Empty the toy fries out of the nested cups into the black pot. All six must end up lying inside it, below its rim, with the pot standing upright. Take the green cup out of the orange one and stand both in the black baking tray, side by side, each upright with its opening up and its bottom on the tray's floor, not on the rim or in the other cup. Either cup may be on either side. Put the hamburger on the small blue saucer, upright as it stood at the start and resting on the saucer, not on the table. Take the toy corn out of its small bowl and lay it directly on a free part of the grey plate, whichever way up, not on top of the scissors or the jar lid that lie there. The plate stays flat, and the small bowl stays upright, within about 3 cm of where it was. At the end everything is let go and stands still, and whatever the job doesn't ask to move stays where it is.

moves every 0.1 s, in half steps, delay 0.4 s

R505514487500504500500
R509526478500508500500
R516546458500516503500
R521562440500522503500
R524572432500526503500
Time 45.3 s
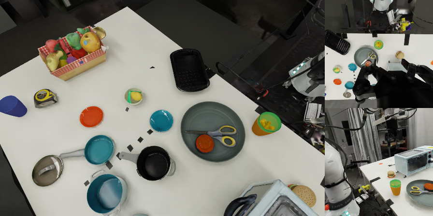C563 R592595298505600500569497428088e676507377

R525576430499528501500
R524576429499530501500
R524574432499530501500
R523574430499528501500
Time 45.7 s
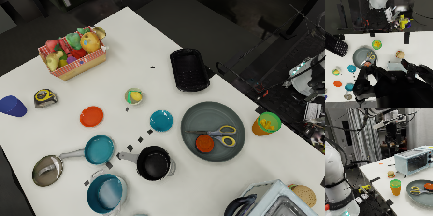C563 R594599295505600501566498425088e675506376

R524574429497528503500
R523572430497528503500
R525574430499530501500
R525574430497530500500
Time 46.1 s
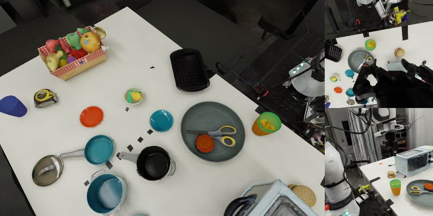C563 R597610285504600501556499417088e670505369

R524574429497530500500
R524574429497530500500
R523574427499530501500
R520572424499528501500
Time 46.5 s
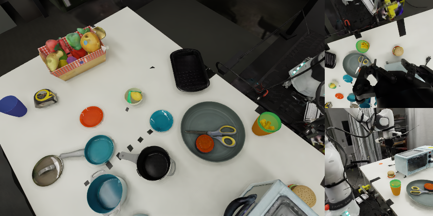C563 R602622275502600501545500410088e664504361

R516566426500526503500
R511560433500522503500
R507552439500520503500
R503544448500518503500
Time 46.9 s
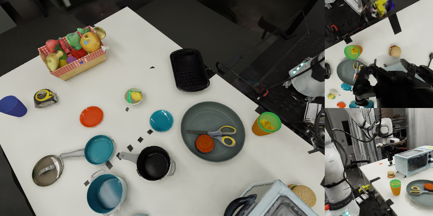C563 R606633266502600500532499405088e657504353

R502534455500514503500
R499526463500512503500
R500520467500510503500
R498516472500508503500
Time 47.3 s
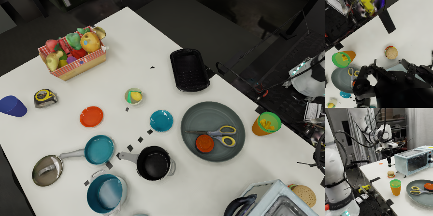C563 R610642259501600500522499402088e650506345

R500514473500508503500
R498514474500506503500
R498514474500506503500
R497512476498506504500
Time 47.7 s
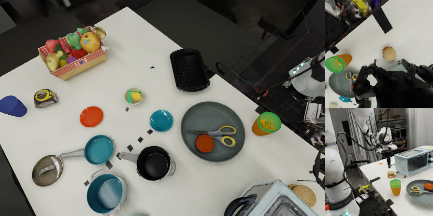C563 R611646255502600500517500401088e646508340

R497508479498506504500
R495504483
R493502487
R492500488
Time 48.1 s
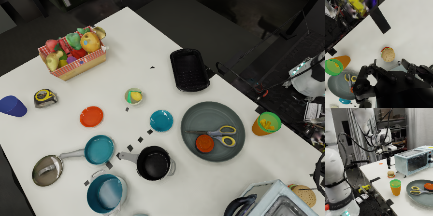C563 R611648253502600500514500401088e644509338

R492500488
R495500491
R497500494
hold
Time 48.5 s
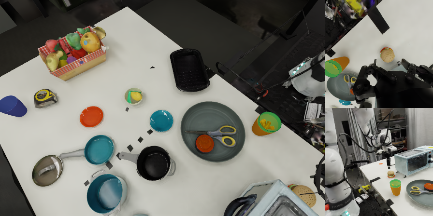C563 R612649252501600500513500401088e643509337

hold
hold
hold
R499518499
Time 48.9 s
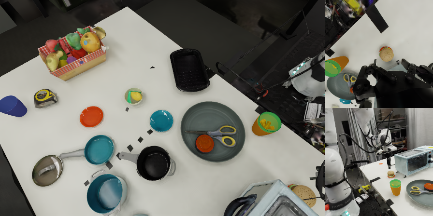C563 R611649251500600500512500401088e643510337

R499536499
R499556499
R499570499
R499574499
R499574499
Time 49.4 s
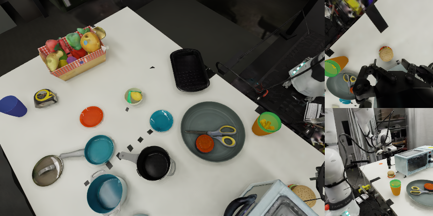C563 R611650250500600499512499401088e642510336

R499564499
R497554497
R497542497
R497534497
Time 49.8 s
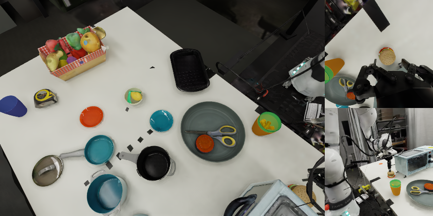C563 R611659250500600499512500401088e638513331

R497520497
R497510497
R496502498
R496498498
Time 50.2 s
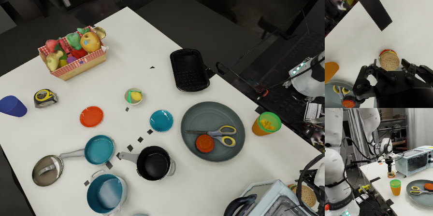C563 R611668250500600500512500401088e634517326

R496498501
hold
R500498503501500501460
R500498503501498501460
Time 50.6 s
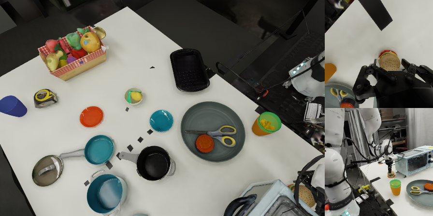C563 R611670250500600500512500401088e632518324

R501498501500498500460
R501498501501500499460
R500500503501500499460
R501500504501500499460
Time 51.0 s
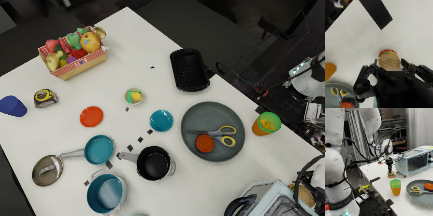C563 R611670250500600500512500401080e633518324

R501500504501500499460
hold
hold
hold
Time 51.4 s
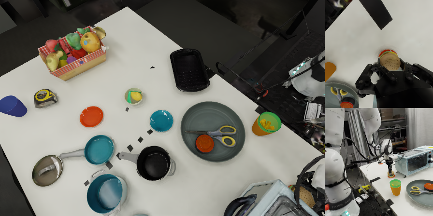C563 R611669250499600500512500401066e633518324

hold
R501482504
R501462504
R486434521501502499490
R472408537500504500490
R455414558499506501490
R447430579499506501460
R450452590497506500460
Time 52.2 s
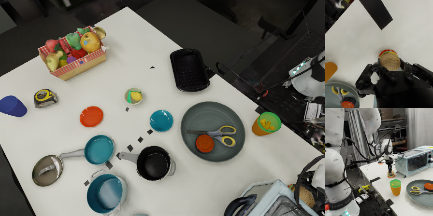C563 R611668250500600501512501401066e633517325

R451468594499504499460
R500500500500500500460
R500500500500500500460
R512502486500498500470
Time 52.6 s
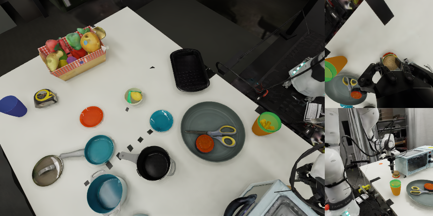C563 R604659254500600501508501400051e636513332

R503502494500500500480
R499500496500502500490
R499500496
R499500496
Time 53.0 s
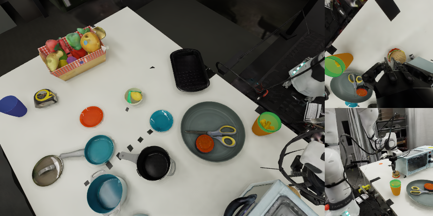C563 R600657261500600501506501400016e638511336

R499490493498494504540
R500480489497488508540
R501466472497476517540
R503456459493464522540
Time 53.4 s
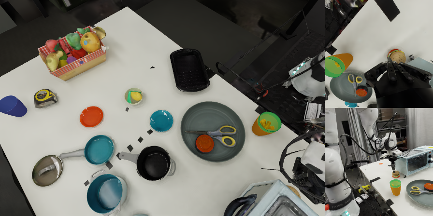C563 R600657261500600501506501400000e638511336

R505456455492466524540
R506464462491474519540
R504474469492482515540
R501480475492486512537
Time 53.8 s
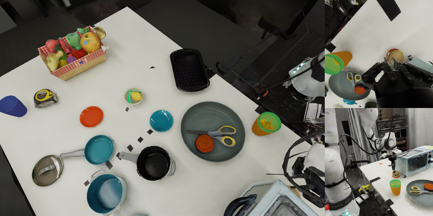C563 R600656259497600501512501401027e639511336

R501482475494486511528
R501484475494486511519
R501484475494488511509
R502486479494492508500
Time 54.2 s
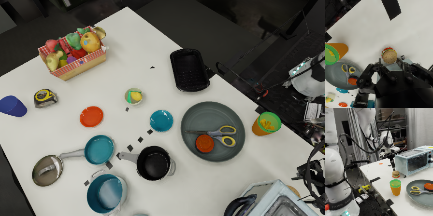C563 R601652255490599498524501403060e641510336

R502488485494494505500
R500490489494496505500
R500492492494496505500
R500492492496498504500
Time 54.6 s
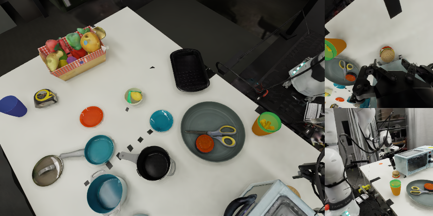C563 R601651252486599497530501405088e641510336

R500492492496498504500
R502494496
R500494497
R500496503
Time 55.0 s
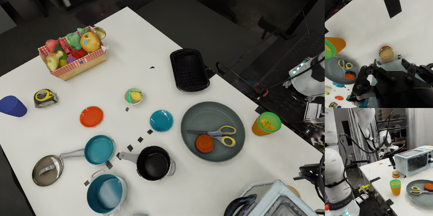C563 R601651251485599497531501405088e641510336

R500496506
R500498506
R503500506
R501500504
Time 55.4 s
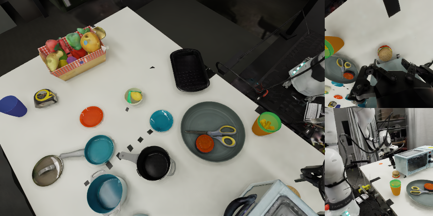C563 R601650250484599495532500405088e642510336

hold
hold
hold
hold
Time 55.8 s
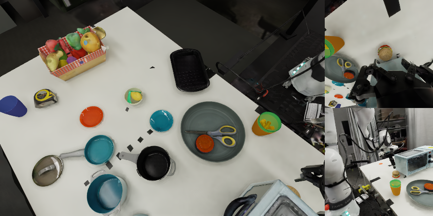C563 R601650250483598494532500405088e642510337

R499520499
R496538498
R493558498
R492574494
R493562490
R493562487
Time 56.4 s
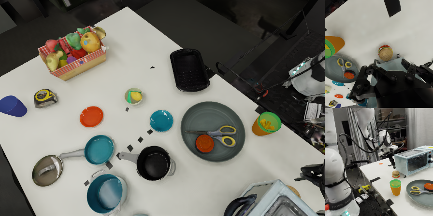C563 R601650251483598494532500405088e642510336

R491556484
R488552481
R488550478
R488546478
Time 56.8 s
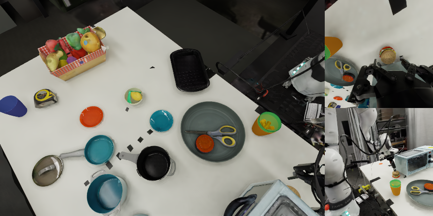C563 R600657252482598494532500405088e639512333

R488542478
R489536480
R489534480
R489534483
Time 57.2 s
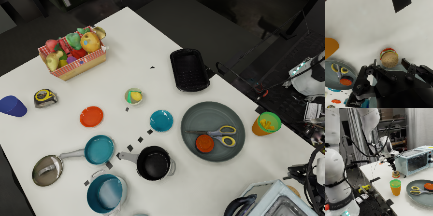C563 R599662252483598494532500405088e636514330

R489534483
R489528483
R492524483
R492520483
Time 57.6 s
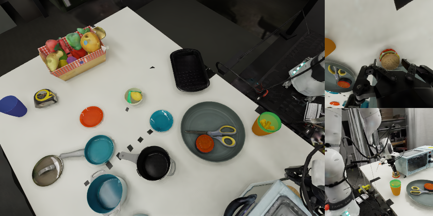C563 R599665252483598494532500405088e634516328

R492516483
R492516486
R492516486
R493516487500500497460
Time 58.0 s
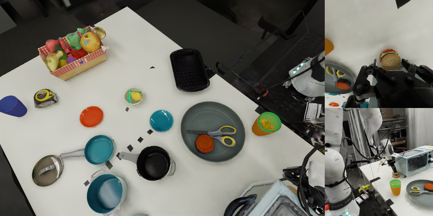C563 R599667252483598494532500405088e633517326

R496512490500500497460
R497508494499500499460
R499502499500500500460
R500498503500500500460
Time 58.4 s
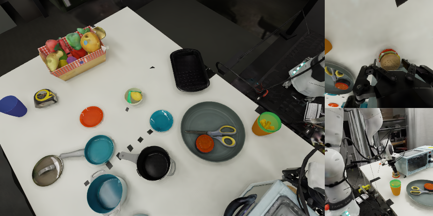C563 R598668251483598494532500405087e632518325

R501500504500500500460
R501500504500500500460
R501500504500500500460
R501500504
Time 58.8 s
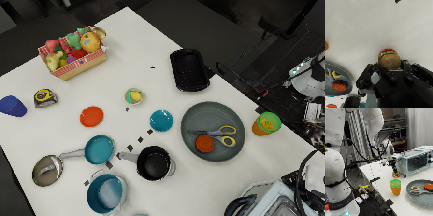C563 R598669249483598494532500405064e631519324

R501500504
R501500504
R501500504
R501500504
R501500504
R501500504
R501500504
R501500504
R501500504
R501500504
R501500504
R505482506
R510462507500502500490
R513420520500506500490
R517378530500510500490
R506350554503512500490
R496338578504512502490
R497376571504506502490
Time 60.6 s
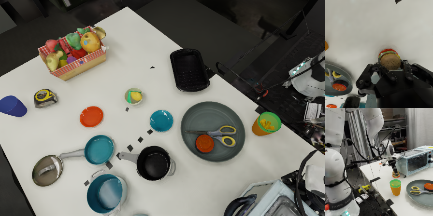C563 R598669249484598494532499405064e632518325

R488404579504504502490
R484430583504504499490
R475440585504506496490
R464448588503506497490
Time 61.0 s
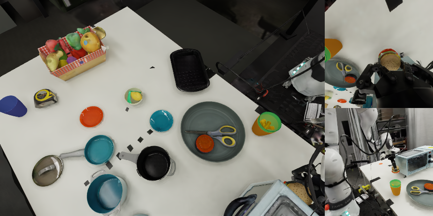C563 R597652253483598494525498403064e640511335

R457454589
R456460587503504497490
R453470587503504497490
R453474584502504496490
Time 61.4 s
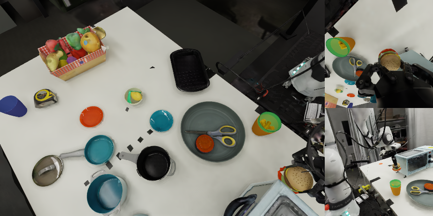C563 R592643263482598495520499402064e647506345

R452478580502504496490
R449480577
R445482573500502497490
R444482569499502496490
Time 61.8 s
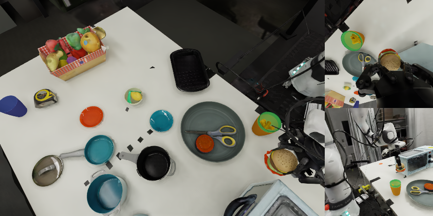C563 R583640275481598497516500401064e650505351

R439484564497504497490
R435484560
R431484552497502497490
R426484547496502498490
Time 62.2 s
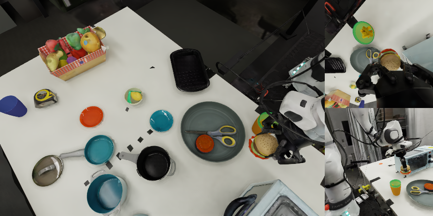C563 R573640287482598498513501401064e650505354

R419486539496504498490
R414492536
R408496530497502497490
R404498526497502497490
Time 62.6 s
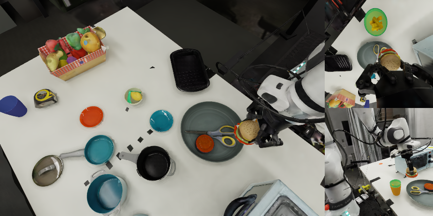C563 R564639298482598499509501400064e648505355

R401498523497502497490
R399498517497502497490
R397500516499502496490
R396500514499502496490
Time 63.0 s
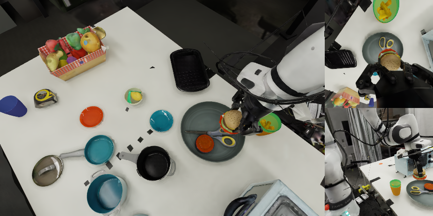C563 R552638306481598500505501400064e644505355

R396500511499502496490
R396500509499502493490
R398500507499502493490
R397500503499502493490
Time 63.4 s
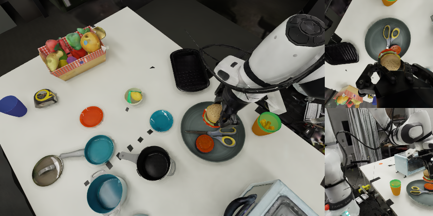C563 R538638312480598500502500400064e637507353

R397502503499502493490
R397506500497502494490
R397512500496504493490
R404516499496504493490
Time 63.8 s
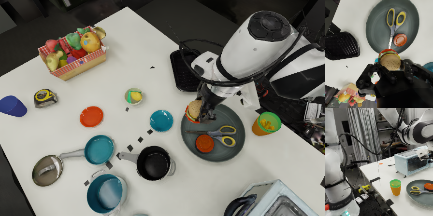C563 R524639316480598501498501400064e628511350

R412518497496502493490
R425516493496500493490
R442518488496500493490
R457518483496498493490
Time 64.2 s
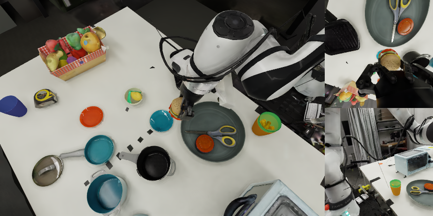C563 R510640320480598502494501400064e619516347

R468518480496498493490
R478516479496498493490
R482512481495498494490
R484508482495498494490
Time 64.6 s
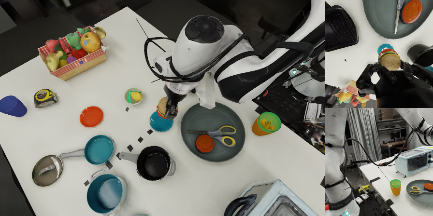C563 R500644322480598503491501400064e611521345

R484506482495498494490
R484506482496498496490
R487504480496498496490
R489500480495498494490
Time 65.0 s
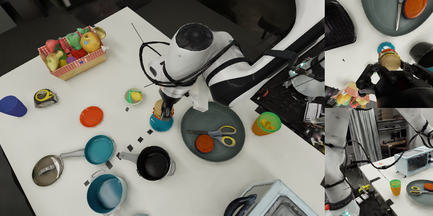C563 R497648322481598504490502400064e608525344

R492496480493498495490
R494492479493498495490
R497490479494496497490
R497490479494496497490
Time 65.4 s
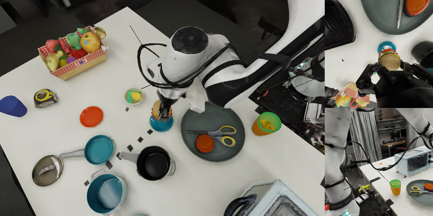C563 R495650323481598504490502401064e606526344

R498492480496496496490
R502496485496496496490
R500498489
R502502496
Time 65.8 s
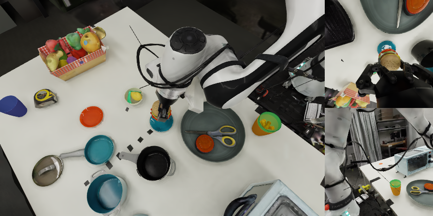C563 R494650323481598504489501401064e605527343

hold
hold
hold
hold
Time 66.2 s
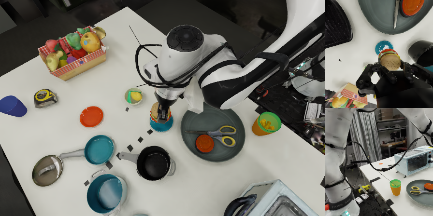C563 R494649320482598501491499400064e605527343

hold
hold
hold
hold
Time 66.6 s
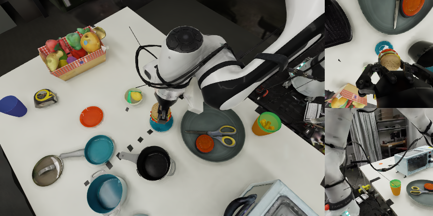C563 R494649320483599501491499400064e605527343

hold
R501514501
R500530503
R500550506
R498562507
R495564507
R494558505
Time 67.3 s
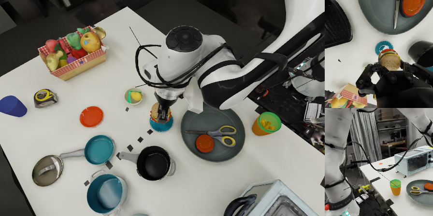C563 R494650320483599501491499400064e605527343

R493546501
R493536498
R492528497
R492524497
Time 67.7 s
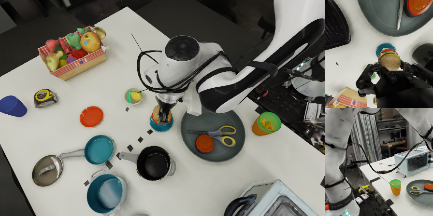C563 R495657321485599501491500400064e602530343

R490522498
R490522498
R490522498
R490518498
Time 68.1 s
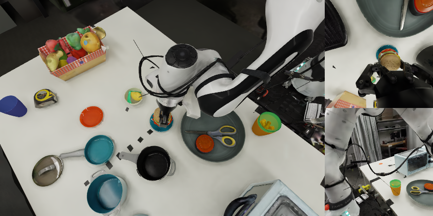C563 R495663322485599501491500400064e600533342

R489512497
R489508497
R489504497
R492504497
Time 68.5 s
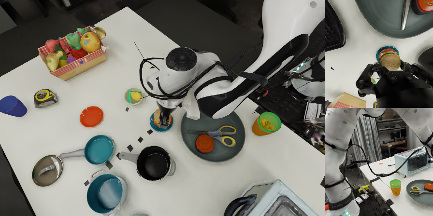C563 R496665322485599501491500400064e599534342

R492504497
R493504498
R496504498
hold
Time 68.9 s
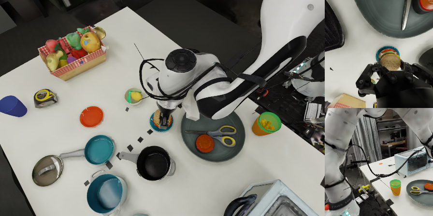C563 R495666322484599501491500400064e599535342

hold
hold
hold
hold
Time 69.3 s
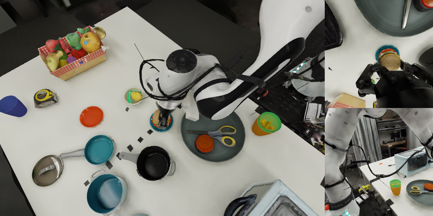C563 R494667321483599501491499400064e598535341

R501498501503500500525
R501498501501500499525
R501498501501500499525
R501500501501500499517
R504500502501500499508
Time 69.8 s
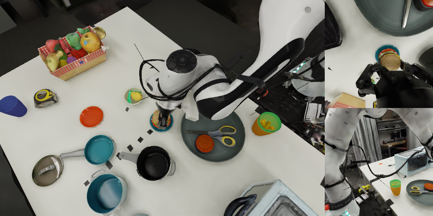C563 R494667321483598501491499400064e598535341

R504500502
R504500502
R504500502
R504500502
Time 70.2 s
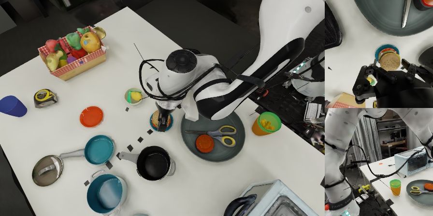C563 R494667321482598501491499400088e598535341

R504500502
R503500503
hold
R503480503
R507462502
R510420502500504500500
R513382505500506497500
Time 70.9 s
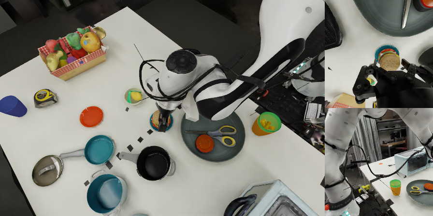C563 R494667321483599501491499400088e598535341

R492390524499514493500
R471414543498520491500
R451446556496526490500
R435478563495528488500
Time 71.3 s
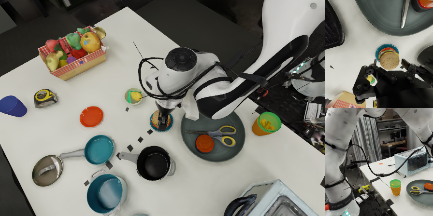C563 R494663321483599501491500400088e600534341

R424494562495528488500
R414504557495528488500
R413510550495526488469
R416512542495524491469
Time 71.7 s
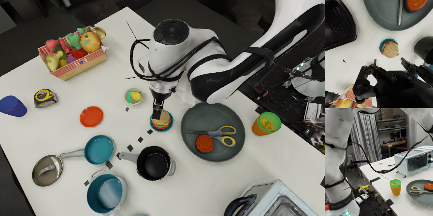C563 R491649328488599503484501401088e602530344

R424512535495522494471
R434512529496518496482
R444510522496516496492
R454508515496514496500
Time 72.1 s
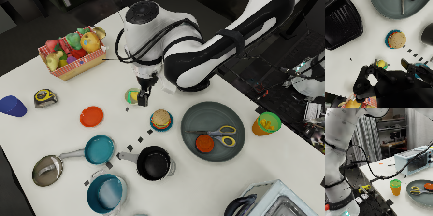C563 R482647338495600503474501404080e596536347

R461506511496514498500
R466506510496512498500
R468506510496512498500
R470506512496512498500
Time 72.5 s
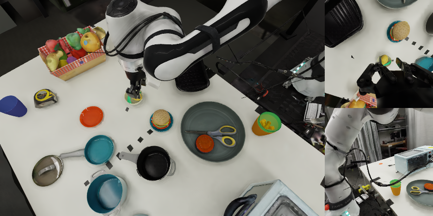C563 R474647343498600502468501405056e590544349

R470506514496512498500
R471506513496512498500
R476506509496510501500
R480506505496508501500
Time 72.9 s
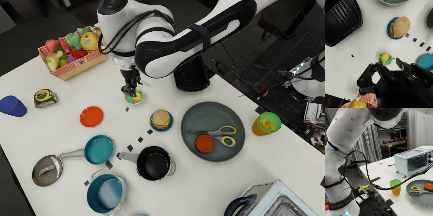C563 R471647344500600502466502406056e587549350

R486506502496508501500
R489506500496508501500
R490504501496508501500
R491504502497508500500
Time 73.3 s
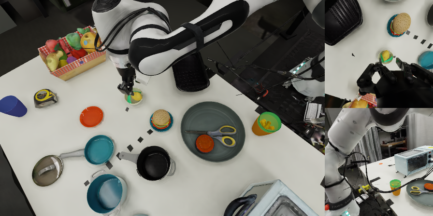C563 R469647346500600502464502407056e585552351

R493504501497506500500
R494504500
R496504498
hold
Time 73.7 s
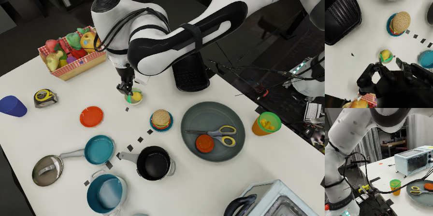C563 R468648346500600501463501407056e585553351

hold
hold
hold
hold
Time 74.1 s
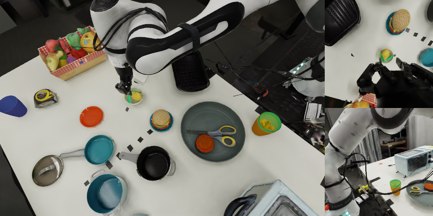C563 R467648347500600501461501408056e584555352

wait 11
R501516501
R503534503
R503556503
R498572504
R494576503
R489574502
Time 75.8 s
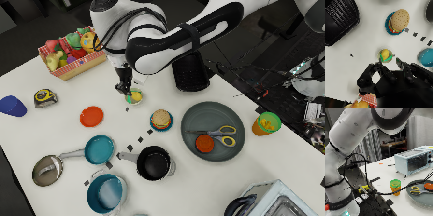C563 R467649346500600500461500408056e584555352

R489564502
R487554501500500506500
R486536499500500506500
R486522499498500507500
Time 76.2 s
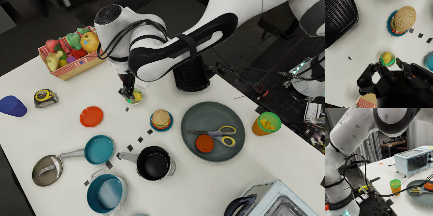C563 R469657346503600500461501408056e583558352

R485510498498500507500
R486506499498500507500
R487506498
R489506500
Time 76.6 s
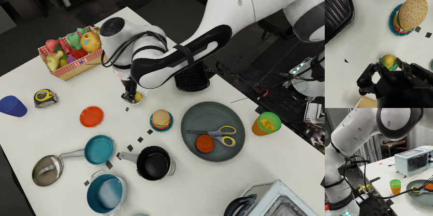C563 R469665347503600501461502408056e582562352

R493506498
R496506498
R499504499500500500460
R501504499500498500460
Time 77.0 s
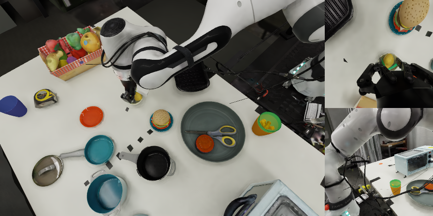C563 R468665347501600501461501408056e582562352

R501504499500498500460
R501502499500498500460
R503502500500498500460
R503502500500498500461
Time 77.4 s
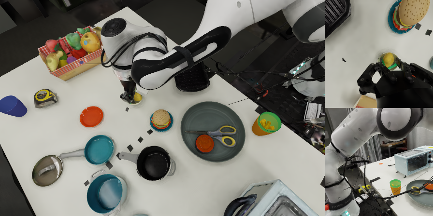C563 R467665347500600500460500408054e581562352

R503502500500498500461
hold
R503502500
R503502500
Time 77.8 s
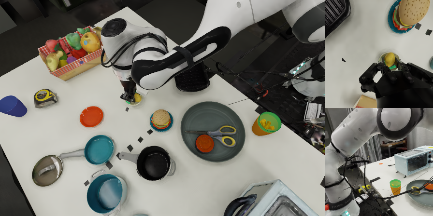C563 R467665347500600500460500408040e581562352

R503502500
R503482500
R503464500
R511422498
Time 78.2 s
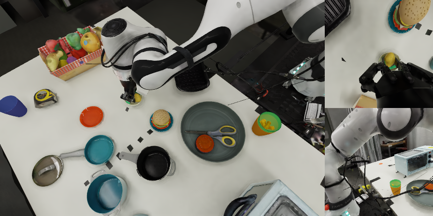C563 R467665347499600500461500408040e582562352

R520382495500502497490
R550378486500504497490
R579390479502506496490
R601414477503506494490
R613442475503508494490
R616460478503510497490
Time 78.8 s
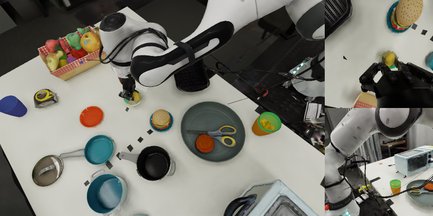C563 R466659346498600499461499408039e583558351

R615470480504512499490
R617476482504512499490
R617476482504510502490
R613476480504510502490
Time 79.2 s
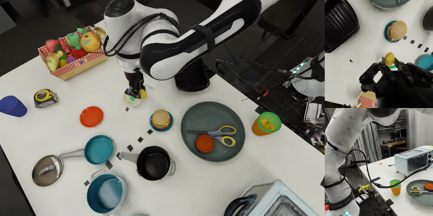C563 R477649341500600499461499408038e590544349

R611478482504510502490
R608480482504510502490
R604480483506508503490
R604482483506508503490
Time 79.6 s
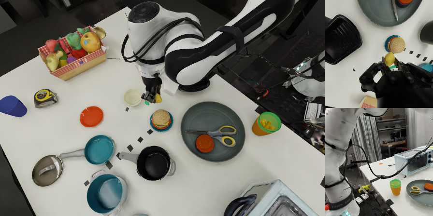C563 R491650336501600498459499409038e598533347

R601482483506508503490
R600482484506508503490
R597484484506508503490
R594486484507508505490
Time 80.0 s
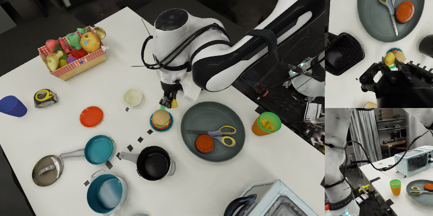C563 R506651331501600498457498410038e607525346

R588486484507508505490
R563482491507506505490
R550482492504506504490
R540482496504506504490
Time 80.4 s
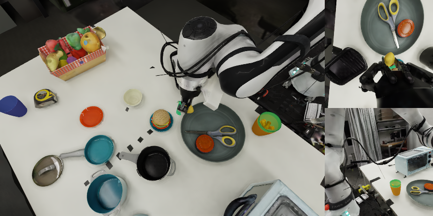C563 R521653326502600498456499410038e614519346

R534484496504506504490
R530486494504506504490
R520484495504506504490
R511484498504506504490
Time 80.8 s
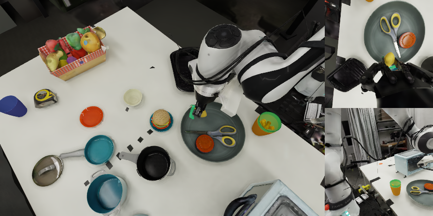C563 R532655323502600499455500411038e620515347

R506484497504506504490
R503486497504504504490
R502488496504504504490
R502490496504504504490
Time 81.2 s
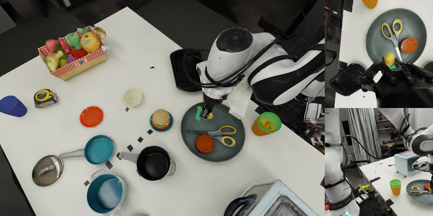C563 R538656322502600499454500411038e623514347

R500488494504504504490
R496486496504504504490
R492482497504504504490
R489480500504504504490
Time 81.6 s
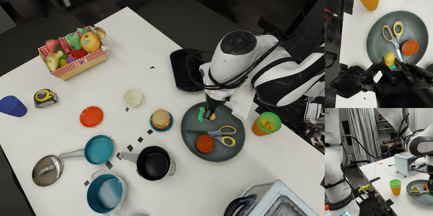C563 R541658322502600499453500412038e623514347

R486478499504504504490
R486478499504504504490
R486478499504504504490
R487480498
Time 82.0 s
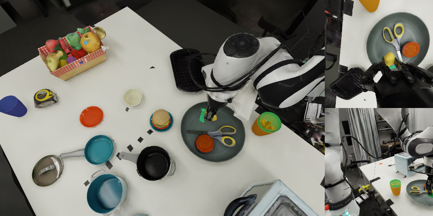C563 R542659321502600499453500412038e623514346

R490484498
R494490500
R497496500
hold
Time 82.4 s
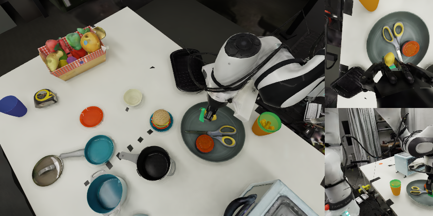C563 R542658322501600500452500412038e624513347

hold
hold
hold
hold
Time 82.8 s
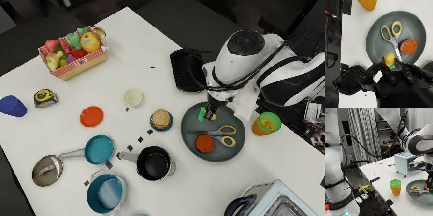C563 R540656321499600500451500413038e625513347

hold
R499504501
R499504501
R499504501
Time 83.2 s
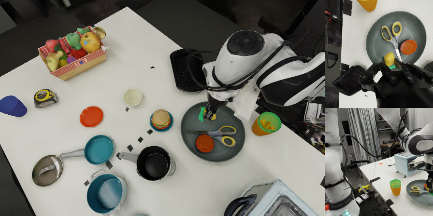C563 R540655321500600500451500413038e625513347

R499504501
R499504501
R499504501
hold
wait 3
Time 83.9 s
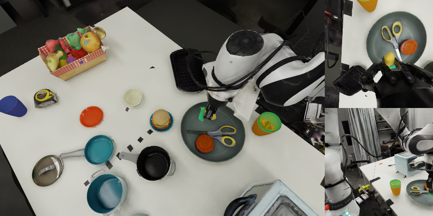C563 R541656321500600501451501413038e625513347

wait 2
R500518497
R502534496
R500536497
R497540494
R495540494
R495536491
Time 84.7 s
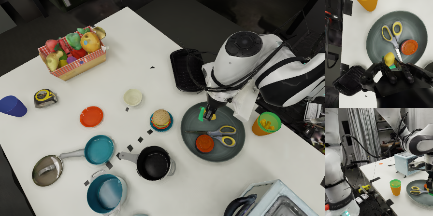C563 R541657322501600501451501413037e624513347

R495532491
R495528488494500503490
R496524487494500503490
R496522487494500503490
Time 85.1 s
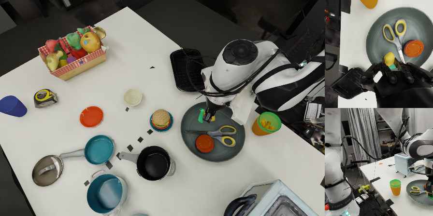C563 R541662322501600503452503413037e621515345

R496522487493500501490
R496520490493500501490
R496514490493500501490
R495508491494500503490
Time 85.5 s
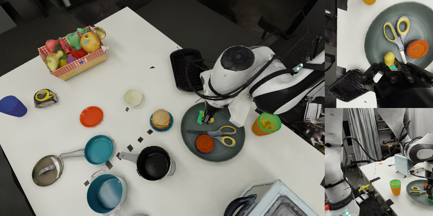C563 R541666322501600503452503413037e619517343

R495504491493500504490
R496502490493500504490
R498502491494500503490
R500502494
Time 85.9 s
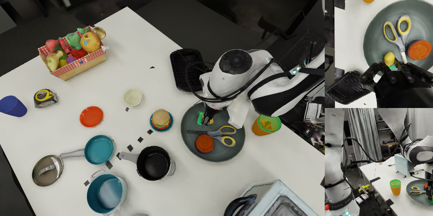C563 R541668322501600503451503413037e617518342

hold
hold
hold
R504502502
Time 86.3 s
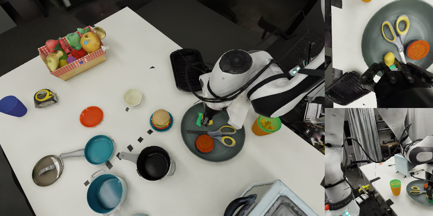C563 R540668321500600501451501413037e617518342

R504502502
R504502502500500500520
R504502502500500500520
R504502502500500500520
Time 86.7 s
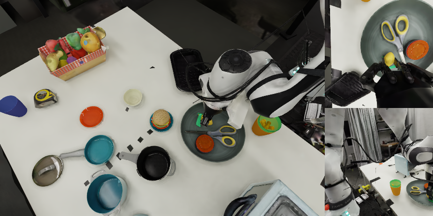C563 R540668321500600500451500413037e616519342

R504500502500500500512
hold
hold
R499496499
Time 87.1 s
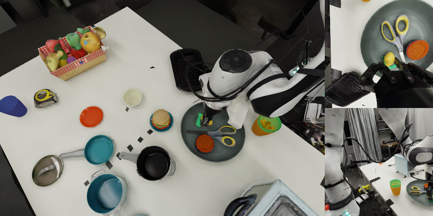C563 R540669321500600500451500413050e616519343

R499496499
R499496499
R499496499
R499496499
R499496499
R499478499
R499460499
R509422495496492487500
R521392494495482472500
R543390488493476460500
R555400480492472456500
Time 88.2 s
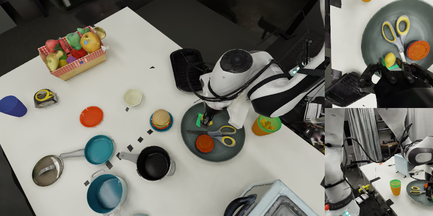C563 R540668321499600500451500413057e617518343

R570424473490470454500
R579446468492470453500
R582458465493470454479
R582462465493472454479
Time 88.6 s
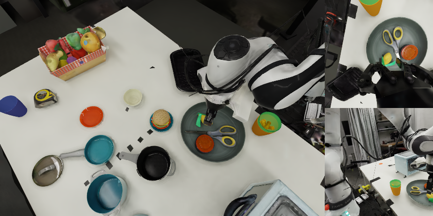C563 R544656319512599498459503409057e622514346

R581464464493472454482
R578468466495472456493
R575472466495472456500
R575476466496474455500
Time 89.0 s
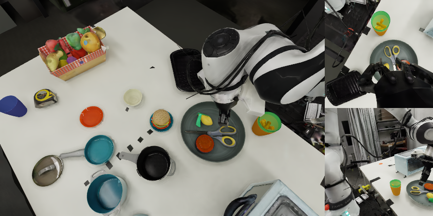C563 R556647314533594497475506403048e624513348

R549486476499482466500
R543488479500484470500
R540490482500484473500
R543486482500484473500
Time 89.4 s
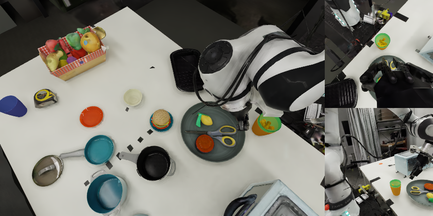C563 R569641308553585499491504401036e624514346

R529490487502488479500
R525492488504490480500
R522492491502492482500
R522494491503492483500
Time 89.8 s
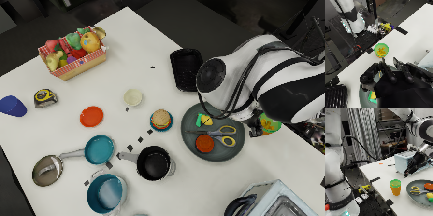C563 R577638304564577502501502400036e621515344

R517494492503494486500
R516494494503494486500
R514494492503494486500
R514494492505494487500
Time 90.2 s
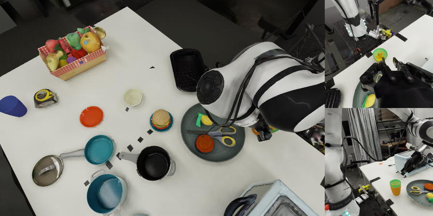C563 R582637302570572505507500400036e620516343

R513496493505494487500
R507498496506496489500
R504498499506498492500
R500500500506498495500
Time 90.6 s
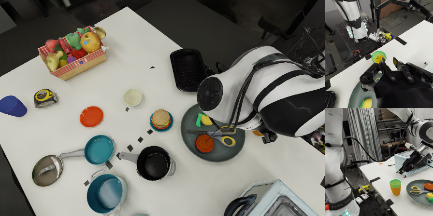C563 R585636301573568506510498401036e619517342

R499500501507500496500
R499500501507500496500
R499500501507500496500
R497500503507500496500
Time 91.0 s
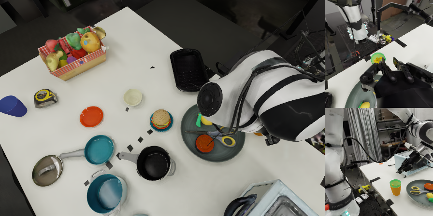C563 R587635300575566507512497401036e618518341

R497502503506500497500
R496502504507500499500
R496502504
R497500506
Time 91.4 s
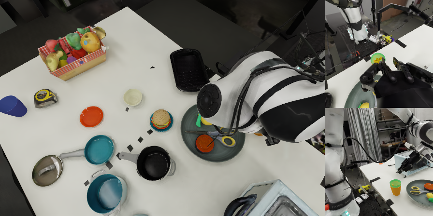C563 R587635300576565508512497401036e618518341

R498498504
R500498506
R500498506
R500500506
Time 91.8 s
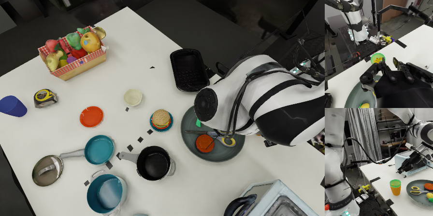C563 R587635300577564509512499401036e616519340

R501500504
hold
hold
hold
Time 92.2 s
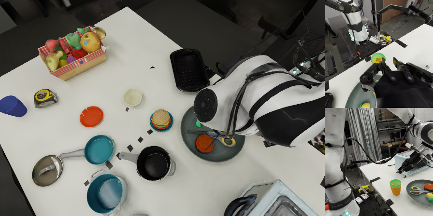C563 R586635300576564509512500401036e616520340

R513514502
R524530502
R537550504
R545568505
R547574503
R545572502
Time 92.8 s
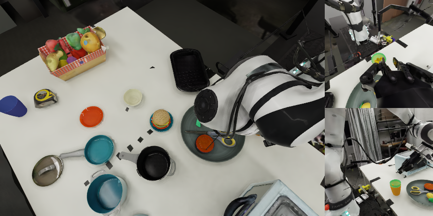C563 R586635300576564510512501401036e616520340

R538564500
R533556497
R523540492494502500500
R516526491493504501500
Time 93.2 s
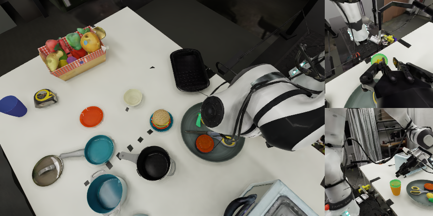C563 R592643302577563512513503401036e616520339

R509518489493504501500
R506514489493504501500
R505512487493504501500
R505512487493504501500
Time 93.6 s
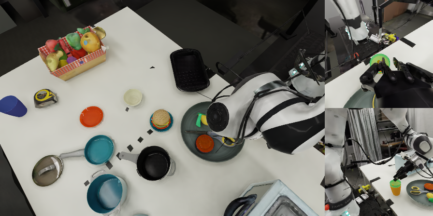C563 R596649303577563513514504401036e616521337

R506510489493504501465
R505506493494502500465
R503502497494500500468
R501500499496500498478
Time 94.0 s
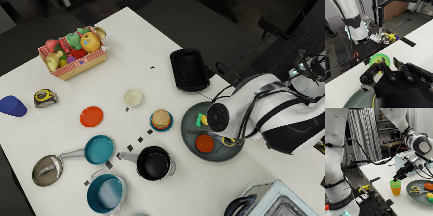C563 R596650303576563513513504401036e616521337

R500498500497500500488
hold
hold
hold
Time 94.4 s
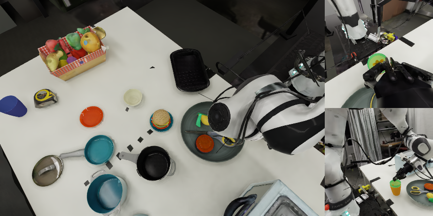C563 R597651301576564511512502401013e616521337

hold
hold
hold
hold
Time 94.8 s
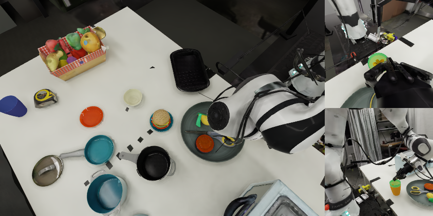C563 R597651301576564510512500401005e616521338

R500480500
R499462501
R499440501
R503420503
R505406506
R505402506
R504400507499492501496
R501398507496484504496
R487402501490470510496
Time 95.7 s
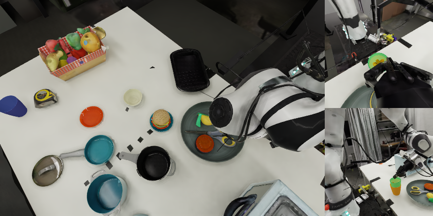C563 R596647301576565509513499401005e618519339

R472406502484460515496
R451420497481452518496
R434434493481450518496
R421452488481448518496
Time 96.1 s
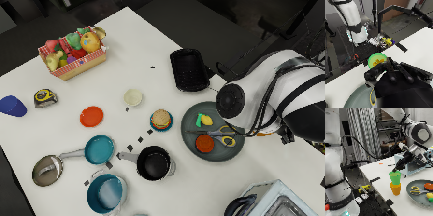C563 R596632300574566509516495401005e625514343

R411466484482448516496
R403480481485450516496
R395492475485452516496
R389506469485454516496
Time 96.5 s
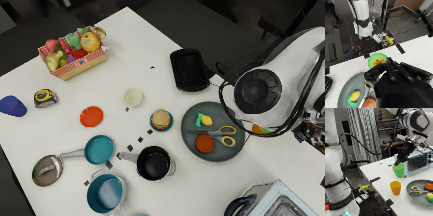C563 R590622297565575514536486408005e631511345

R385516467485456516496
R385522467487458515496
R387524466488458514496
R385524464488458514496
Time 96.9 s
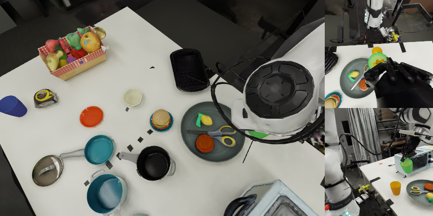C563 R580618295555582517555480419005e631511345

R385526464488460514496
R385526464487460515496
R385526464487460515496
R384524466487460515496
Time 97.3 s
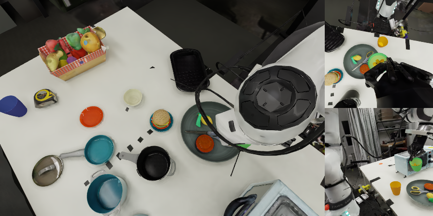C563 R564619290543589518573478436005e626514341

R385524467487460515496
R382524467487462515496
R384526466487462515496
R384528466487462515496
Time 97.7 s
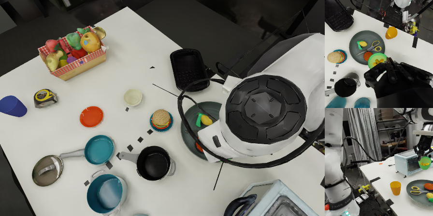C563 R551622284532593516585478452005e620518339

R384528466487460515496
R385530464487460515496
R385532464487460515496
R385534464485460516496
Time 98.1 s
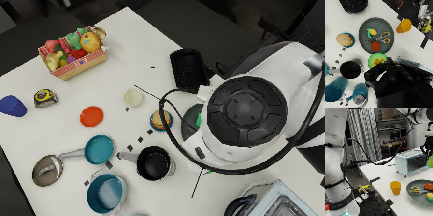C563 R536624279523597511594481470005e615522337

R392536466487462515496
R415532475491470511496
R426532479493472510496
R434530479493474510496
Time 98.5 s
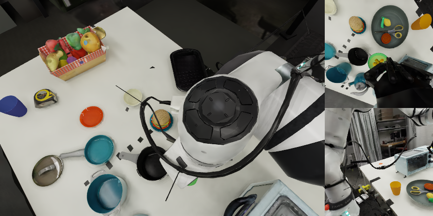C563 R523627274514599504599487490005e610526335

R440528479495476510496
R446526482497480508496
R453526484498484507496
R462522489500488506496
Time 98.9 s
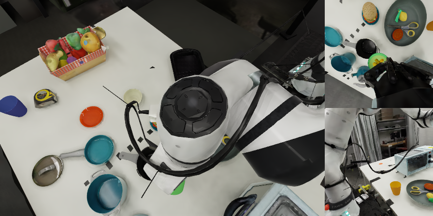C563 R512630271508600498600492505005e605531335

R468524492500488506496
R470526495500488506496
R472528493500488506496
R472530493498486504496
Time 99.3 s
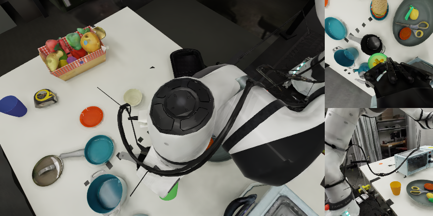C563 R507632269505600494599496513005e602534334

R473530495498488504496
R478526496500490503496
R480520496503494503496
R485516495503494503496
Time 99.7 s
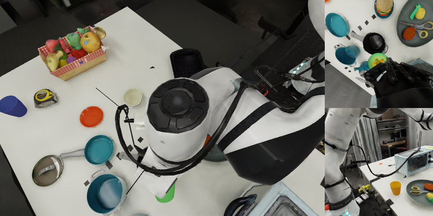C563 R504633268503600492599498517005e601535334

R486514494
R486514497
R487516498
R487514498
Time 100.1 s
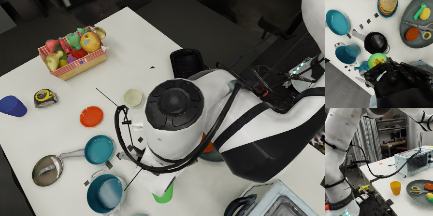C563 R503635268502600491598500520005e600536335

R490512498
R493506498
hold
hold
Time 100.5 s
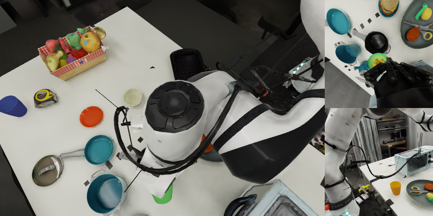C563 R502635267502600491598500521005e600537335

R503496500
R506496500
R506498500
R506498503
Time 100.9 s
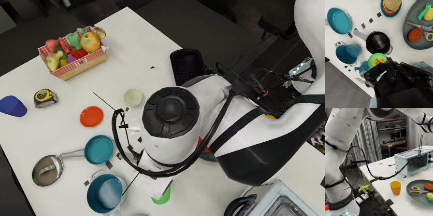C563 R501637267501600492598501522005e598539334

R504498504
R504498504
R504498504
R504498504
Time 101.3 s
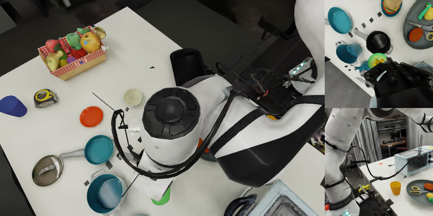C563 R501637267501600492597501522005e598539334

R504498504
R503498506
R501498504
R501498504
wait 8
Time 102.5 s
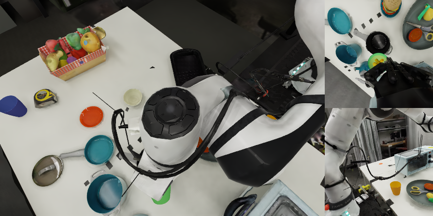C563 R501637267501600492598501522005e598539334

R500504503489500497496
R498508504479500495496
R495512507465500492496
R491512505455500490496
R491512505447500489496
R493512504445500491496
R494510500445500491496
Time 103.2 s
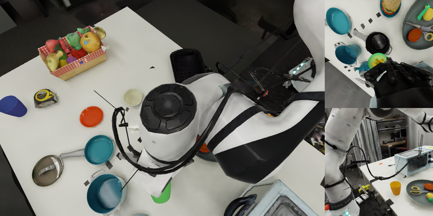C563 R501637268503599489598500522005e598538335

R496510498447500492496
R493508495445500494496
R489508494445502494496
R485508495442502493496
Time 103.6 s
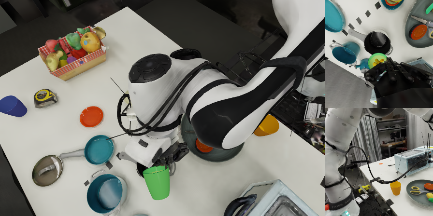C563 R500639271509594468598498522005e595538343

R480508496442504493496
R478506496442504493496
R479504498444504492496
R479500498444504492496
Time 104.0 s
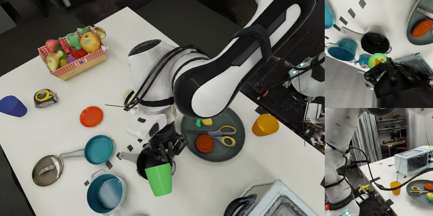C563 R502640272515584447597497523005e593539352

R479496498442504491496
R476492498441504492496
R472488499441504492496
R466488499449504495496
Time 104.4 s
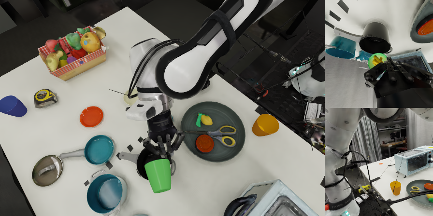C563 R502642274519568429597497523005e589544361

R465486497459504497496
R465484494470506500496
R465482492479506503496
R468480492484506504496
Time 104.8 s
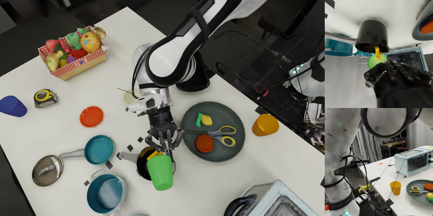C563 R503643275522550416597496524005e585551369

R470480495486504502496
R470482497487504504496
R476490500489504502496
R483496502493504501496
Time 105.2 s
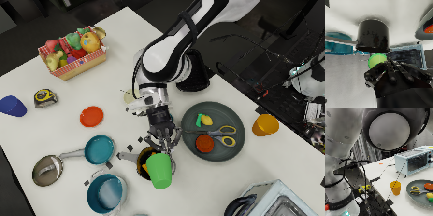C563 R502644275523541412597497524005e583556372

R493500501
hold
hold
R503498497
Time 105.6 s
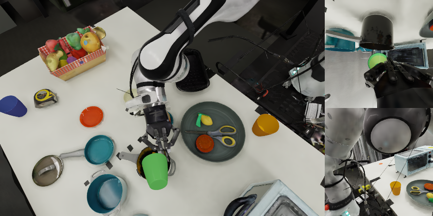C563 R499641274521537410597499522005e583557373

hold
hold
hold
hold
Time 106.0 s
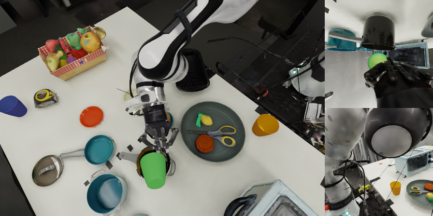C563 R498641275520536409598500521005e582559373

R504488504510500499496
R504474507518502499496
R511458520535506497496
R517450533551508494496
R529458555564510493496
R537468569571512494496
R543482585572514496496
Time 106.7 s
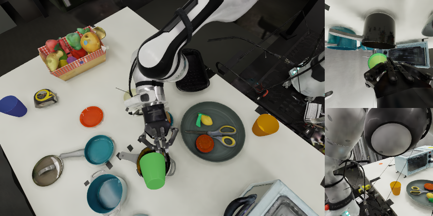C563 R498639274520536409598500521005e583557373

R549494597572514496496
R551506605572514496496
R552510610570516496496
R551514611568516497496
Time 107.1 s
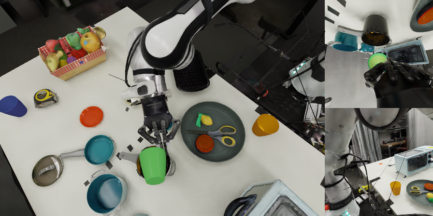C563 R499631279519555419598492518005e589544369

R551516611567516498496
R551516611564516498496
R549516610562516500496
R551516608559514500496
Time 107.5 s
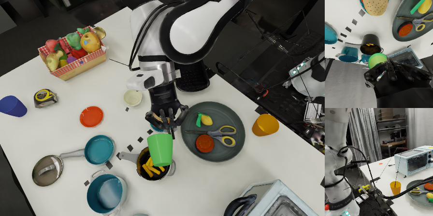C563 R504630290519574436598485512005e597532365

R551516608558514501496
R552514607557514499496
R552512607557514499497
R552510607557512499496
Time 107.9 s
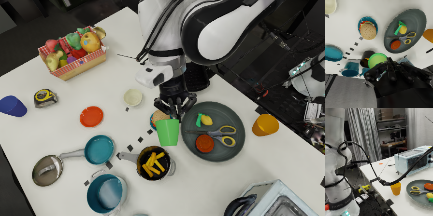C563 R511633306518591462598481501005e605524361

R553508604557512499497
R551508603557512499497
R551508603557512499497
R550508601557512499497
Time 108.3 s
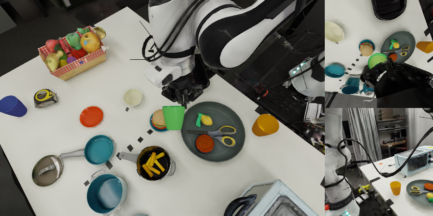C563 R516636321518597485598481491004e610520358

R548506602555512501497
R547506601555512501497
R547506601555512501497
R546508599555510501497
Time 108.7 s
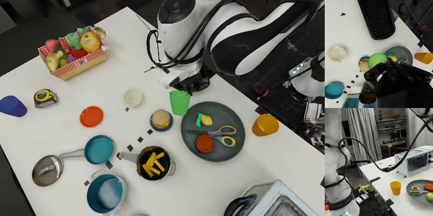C563 R523638335521597510597482482004e612518356

R543510597557510502497
R540514596558510501497
R537520593558510501497
R523518566544506503497
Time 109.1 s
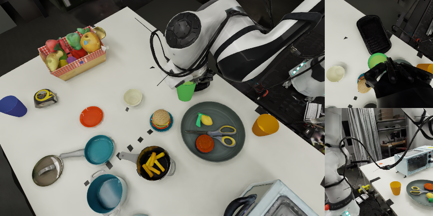C563 R528640348524592531595484474004e613518355

R516528556544506503497
R512530549542504504497
R508530544539504504497
R500536530528502504497
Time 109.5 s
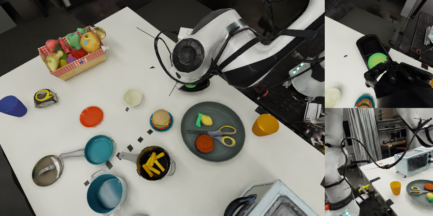C563 R536641363529579554593490465004e612519353

R494536517518500505497
R487532509513500505497
R481528506511498506497
R480524505510498507497
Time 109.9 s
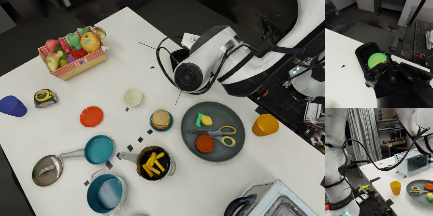C563 R540645370532568566592495461004e608523350

R481524504510498507497
R481526504507498507497
R481526504507498507497
R479524503507496507497
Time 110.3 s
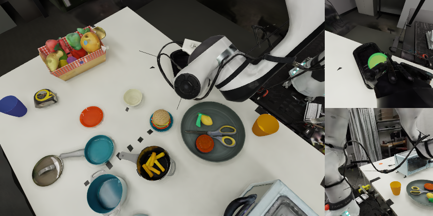C563 R541649371533565568591496460004e605525349

R479518503505496509497
R479514501505496509497
R479512501505496509497
R479510501505496509497
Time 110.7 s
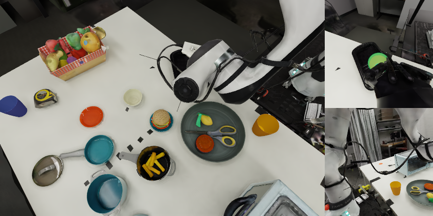C563 R541652371534564569591496459004e604527349

R480510502505496509497
R483510502504498507497
R490508501
R493506501
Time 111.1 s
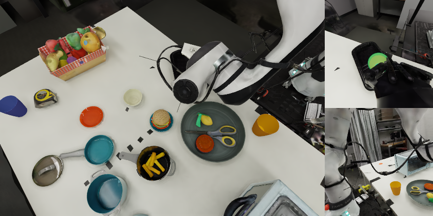C563 R541652371533564569591496459004e603528348

hold
hold
hold
hold
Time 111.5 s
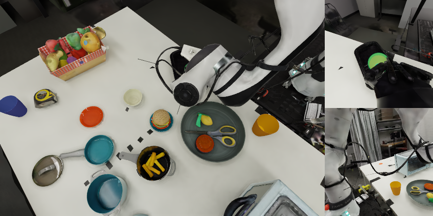C563 R539654372531564571592500460004e602528348

hold
R501500499499500499532
R501500499499500499532
R501500499499500499529
R501500499499500499519
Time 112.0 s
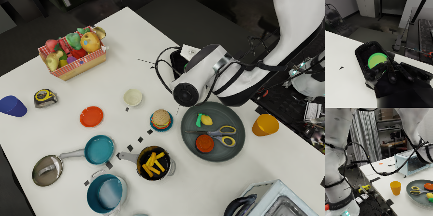C563 R539654372530564571592501460004e602529348

R501500499499500499510
hold
hold
hold
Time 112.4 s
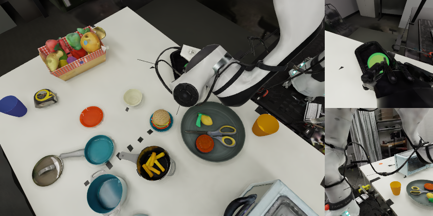C563 R539654372530564571592500460031e602529348

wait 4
R498484491
R494468481
R506436462489504502500
R526408446480508505500
R552408433474512507500
R574418429474512507500
R589440434476510506500
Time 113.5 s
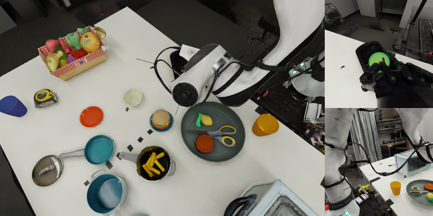C563 R537653371530565570592501461036e603528348

R597462434476508506500
R596478433477508508500
R592486434478510509500
R592488434478510509500
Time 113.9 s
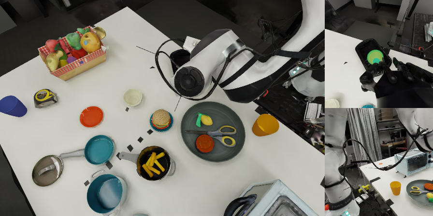C563 R539643360530573561590500456036e610522349

R592490431478512512500
R590490433480512513500
R590490433481512512500
R592488431481514512500
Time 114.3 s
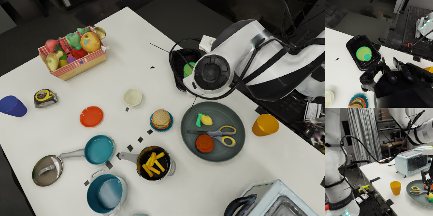C563 R550640350531581551589496454036e619515350

R590490433481514512500
R589490434481514512500
R589492434481514512500
R585492438481512512500
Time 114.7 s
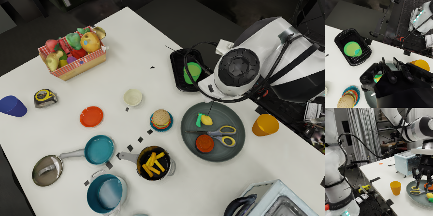C563 R559640338529587540587493451036e628511351

R568492459487510509500
R561492468490510510500
R555494474491510508500
R552496474491510508500
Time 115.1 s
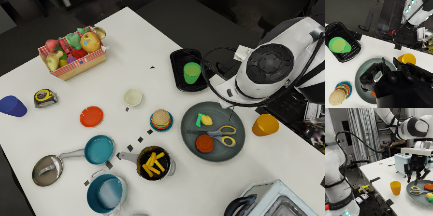C563 R569640327528591529585491448036e636508352

R549496474493510507500
R543494482494510505500
R539494486495508507500
R534496490497508506500
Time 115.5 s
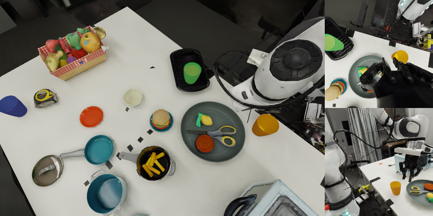C563 R575639320526594523584490447036e642506353

R534496490497508506500
R533496489496508504500
R533496489496508504500
R532496490497508506500
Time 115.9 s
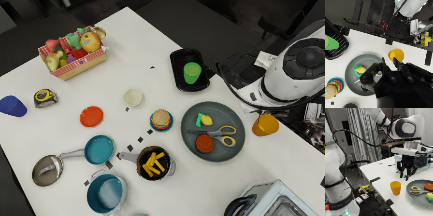C563 R579639317525595519583489446036e645505353

R528496495498506504500
R526496498500506503500
R523496501500506503500
R521498502500506503500
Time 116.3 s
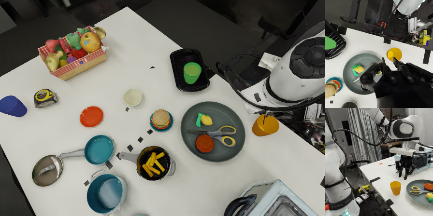C563 R580639315525596517583488445036e647505354

R520498504500506503500
R520498504500506503500
R517496503500506503500
R513496502
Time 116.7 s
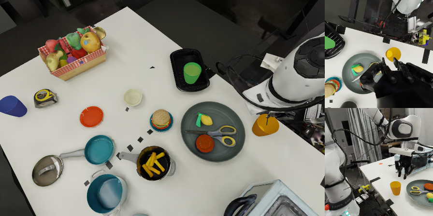C563 R581639314524596516583488445036e648505354

R507496502
hold
hold
hold
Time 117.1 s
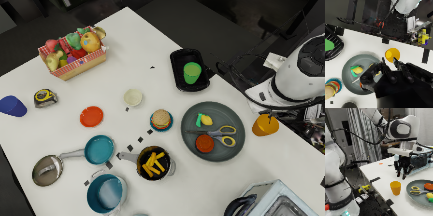C563 R583639314524596515582489443036e650505355

R497504497
R497504497
R497504497
R499504499
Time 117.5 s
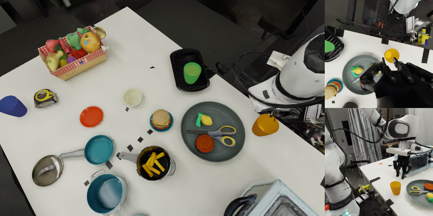C563 R584638314523596515581489443036e652504355

R499504499
R499502499
R499502499
R499502499
hold
R496500498
R496500498
R496498498
R496498498
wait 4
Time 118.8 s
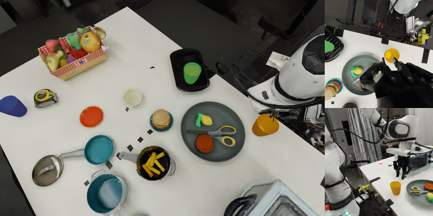C563 R584639314523596515581489443036e651504355

hold
R504518504
R508538506
R511560509
R515576511
R515580513
R515576513
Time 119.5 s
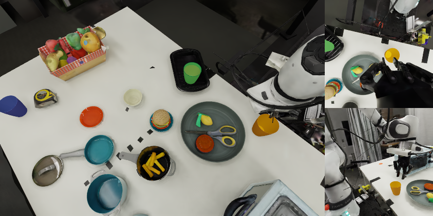C563 R584639314523596515581489443036e650505355

R512566516
R509556516
R506536516504498504500
R501520516504498504500
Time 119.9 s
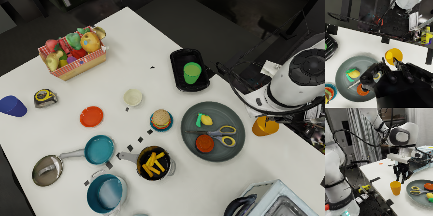C563 R585649314525596514581488443036e644506352

R499508514504496504500
R498504515504496504500
R498502515505496506500
R498502515504498504500
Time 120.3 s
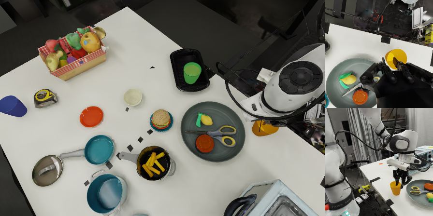C563 R587657314526596513580487442036e639507350

R500502511504498504465
R502500509501500504465
R501500507500500503468
R501498504501500501478
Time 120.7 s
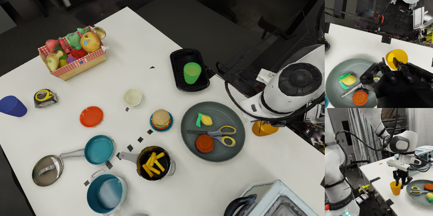C563 R587657315525596514581488443036e638507350

R500494503500500500488
R500494500
R500494500
R501494501
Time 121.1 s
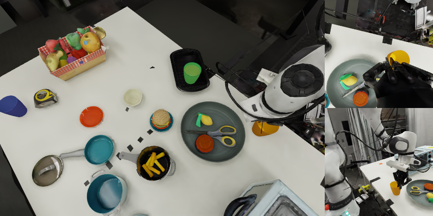C563 R587658316524596515581489443012e638507350

R503496500
R503496500
R503498500
hold
R504480499
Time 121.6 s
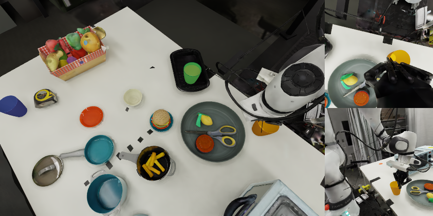C563 R586658316523596516581490443005e639507350

R504462499
R488432517
R473410533
R457416551
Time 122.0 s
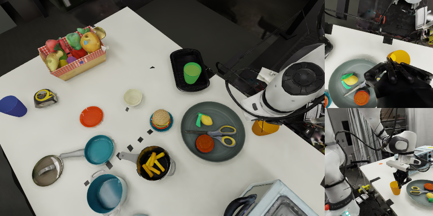C563 R586657316523596515581490443005e640507351

R445434562
R441454571
R436470575
R433476578
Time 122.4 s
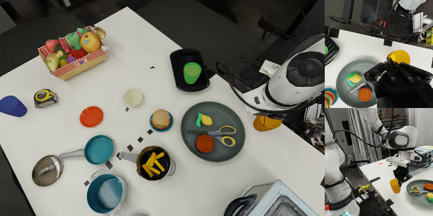C563 R586651319523596517581491442005e644506353

R433478575500494497496
R431480575500494497496
R431480575502494496496
R429482576502496496496
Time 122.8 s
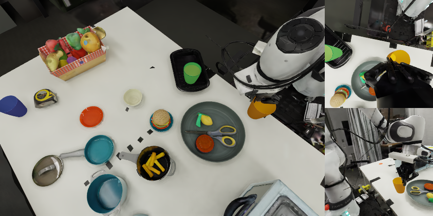C563 R577642330522596515580491441005e649504357

R426486576502496496496
R425490578500496494496
R425492578500494494496
R425494578502494493496
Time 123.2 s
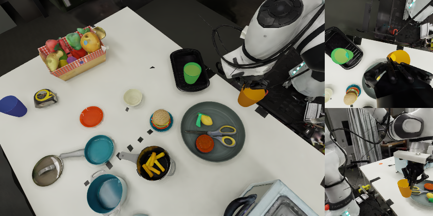C563 R569638341521597515581491441005e648504359

R423494579502494493496
R422494578502496493496
R420494579502496493496
R422494580502494493496
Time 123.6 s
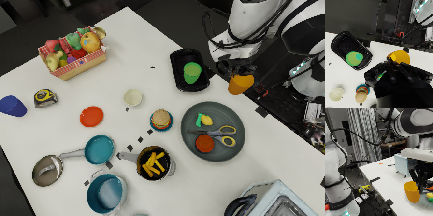C563 R561634352521597514580491441005e646505360

R422494580502494493496
R422496580502494493496
R420496582500494494496
R420498582500494494496
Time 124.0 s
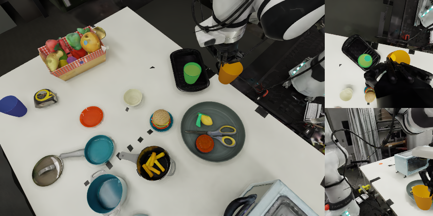C563 R553632362521597514580491441005e641506361

R422500583502496493496
R420504585502496493496
R420508582502496493496
R419520583502494493496
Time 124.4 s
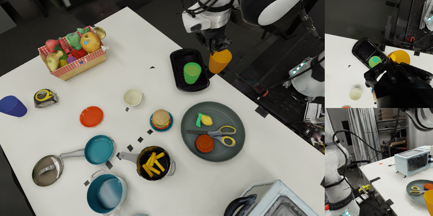C563 R543629374521597515581491441005e635507362

R419530583500494494496
R419536580499494493496
R428552569499496493496
R438564554499496493496
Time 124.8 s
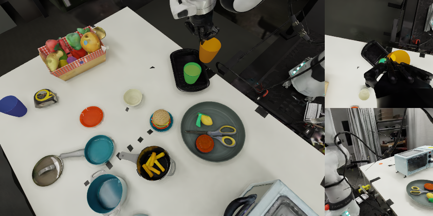C563 R534626386521597515580492441005e628510364

R448568538497496494496
R454566526496496496496
R455560522494496497496
R461548517494496500496
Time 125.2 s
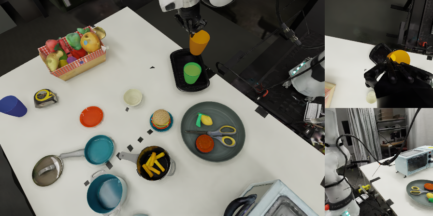C563 R527628396521596516581492441005e620513365

R464546511494496500496
R470544506493496501496
R472544502493496501496
R474546502493498501496
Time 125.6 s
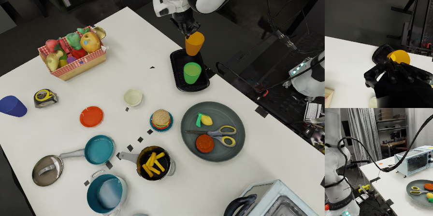C563 R523635402524595518581491441005e612518366

R474546502493498501496
R474546502493498501496
R474542502494498503496
R476536500494496503496
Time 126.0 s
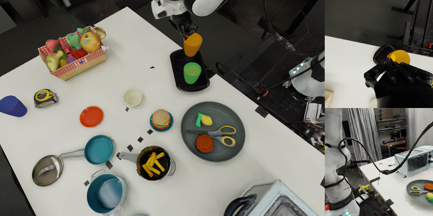C563 R522638403524595518581490442005e610520367

R476530500494496503496
R479528501494498500496
R480526499494498500496
R480526499494498500496
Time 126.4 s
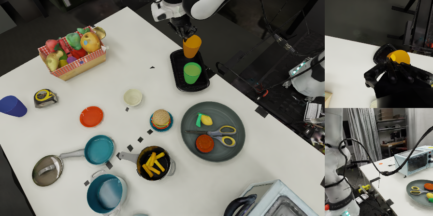C563 R521640403524595518581490442005e609521367

R482524501
R486518502
R490510501
R494502497
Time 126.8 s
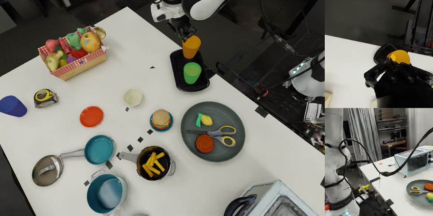C563 R521641403524596517581490442005e608521367

R499498496
R502494496
R504496496
R506496497
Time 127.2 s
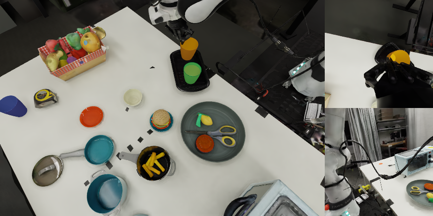C563 R519644404524596516581489443005e605524367

R507496499
R507496499
R507496499
R507496499
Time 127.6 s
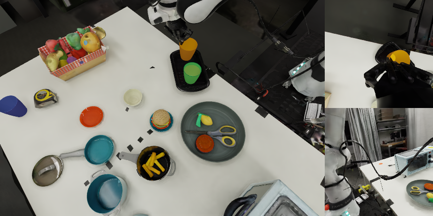C563 R518644403523596516581489443005e605524367

R506496497
R506496497
R506496497
R507498499
R507500499
R506500500
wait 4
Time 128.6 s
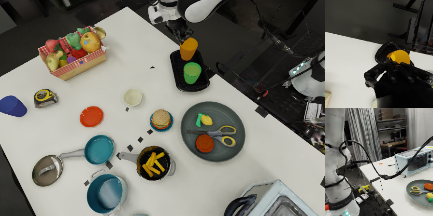C563 R518644403523596515581489443005e606524367

R500518500
R499534501
R499536501
R491544502
R487546504
R484548504
R484546504
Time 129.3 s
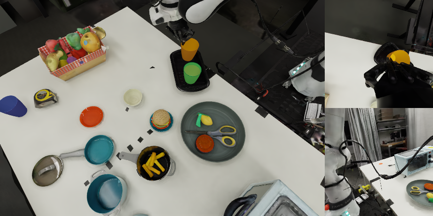C563 R520645403524596515581488443005e606523367

R484542504
R484538504
R484536504
R484536504
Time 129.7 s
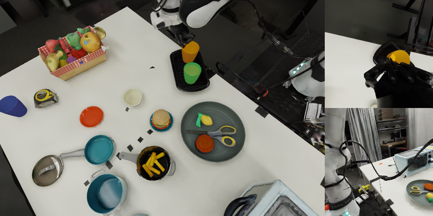C563 R521649403525596515581488443005e604525367

R484534504
R484528504
R483522502
R484518501
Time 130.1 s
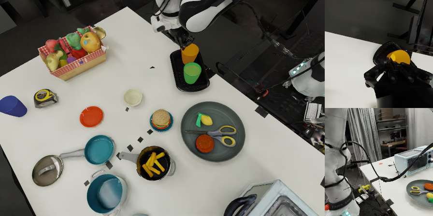C563 R521652403525596515582488444005e603526367

R484518501
R486516502
R489512502
R491506502
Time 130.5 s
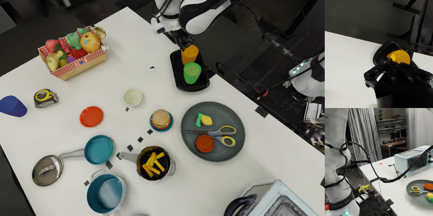C563 R520654403525596515582488444005e602527368

R491500502
R493496501
R497496500
hold
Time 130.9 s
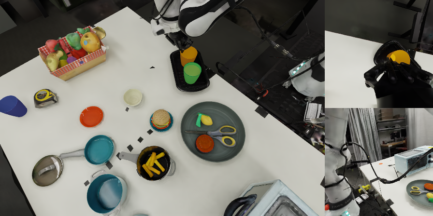C563 R519656403524596515581489443005e601528368

hold
hold
hold
hold
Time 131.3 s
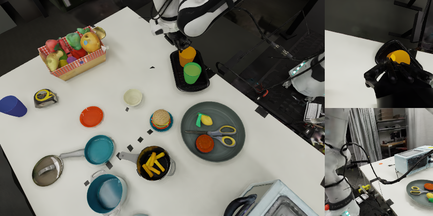C563 R518656403523596516581490443005e601528368

hold
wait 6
R500500500500498500531
R500500500500498500531
R500500500500498500529
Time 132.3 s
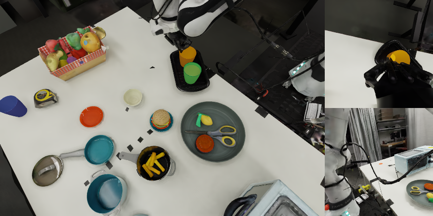C563 R518656403524596516581489443005e601528368

R500498500500500500519
R501498501500500500510
R501498501
R501498501
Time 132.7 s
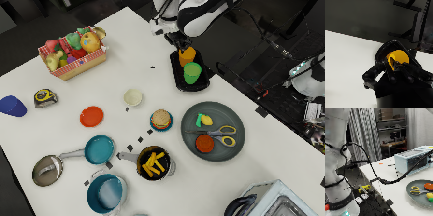C563 R519656403524596515581489443021e601528368

R501498501
R501498501
R501498501
R501498501
R501498501
R497480500
R494462497
R493420495
R493382495
R495368494
R497368494
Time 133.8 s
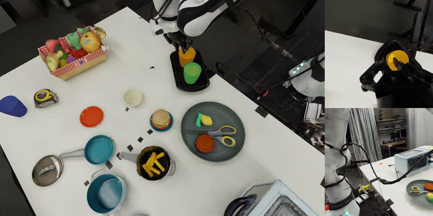C563 R519656403524596515581489443036e601528368

R502410496
R503452497
R503486500503494500500
R501502501501494499500
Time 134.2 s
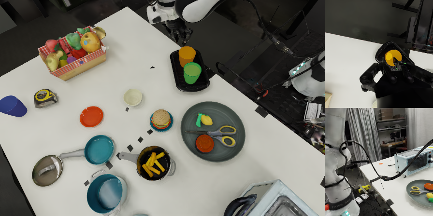C563 R517641403524596515580489441036e605524368

R501506501501494499500
R501504501
R500504503
R500502506
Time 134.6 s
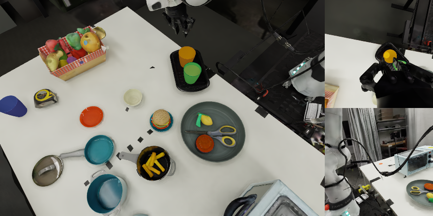C563 R517632402523596514580489441036e609520367

R500502506
R498502504
R497502503
hold
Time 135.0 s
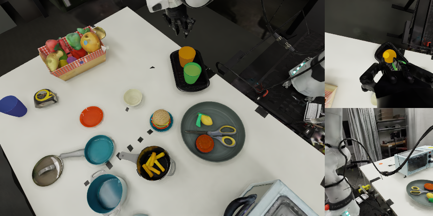C563 R517632402524596514581489443036e609520367

hold
hold
hold
hold
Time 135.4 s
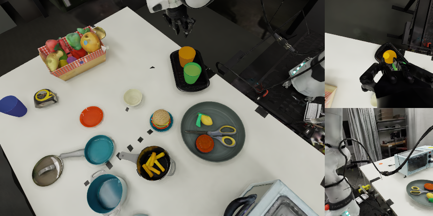C563 R518632403524596515581489443036e609521367

hold
hold
hold
hold
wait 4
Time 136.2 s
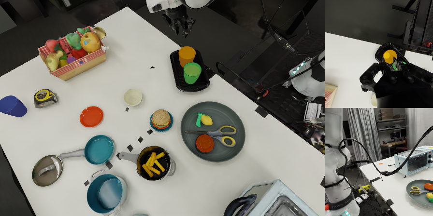C563 R517633403523596515581489443036e609521367

hold
hold
hold
hold
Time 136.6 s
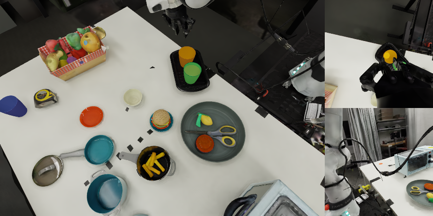C563 R517633403523596515581489443036e609521367

hold
hold
hold
hold
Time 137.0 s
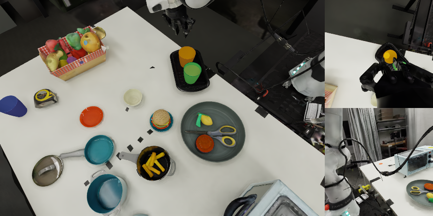C563 R517633403523596515581489443036e609521367

done
